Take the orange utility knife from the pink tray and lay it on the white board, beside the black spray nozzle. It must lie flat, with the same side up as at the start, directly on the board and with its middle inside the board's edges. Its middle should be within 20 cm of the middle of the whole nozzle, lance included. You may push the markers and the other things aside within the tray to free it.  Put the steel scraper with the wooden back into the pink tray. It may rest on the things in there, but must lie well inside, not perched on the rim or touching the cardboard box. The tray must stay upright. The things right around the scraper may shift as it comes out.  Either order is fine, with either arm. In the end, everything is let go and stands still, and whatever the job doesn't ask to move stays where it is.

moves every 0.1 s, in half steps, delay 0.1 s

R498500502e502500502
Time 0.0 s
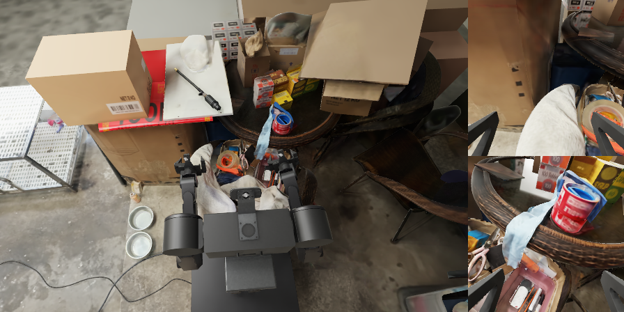C561 R558784410494536593595473517099e587793296 L446784404494537593600497507099e443795287

R488498501502496504500e504498504
R476494506503492510500e507498512
R463492512503490516500e515496521
R457490517503488518500e520492531
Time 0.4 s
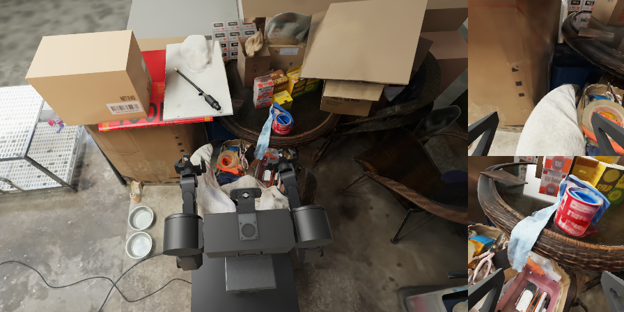C561 R554783411488533594596481519099e588792298 L446784404494537593600497507099e443795287

R451488519505486520500e524490538
R447492519502484524500e526488540
R443496518498482526500e529486544
R445498519496486528500e531482550
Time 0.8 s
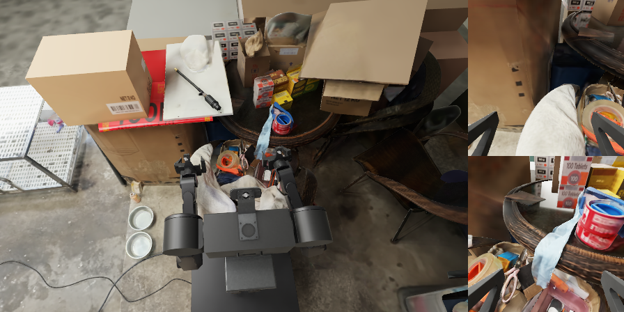C561 R544780414472526592596500529099e592790305 L446784404494537593600497507099e443795287

R447504517494486530500e533480552
R447514515492486530500e533476552
R457524515486490527500e533474552
R461534512483492523500e535470554
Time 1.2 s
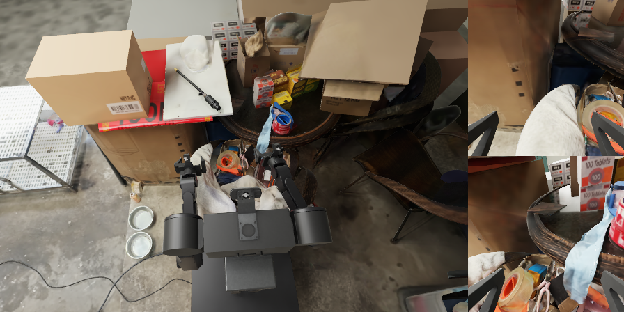C561 R534780417459522588590527535099e598786314 L446784404494537593600497507099e443795287

R471540512479496521500e535468554
R479554509475498518500e535466552
R490562507473502514500e533464550
R500574504469504510500e533462548
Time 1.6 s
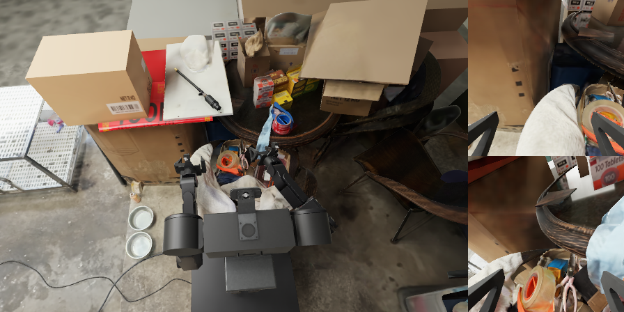C561 R529790419454530584582551527099e604779325 L446784404494537593600497507099e443795287

R510582499466506506500e533460546
R524588498466510500500e531458544
R537590492466514496500e531458542
R545590487464514492500e528458538
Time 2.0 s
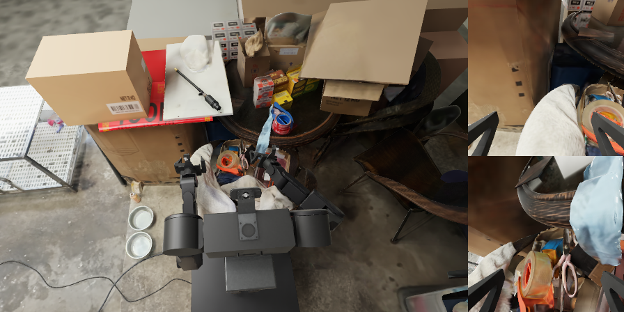C561 R532804418459546579580559508099e609773332 L446784404494537593600497507099e443795287

R553588481467514488500e526460534
R561582480469516486500e524460530
R568578476471516484500e524462528
R570570474473516482500e521464523
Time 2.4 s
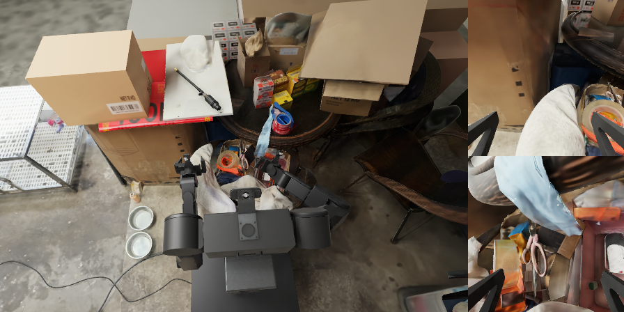C561 R543822413472567569583553482099e614766338 L446784404494537593600497507099e443795287

R570562474475514482500e519466521
R564552476477512485500e517470517
R562542478481510485500e515474513
R553532481487508487500e513478511
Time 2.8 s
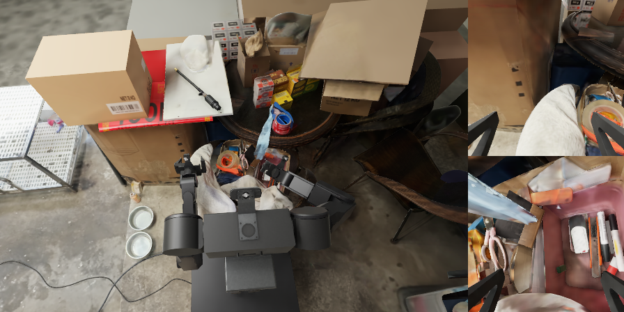C561 R552830408483578560584543468099e616761341 L446784404494537593600497507099e443795287

R541524485491506489500e509482509
R529516492493504492500e506488506
R516508499e504494504
R510504501
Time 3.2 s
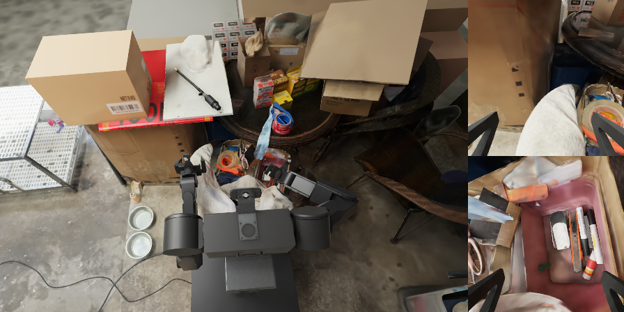C561 R557833406488581557585538464099e617759342 L446784404494537593600497507099e443795287

R508504499
R508504499
R508504499
R508502501
R508500501
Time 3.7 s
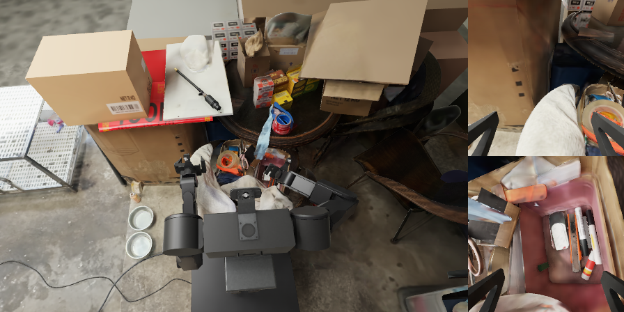C561 R557834406488581557585538464099e618759342 L446784404494537593600497507099e443795287

R506500500
hold
hold
hold
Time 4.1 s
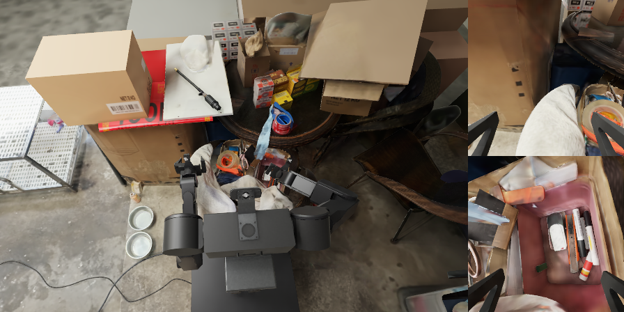C561 R558834406489582556586537464097e618758343 L446784404494537593600497507099e443795287

hold
R498508500496498500492
R496518500490496497492
R494536502480490493470
R488548501475486490475
R478556505471484488464
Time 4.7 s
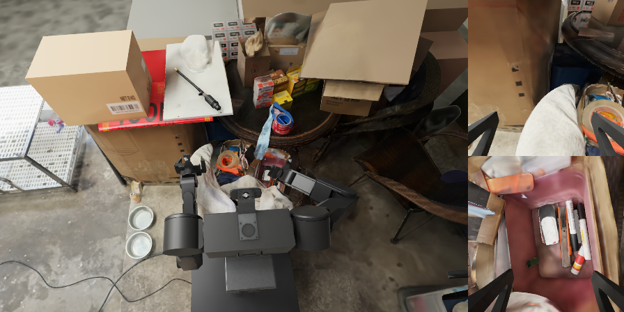C561 R560840405490589544589528463064e615757348 L446784404494537593600497507099e443795287

R472560504469482488479
R476566504473482488482
R482568503477486491495
R488550499484492493500
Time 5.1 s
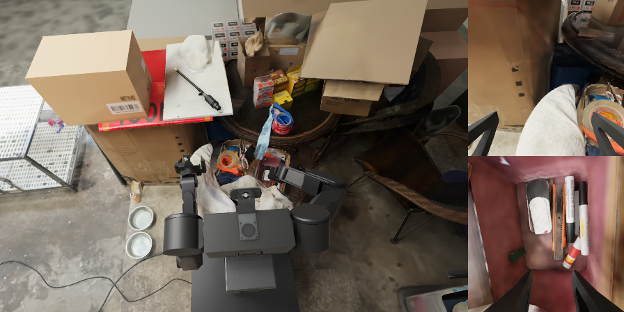C561 R557853404492597521594514469037e605757357 L446784404494537593600497507099e443795287

R488540499492494494500
R486536499494494496500
R480538497494496498500
R476532497496496500500
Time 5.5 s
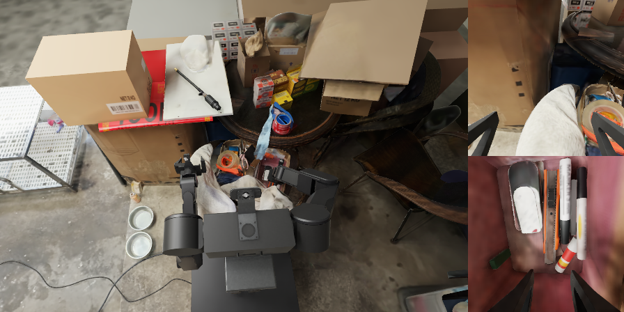C561 R558859404494598516595510470037e600758360 L446784404494537593600497507099e443795287

R478526495
R483522491498496500500
R481522489496494500500
R477522489496494500500
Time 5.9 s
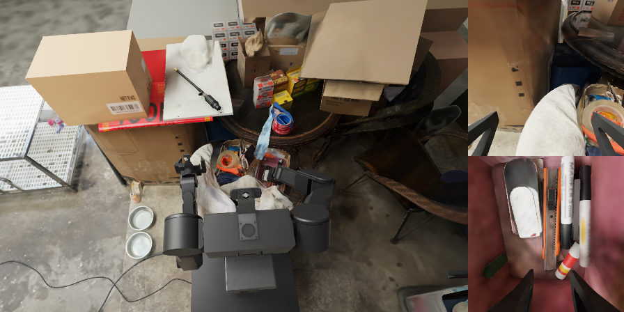C561 R558862405495599515595510471037e596759361 L446784404494537593600497507099e443795287

R475524488
R475524486
R477522487496496500500
R479518483
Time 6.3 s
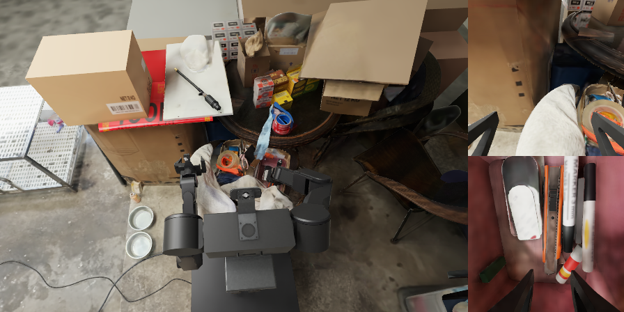C561 R558864405495599514595509471037e594760361 L446784404494537593600497507099e443795287

R477514485
R477510487
R477510487
R477510487
R475510486
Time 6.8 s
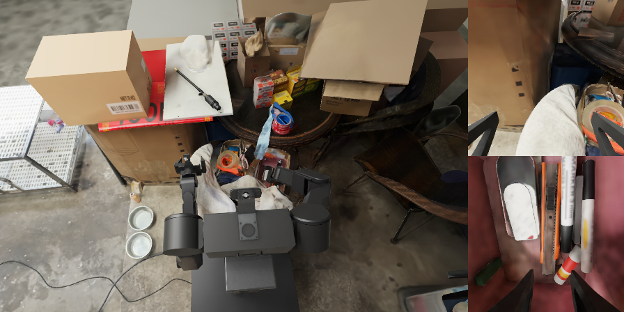C561 R557865405496599514596508472037e593761361 L446784404494537593600497507099e443795287

R479508485
R489508487
R499504492
R498502498
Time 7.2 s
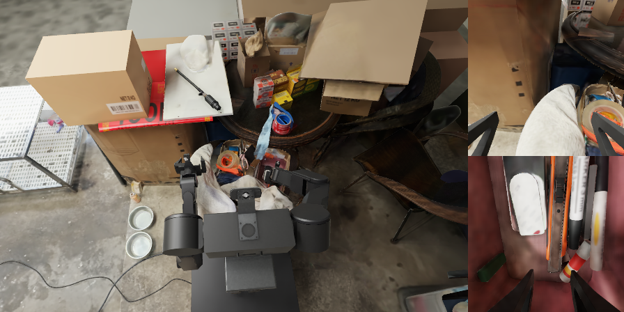C561 R555866403495599513596508472037e592762361 L446784404494537593600497507099e443795287

R498500500
hold
R500506500
R500512500
R504528500
R506540500
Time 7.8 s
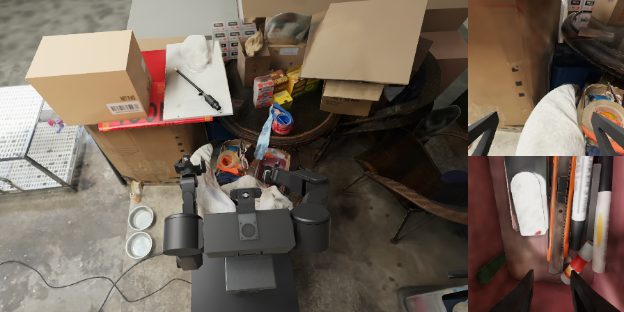C561 R554868404494599514596510474037e590763361 L446784404494537593600497507099e443795287

R510530497
R512526497500500496500
R512524503
R510528501
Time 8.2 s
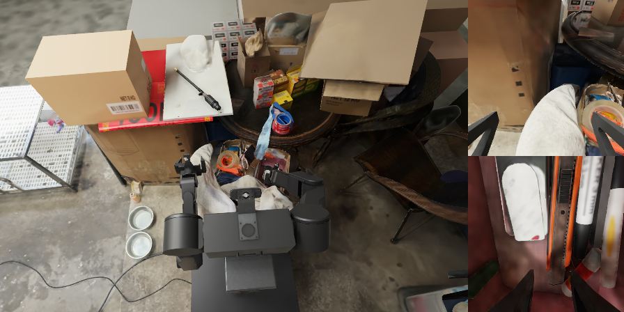C561 R555873404494599514596510474037e586765361 L446784404494537593600497507099e443795287

R506524498
R508520499
R510518501
R510516499
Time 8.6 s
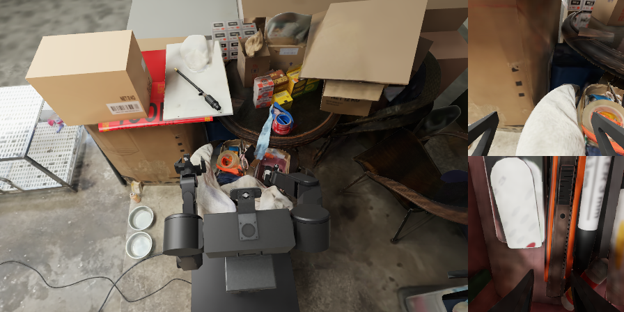C561 R555877404494599514596509474037e582767360 L446784404494537593600497507099e443795287

R506514498
R506514498
R506510498
R506508496
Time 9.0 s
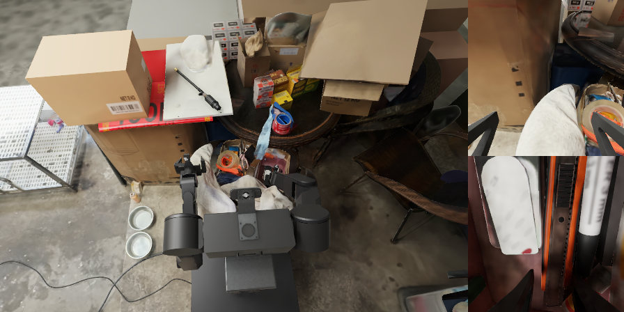C561 R555879404494599514596509474037e580768360 L446784404494537593600497507099e443795287

R508504497
R508504497
R508504497
R508502497
R506502496
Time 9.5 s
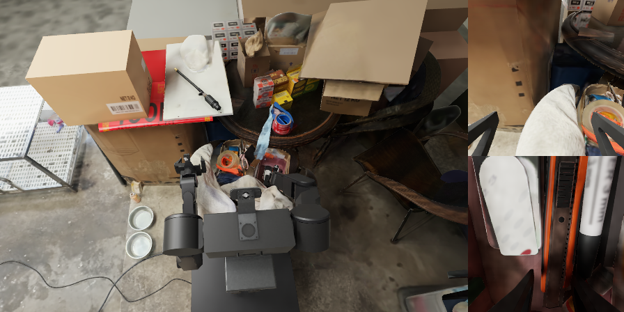C561 R555879404494599514596509474037e580768360 L446784404494537593600497507099e443795287

R506502496
R506502498
R504502498
R506502500
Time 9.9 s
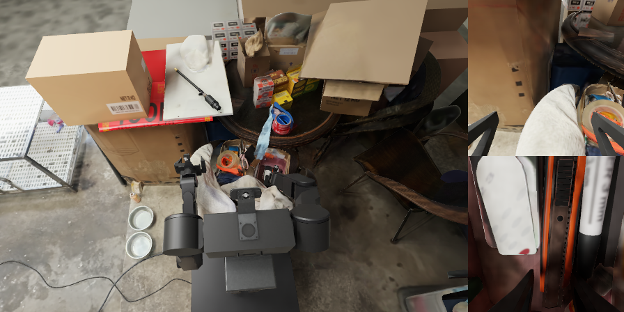C561 R555879404494599514596509474037e580768360 L446784404494537593600497507099e443795287

R504500500
R504500500
hold
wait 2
R502500500500500500463
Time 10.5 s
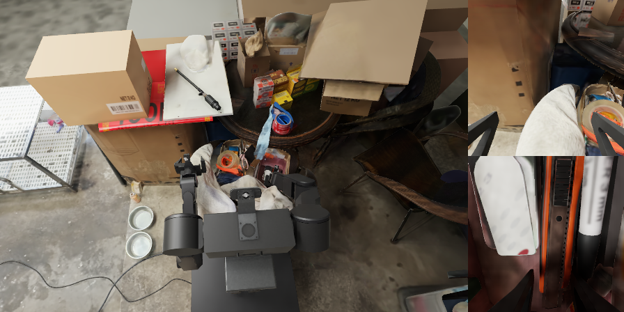C561 R555879404495599514596509474037e580768360 L446784404494537593600497507099e443795287

R500500500500500500463
R498500502500500502472
R498500502500500502472
R500498502500500500472
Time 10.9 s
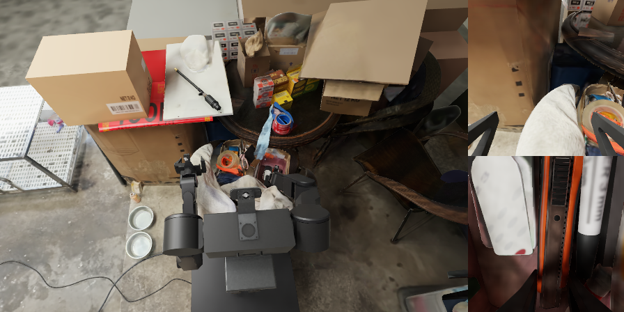C561 R555880404494599513596509474029e580768360 L446784404494537593600497507099e443795287

R500490502
R496482502
R490460505
R491442509
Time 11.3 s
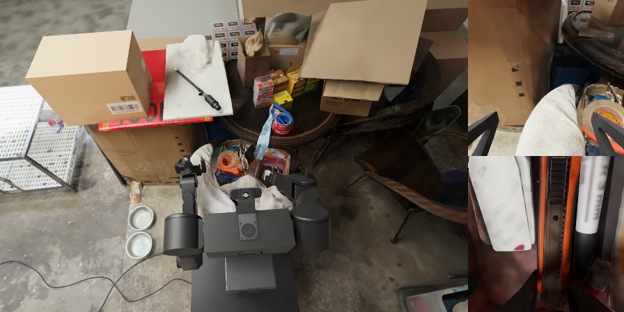C561 R556878401497599511596506473028e583767360 L446784404494537593600497507099e443795287

R491420515506498504490
R490400527510498505490
R490388531512498507490
R486386529513498509490
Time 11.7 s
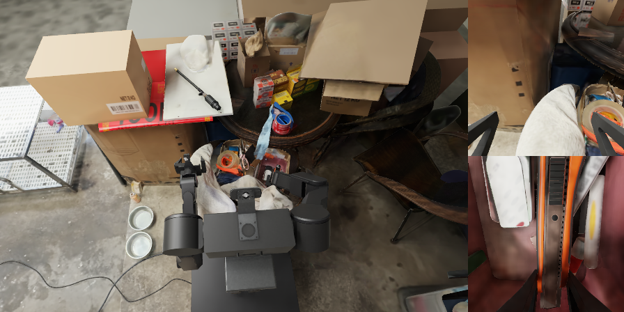C561 R559864400500599514596504473028e595761360 L446784404494537593600497507099e443795287

R479406523511496509490
R477428521507496508490
R479454521506498506490
R485466523506500506490
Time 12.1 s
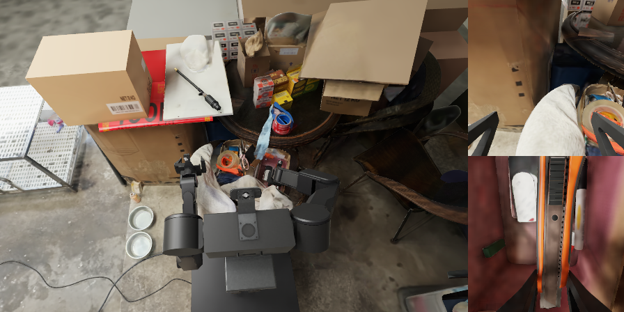C561 R557856400498599516597506475028e601757360 L446784404494537593600497507099e443795287

R493474524506502504490
R494476526506502504490
R495476524504500504490
R497478522504500504490
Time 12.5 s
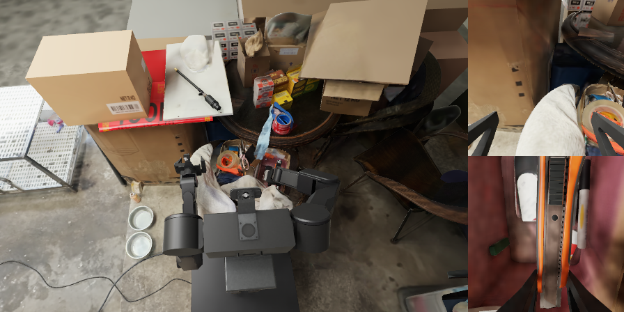C561 R557855400498599516597506475028e601757360 L446784404494537593600497507099e443795287

R497480522506500504490
R497490512
R498496502
hold
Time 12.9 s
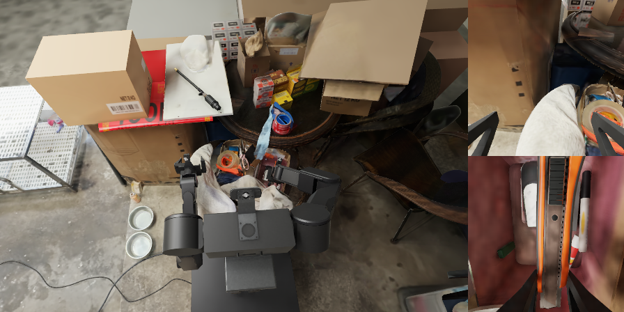C561 R556853403496598518596508475028e602756360 L446784404494537593600497507099e443795287

hold
hold
hold
R504484496502500498490
R507470488504500498490
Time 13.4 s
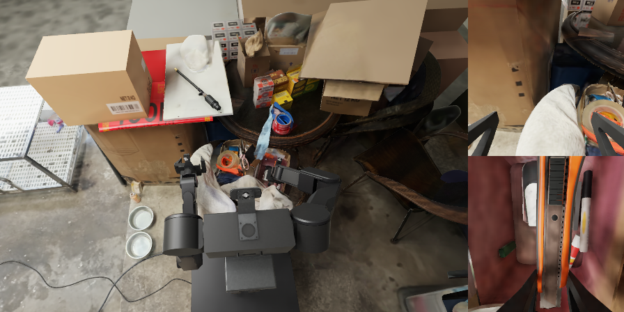C561 R557852402497598518596508475028e604754359 L446784404494537593600497507099e443795287

R509438477510500499490
R512412467514500497490
R503394460516496499490
R493392457516492503490
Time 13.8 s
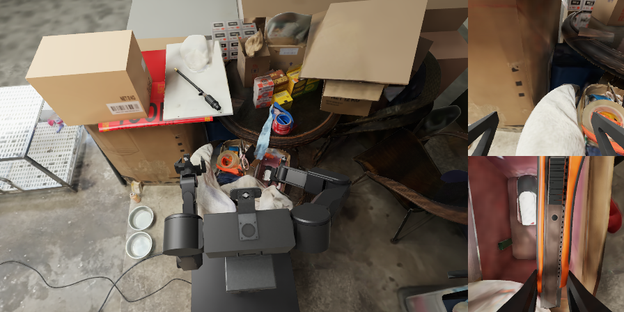C561 R563837398503596527596505473028e613750356 L446784404494537593600497507099e443795287

R476388470518488507490
R471384484521484509490
R464378500525482512490
R466376506525482512490
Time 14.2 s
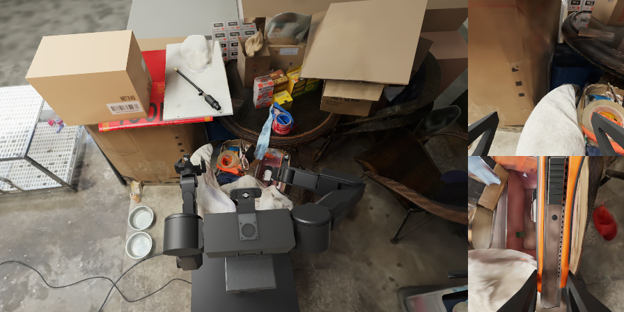C561 R558812395495591541598513483028e622741352 L446784404494537593600497507099e443795287

R468378506525482512490
R470378506527482510490
R467380510524480507490
R463382514520480507490
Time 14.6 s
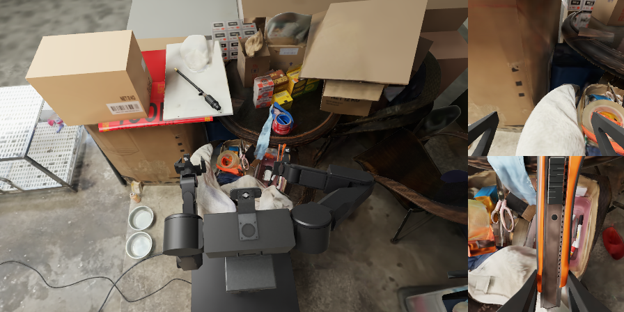C561 R554792396486584552598520495028e626732353 L446784404494537593600497507099e443795287

R454388527514480503490
R448400527506478498490
R439404538504478496490
R423406539500476496490
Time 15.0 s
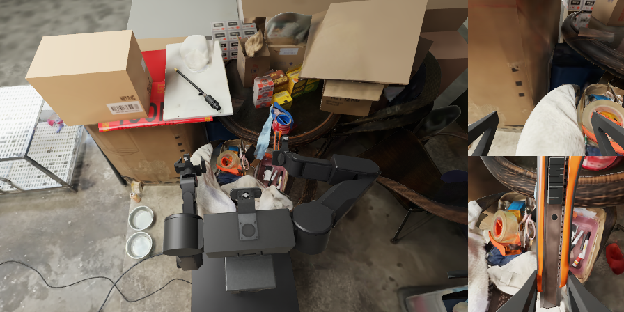C561 R547770402479581554598520508028e624718359 L446784404494537593600497507099e443795287

R423410543498476496490
R433412550498480494490
R442412555500482494490
R438412554500482494490
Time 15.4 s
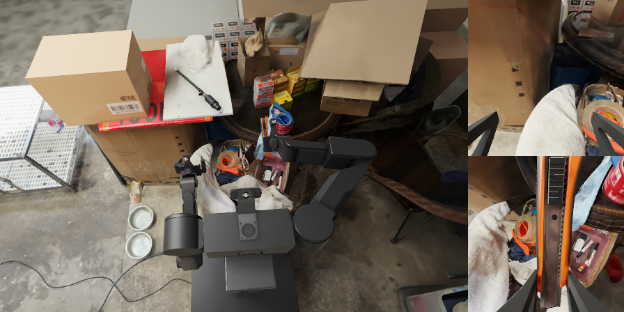C561 R533751408472583548595518525028e615701368 L446784404494537593600497507099e443795287

R440414554498484494490
R438412556498484494490
R438428566497484490490
R437442576495484488490
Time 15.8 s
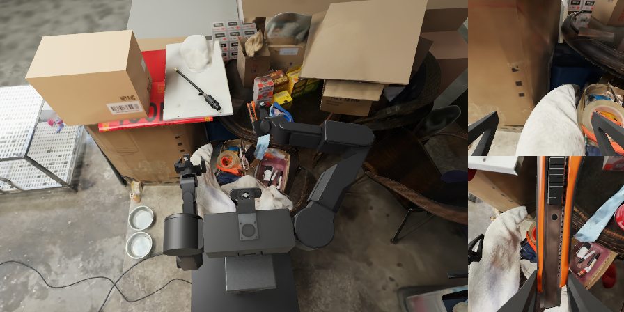C561 R522734416468585541591515539028e606686372 L446784404494537593600497507099e443795287

R445476581493488488490
R455496585493494488490
R461510582491496485490
R474506559497498490490
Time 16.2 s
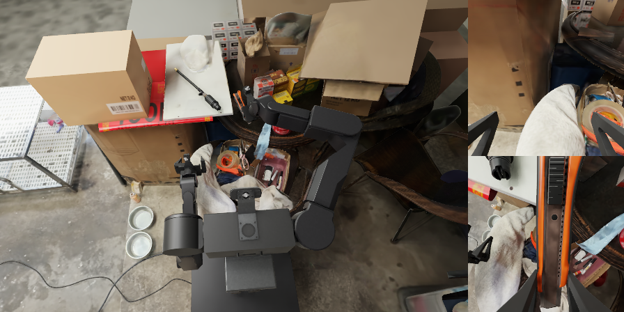C561 R512731428471591531587511548028e593679377 L446784404494537593600497507099e443795287

R472502556497498492490
R468506562493492488490
R455510579493494486490
R462506556497498490490
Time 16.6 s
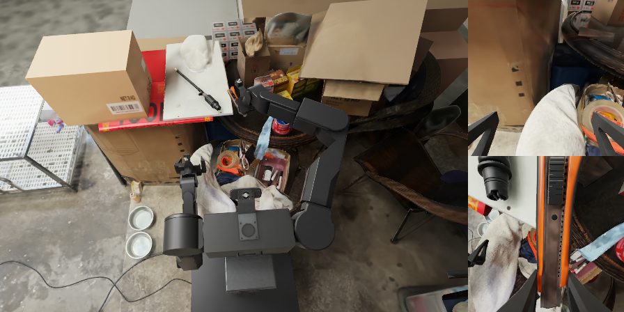C561 R505731437475594524583508555028e582678380 L446784404494537593600497507099e443795287

R470510558497500490490
R474518561491494487490
R468522568493498488490
R469524546495500492490
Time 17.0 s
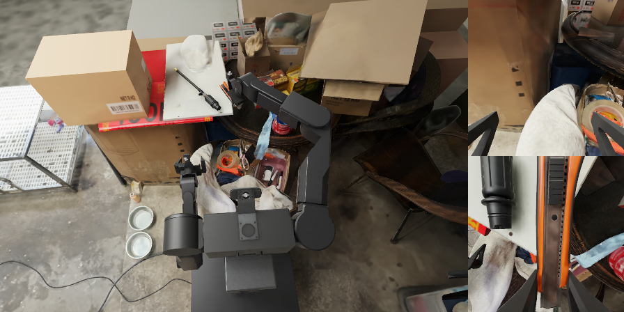C561 R499729447479596520580505559028e568677383 L446784404494537593600497507099e443795287

R484538535492502494490e430512506
R492544532492502494490e436514504
R492538530497504490490
R485528521496502494490
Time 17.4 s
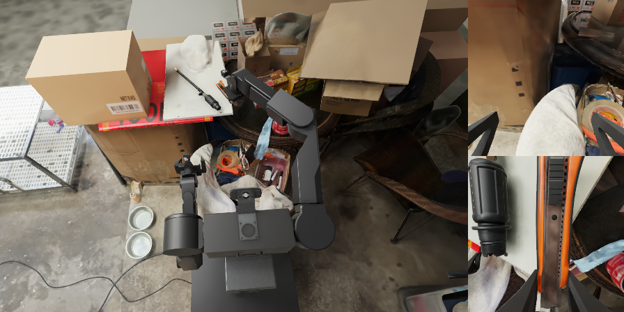C561 R497733452482597516580505560028e556678384 L446784404494537593600497507099e443795287

R487534513494500496490
R491536513496502496490
R491534509496502496490
R490534507496502494490
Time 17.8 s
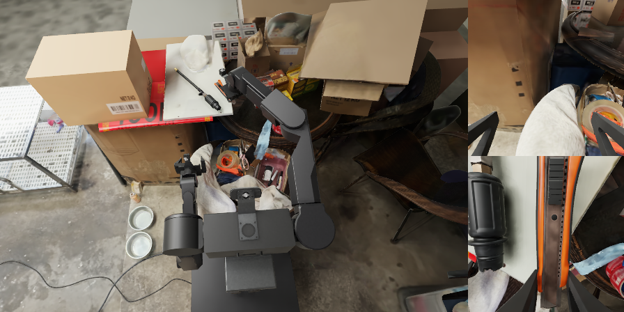C561 R496735455482597514580506560028e550680384 L446784404494537593600497507099e443795287

R488536505496502494490e456516499
R490534503496500496490e462514498
R494526502
R496518502
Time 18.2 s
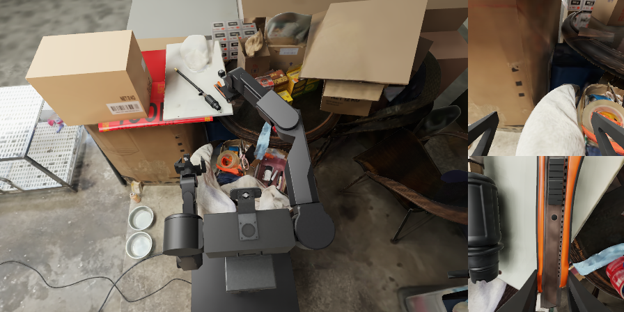C561 R496737456485598513580504560028e547681384 L446784404494537593600497507099e443795287

R494518500
R494518500
R494518500
R492518498
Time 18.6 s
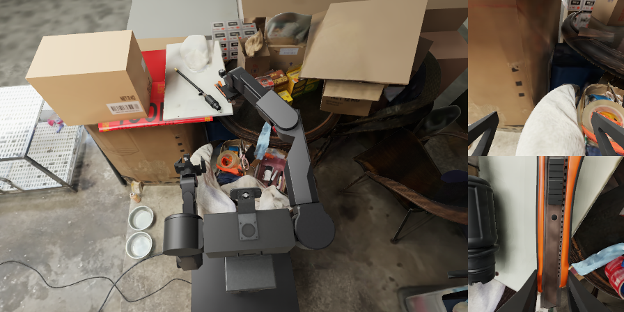C561 R496738456485598513580504560028e546682384 L446784404494537593600497507099e443795287

R492514496
R496506498
hold
hold
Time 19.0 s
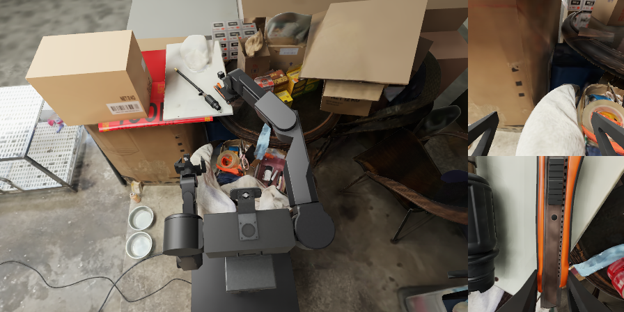C561 R495740455485598512580504560028e545683384 L446784404494537593600497507099e443795287

R500500500500500500514
R500500500500500500513
R500500500500500500512
hold
hold
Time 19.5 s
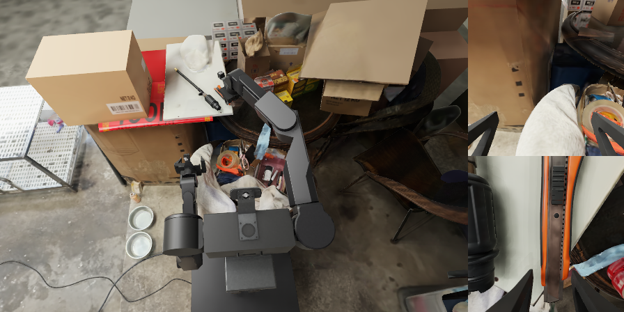C561 R495740455485598512580504560039e545682384 L446784404494537593600497507099e443795287

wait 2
R502490498
R504480496
R513464479502504500500
R524450463506506502500
R540448444508504504500
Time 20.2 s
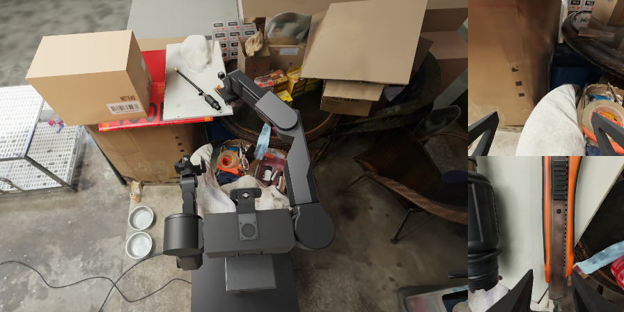C561 R495737452486598514583504556039e551679383 L446784404494537593600497507099e443795287

R550464435508506506500
R543484423506504506500
R518492439
R516486441506498504505
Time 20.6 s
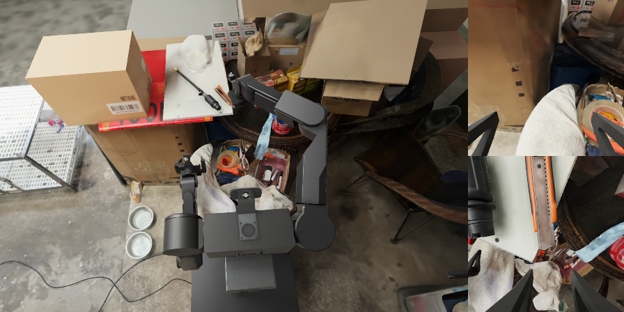C561 R504734442484597519586505550039e569672381 L446784404494537593600497507099e443795287

R528482440509506509505
R547480425507506508500e602496478
R537480446506504506500e577506485
R521504449509504509500
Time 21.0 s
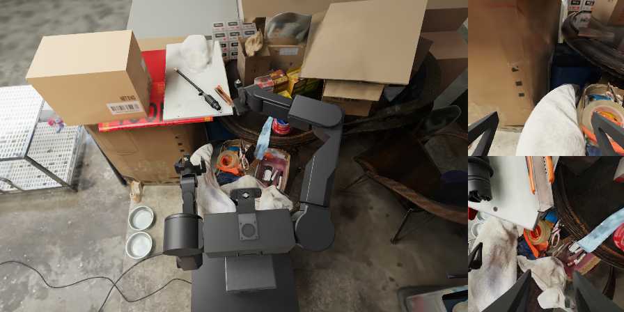C561 R511732433481594528591506542042e582672378 L446784404494537593600497507099e443795287

R525530447511512509500
R532542440505508508500
R533556454503510510500
R522562469507512510500e546578507
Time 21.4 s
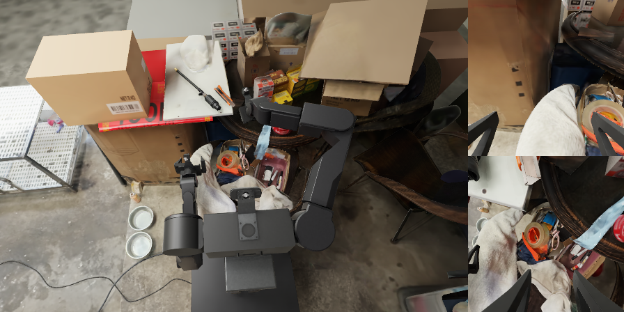C561 R515738428479591537594508534042e590678378 L446784404494537593600497507099e443795287

R520574467505512510500e542592509
R514556475503508508500
R517548477505508508500
R517544487511514511500
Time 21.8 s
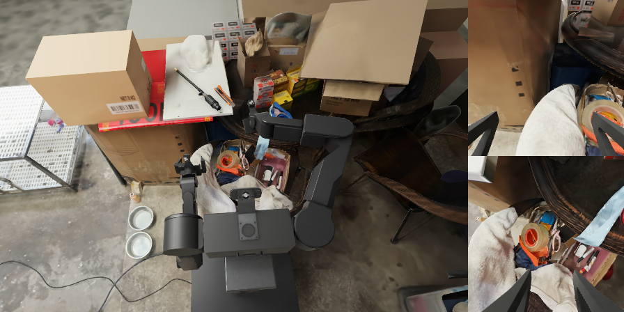C561 R518750425479587544596511526042e595692379 L446784404494537593600497507099e443795287

R526570476507516512500
R522560475503510508500
R517552479503510508500
R519544491511514511500
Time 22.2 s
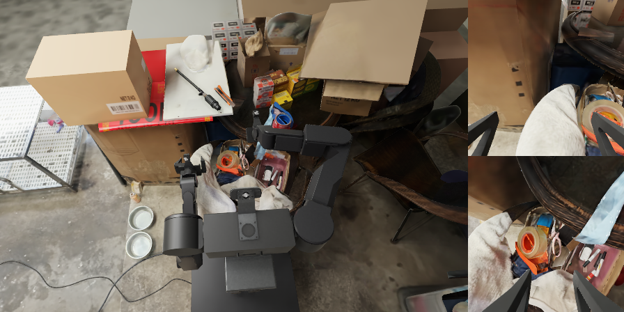C561 R521763422478583552598516516042e599709379 L446784404494537593600497507099e443795287

R523564483509518513500
R525560478501512508500
R517550485501512508500
R518544499505518508500
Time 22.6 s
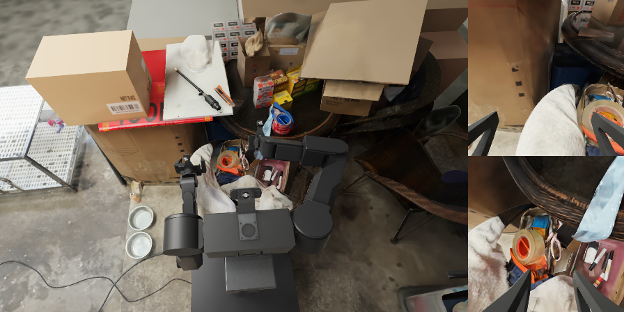C561 R524774420480580556598520508042e601722376 L446784404494537593600497507099e443795287

R519566491501522510500
R515560487498516508500
R512552497498516508500
R509550509501520508500
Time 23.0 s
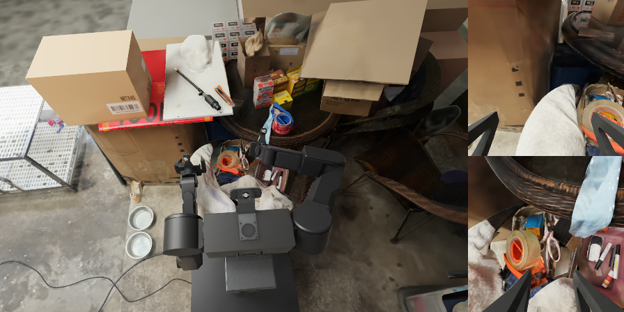C561 R527785418482579558597525496042e601736371 L446784404494537593600497507099e443795287

R510570503497524510500
R505564490494516508500
R506554496498516508500
R509552509501522508500
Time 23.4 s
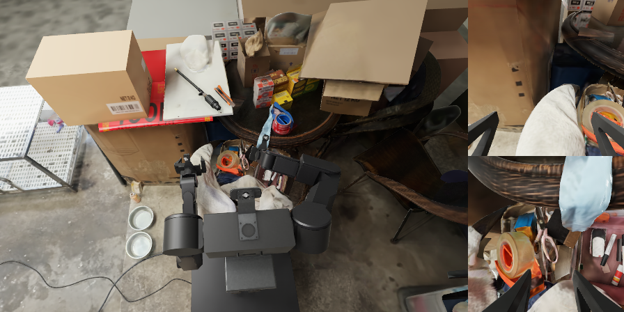C561 R528797417485579559594529484042e600749366 L446784404494537593600497507099e443795287

R508572501497524510500e486562465
R504562492494516506500e490544475
R512556499494518506500
R511554511499522508500
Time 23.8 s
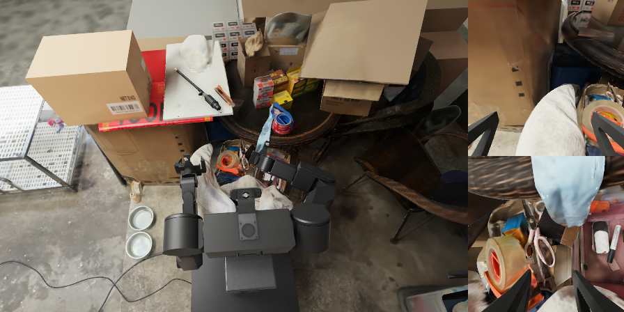C561 R529809417489579560590534472042e598758360 L446784404494537593600497507099e443795287

R510578497495524510500
R510562493496516504500
R512554503496522506500
R509554519499528510500
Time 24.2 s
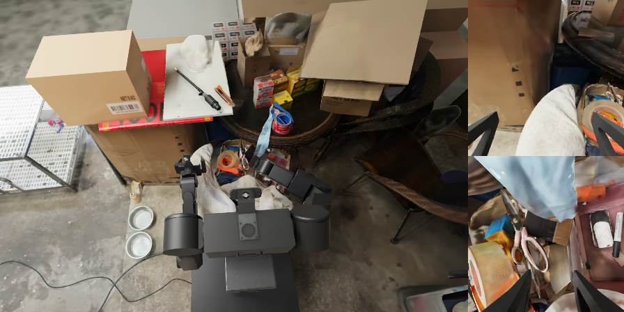C561 R531821417493580560584537460042e594767354 L446784404494537593600497507099e443795287

R505560508495526510500
R508570502492526507500
R511560515493530510500
R507546518495526510500
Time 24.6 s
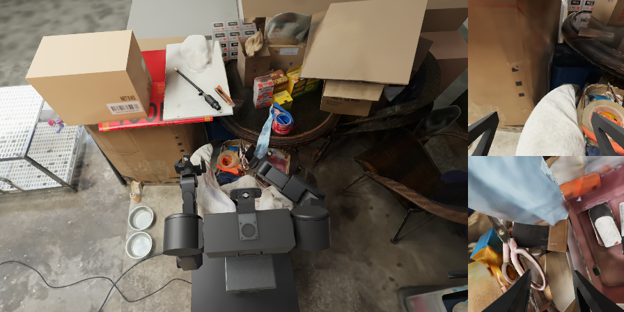C561 R531832420498581559572542445042e589774350 L446784404494537593600497507099e443795287

R505542510496518506500
R509538511496512504500
R509532511496510502500
R507526508498508502500
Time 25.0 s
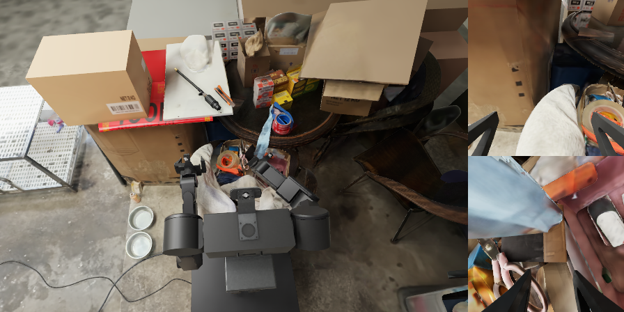C561 R531839422500582558566543438042e584777349 L446784404494537593600497507099e443795287

R501518510498506502500
R503514508498506502500
R505510510
R503506514
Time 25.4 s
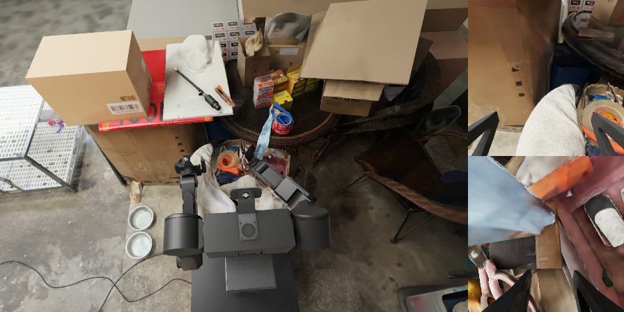C561 R531842423501582557564543436042e582777349 L446784404494537593600497507099e443795287

R503508516
R501506514
R499498512
R499490514
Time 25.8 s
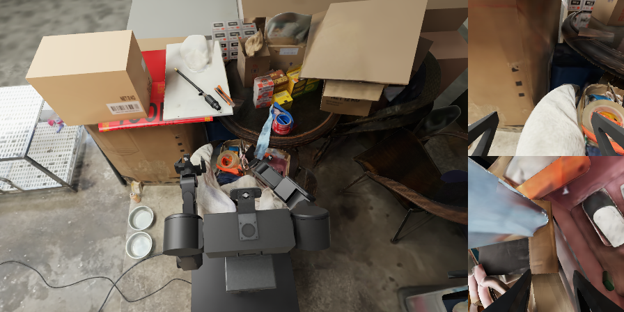C561 R532846423501583555563543435042e581777349 L446784404494537593600497507099e443795287

R499488514
R499488514
R499486514
R499488512
R499492510
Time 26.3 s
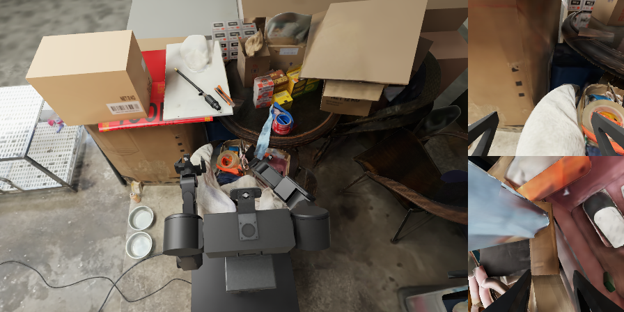C561 R532845424501583556563543435042e581777349 L446784404494537593600497507099e443795287

R498496504
hold
hold
hold
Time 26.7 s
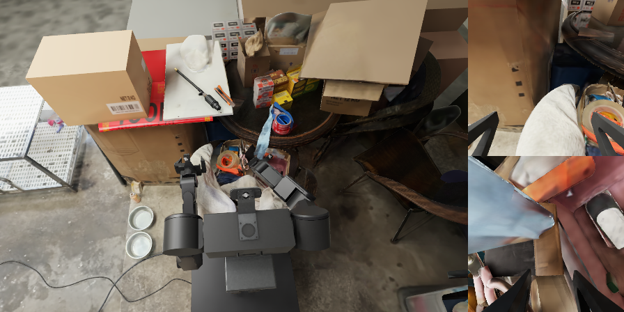C561 R531844424501583556563543436042e580777350 L446784404494537593600497507099e443795287

hold
R502502504
R501506510
R501512514500502498500
R501516514
R499518510500502496500
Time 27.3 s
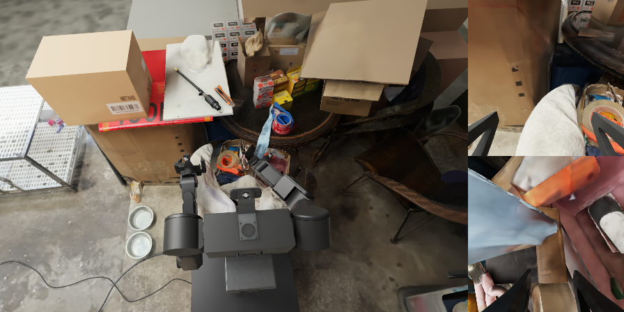C561 R531845427501582557562544435042e579776351 L446784404494537593600497507099e443795287

R504514504
R504514502
R502514506
R501514508
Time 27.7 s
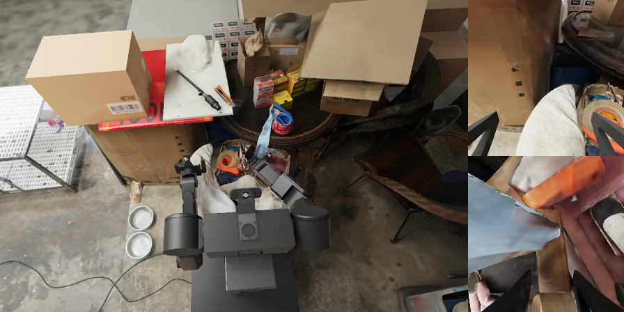C561 R531848429503582558562544435042e577776353 L446784404494537593600497507099e443795287

R500514504
R502512502
R502510498
R502504498
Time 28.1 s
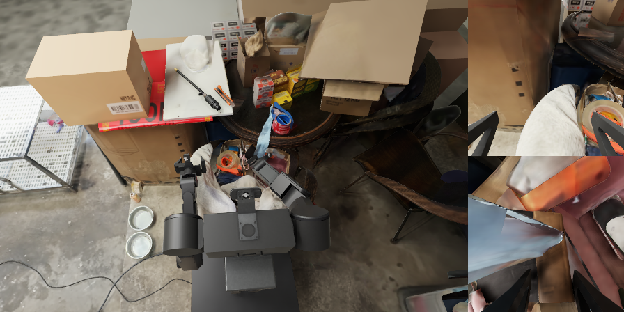C561 R532849430503582557562543435042e576775353 L446784404494537593600497507099e443795287

hold
hold
hold
hold
hold
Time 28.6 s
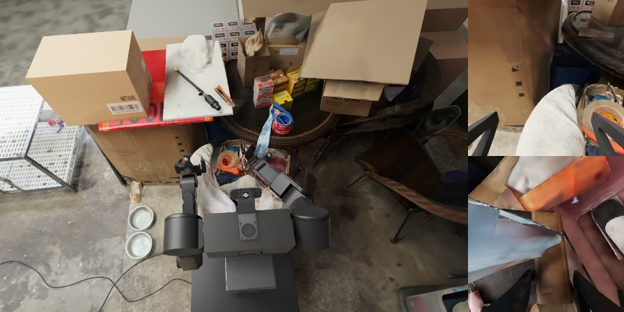C561 R532849430503582557562543435042e575775354 L446784404494537593600497507099e443795287

R500502500500500500460
R500502500500500500460
R498502498500500502465
R498502498500500502465
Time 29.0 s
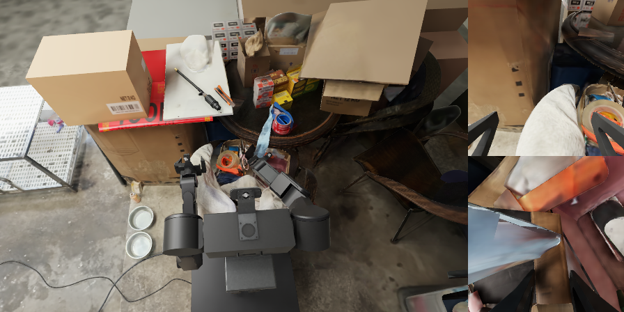C561 R532849430504582557563542435035e575775354 L446784404494537593600497507099e443795287

R498502498500500502465
R502502496498500498490
R504500494496498496490
R513500487493498492490
R523498481491496487490
R536502470487496483490
R546500465487496479490
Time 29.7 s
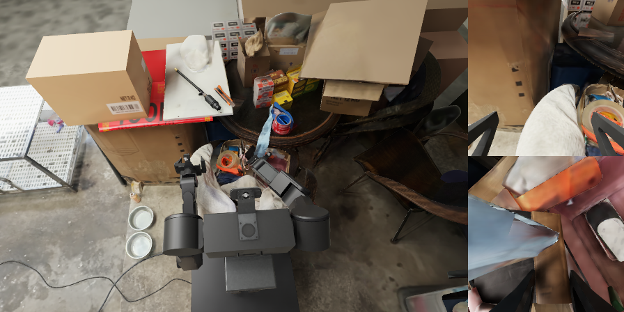C561 R533848427508585552567534434035e576774355 L446784404494537593600497507099e443795287

R557500457487496479490
R561498452489496479490
R560494446489494485490
R554494439489490489490
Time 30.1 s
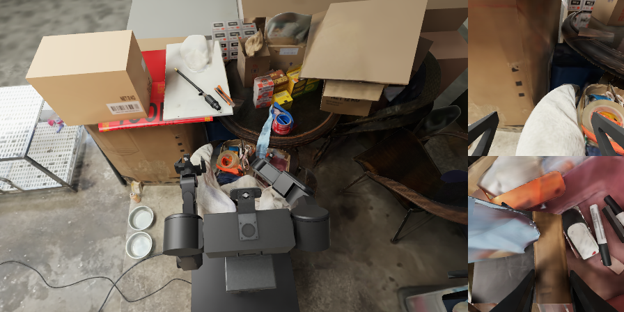C561 R543847418518588544573518434035e583772354 L446784404494537593600497507099e443795287

R559490450487484491490
R561488462486480495490
R554486477490484495490
R547478493494488496490
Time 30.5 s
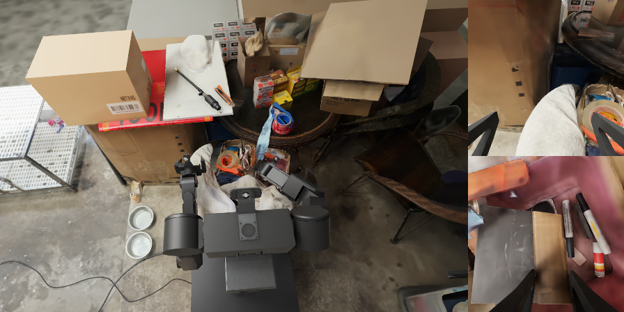C561 R552847410517592536581509441035e592769353 L446784404494537593600497507099e443795287

R532476500494488500490
R530480498496490500490
R536484496496492496490
R532488494496494498490
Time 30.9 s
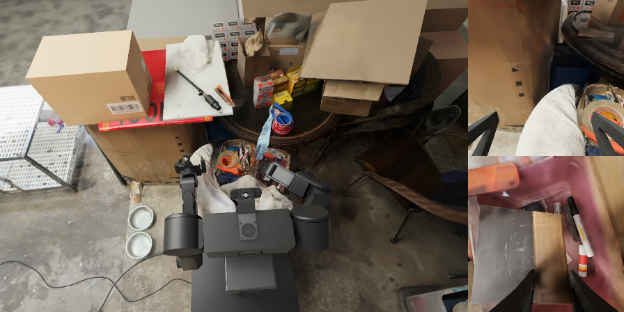C561 R555845408514593533585506447035e597765355 L446784404494537593600497507099e443795287

R524486500498494498490
R524486500498496498490
R526486500498496498490
R528488498498496500490
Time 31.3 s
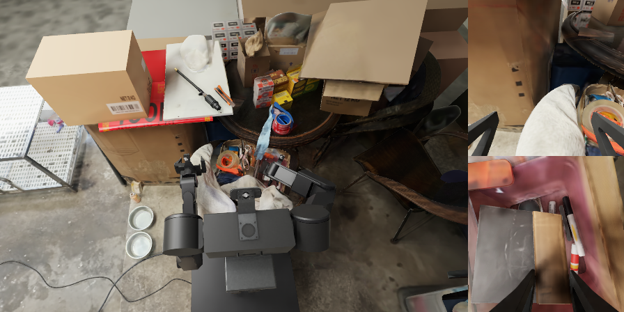C561 R557844407513594531586504450035e600762356 L446784404494537593600497507099e443795287

R526488500
R522490501
R512492503
R512492503
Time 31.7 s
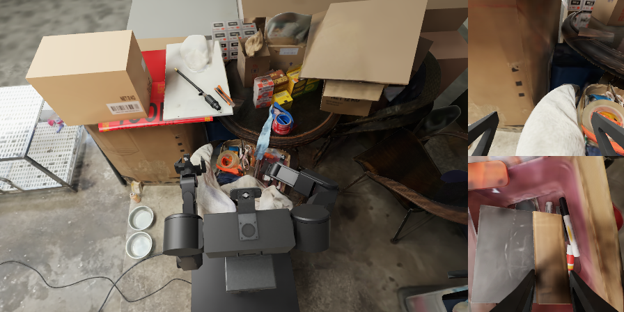C561 R559844407513594531587504451035e602761356 L446784404494537593600497507099e443795287

R512492503
R512492503
R512492503
R508496501
hold
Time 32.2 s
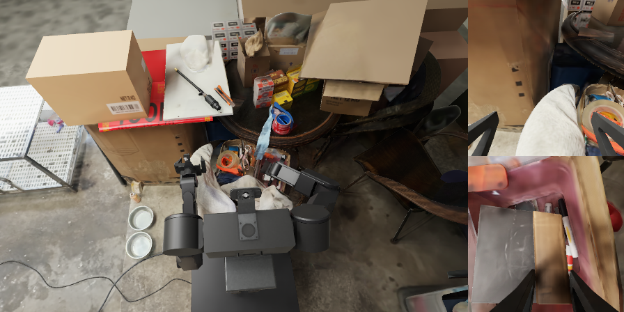C561 R560843407513594531587504451035e602760356 L446784404494537593600497507099e443795287

hold
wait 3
R502510502496494500490
R504520502492490499490
R514544507492488494490
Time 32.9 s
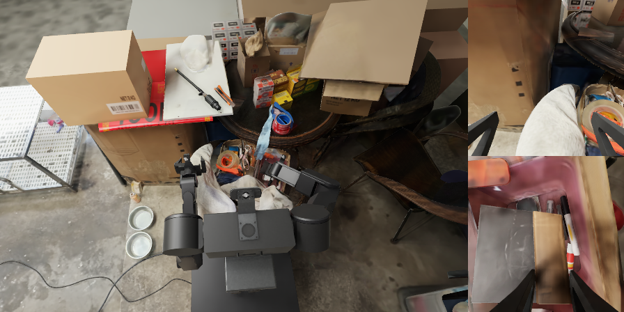C561 R558844407509595529589505455035e602760357 L446784404494537593600497507099e443795287

R521566509490488493490
R520576503491494491490
R504566502496498494490
R490554501
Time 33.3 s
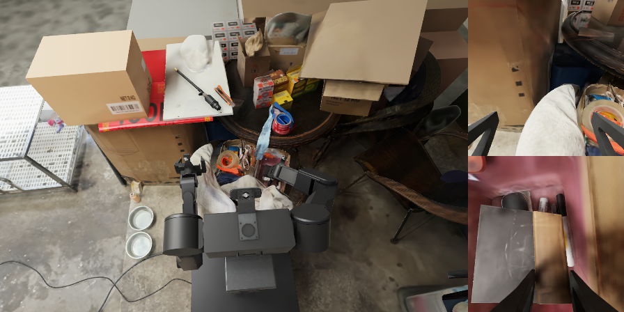C561 R562855409510596526591502459035e599759359 L446784404494537593600497507099e443795287

R495544492
R499544486496498496490
R495544482494498498490
R491544477494498498490
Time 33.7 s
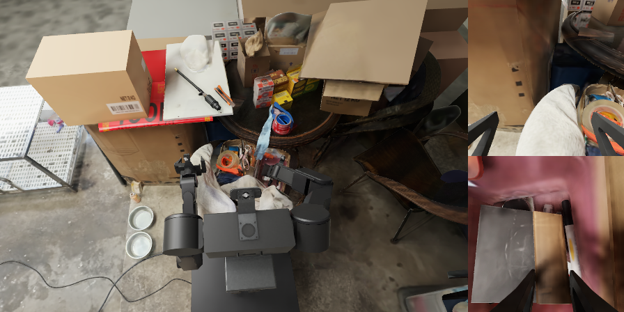C561 R562859411510596526591502459035e595761360 L446784404494537593600497507099e443795287

R491540479
R493538480
R493534480
R491534479
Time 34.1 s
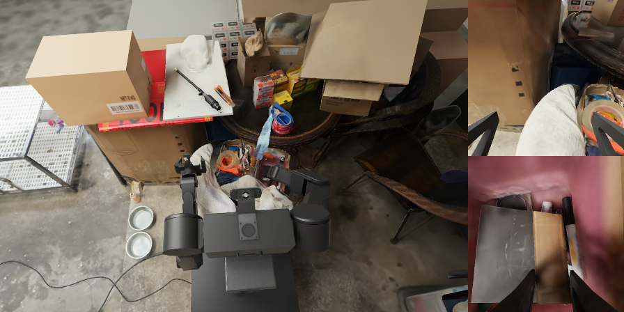C561 R563862411510596526591502459035e592762360 L446784404494537593600497507099e443795287

R489534481
R489532479
R489526479
R491520479
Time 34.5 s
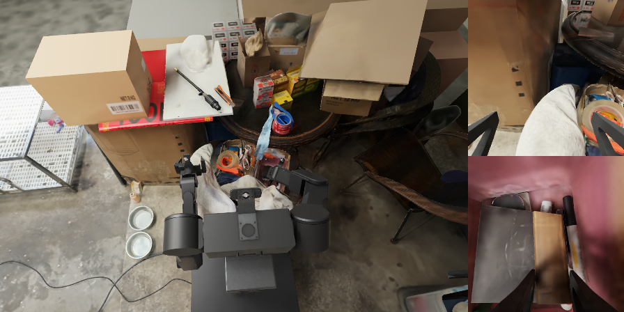C561 R563864411510596526591501459035e591763360 L446784404494537593600497507099e443795287

R489520479
R489518481
R489518481
R489516483
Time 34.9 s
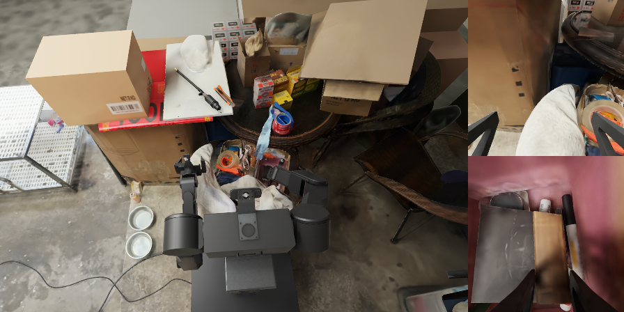C561 R562866410510596525592501460035e590764360 L446784404494537593600497507099e443795287

R495508492
R501506492
R502506492
R502506494
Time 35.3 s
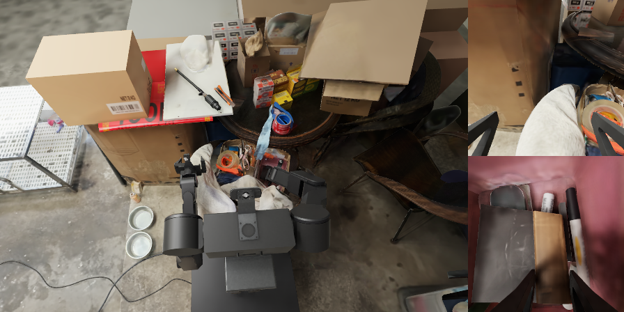C561 R561866410510596525592501460034e589764360 L446784404494537593600497507099e443795287

R502504494
R502504494
R502504494
R502504494
R502504494
R502504496
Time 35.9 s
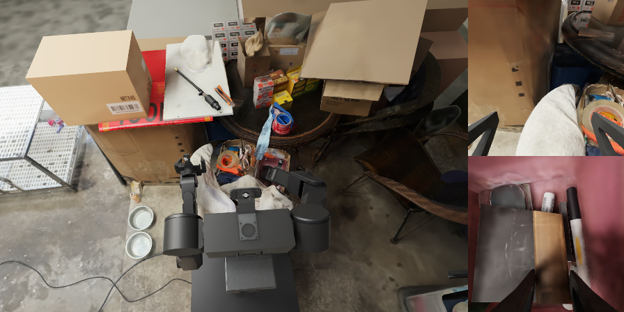C561 R561866409510596525592501460034e589764360 L446784404494537593600497507099e443795287

R502502496
hold
hold
R502500500500500500516
R502500500500500500516
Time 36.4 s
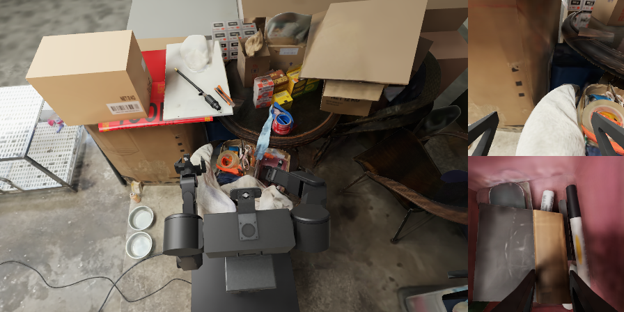C561 R561867409510596525592501460035e589765359 L446784404494537593600497507099e443795287

R502500500500500500515
R497492514
R497486522
R497486518
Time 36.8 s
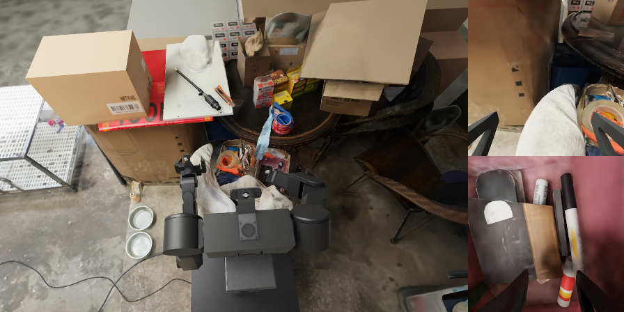C561 R562869406511597523592499460048e589765359 L446784404494537593600497507099e443795287

R497488516
R497480514
R497470512
R496448506
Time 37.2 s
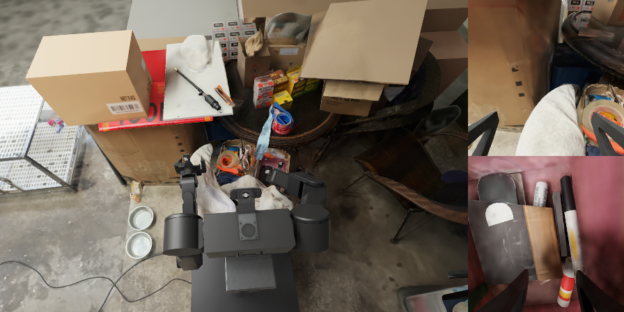C561 R561866406512597523592498460048e592764359 L446784404494537593600497507099e443795287

R504432500
R504414502508498502500
R498402502512496503500
R488390497518492505500
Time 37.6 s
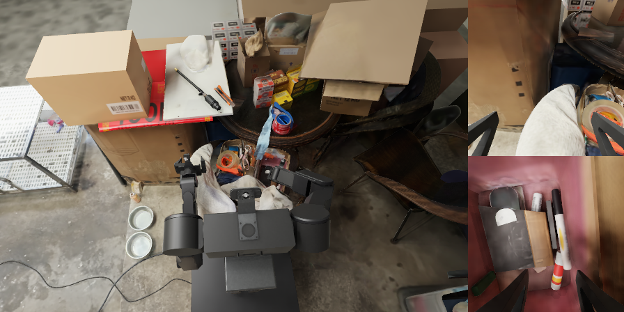C561 R564853406514595526592497460048e600759358 L446784404494537593600497507099e443795287

R490382495522488505500
R492382494522488505500
R494384496522488503500
R490410497518490503500
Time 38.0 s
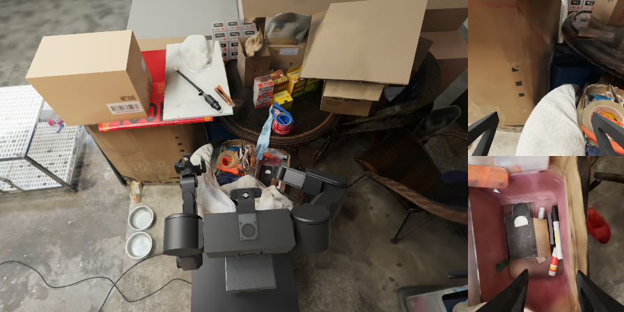C561 R565833404513591539594501465048e610754355 L446784404494537593600497507099e443795287

R490434497514492505500
R496464500508496502500
R502482500
R504490504
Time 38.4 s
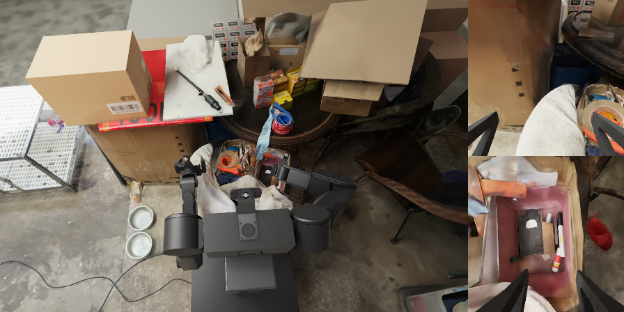C561 R563826404510589544595505468048e614751354 L446784404494537593600497507099e443795287

R504490502
R504490502
R504490504
R506494504
R504496502
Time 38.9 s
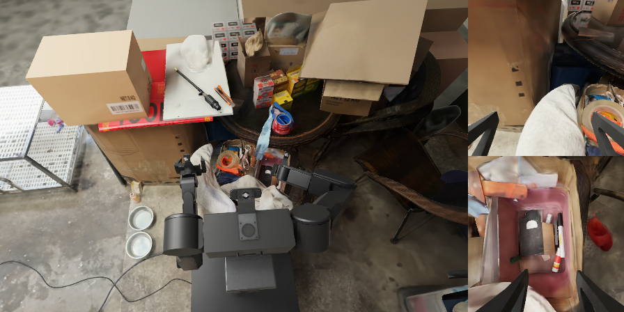C561 R563826404510589544595505468048e615751353 L446784404494537593600497507099e443795287

R502496502
hold
hold
hold
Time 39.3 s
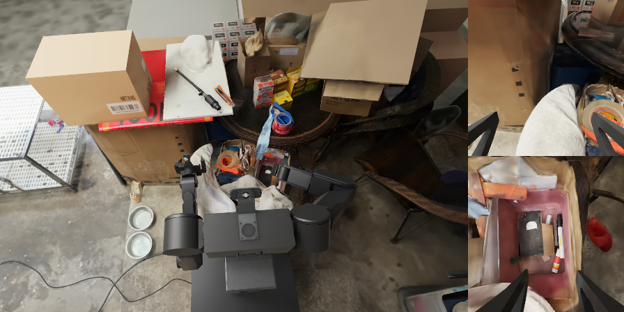C561 R563825404510589545595505468048e615751353 L446784404494537593600497507099e443795287

hold
hold
hold
hold
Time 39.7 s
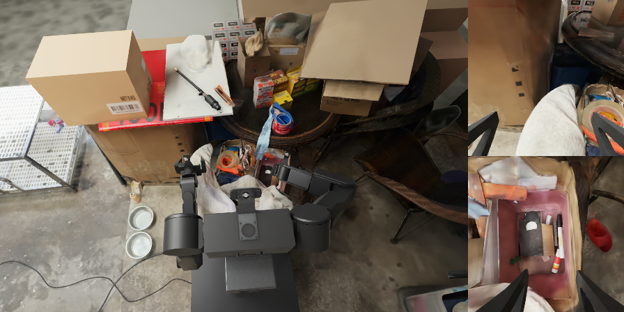C561 R564825404510589545595505468048e615751353 L446784404494537593600497507099e443795287

hold
hold
hold
hold
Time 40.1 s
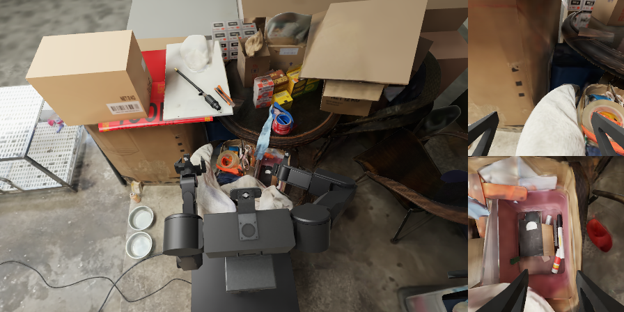C561 R564825404510589545595505468048e615751353 L446784404494537593600497507099e443795287

hold
hold
hold
hold
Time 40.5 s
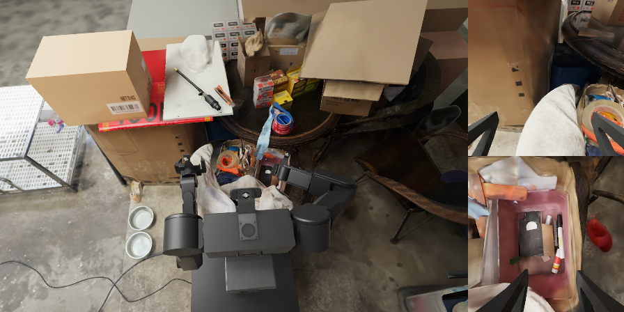C561 R564825404510589545595505468048e615751353 L446784404494537593600497507099e443795287

done
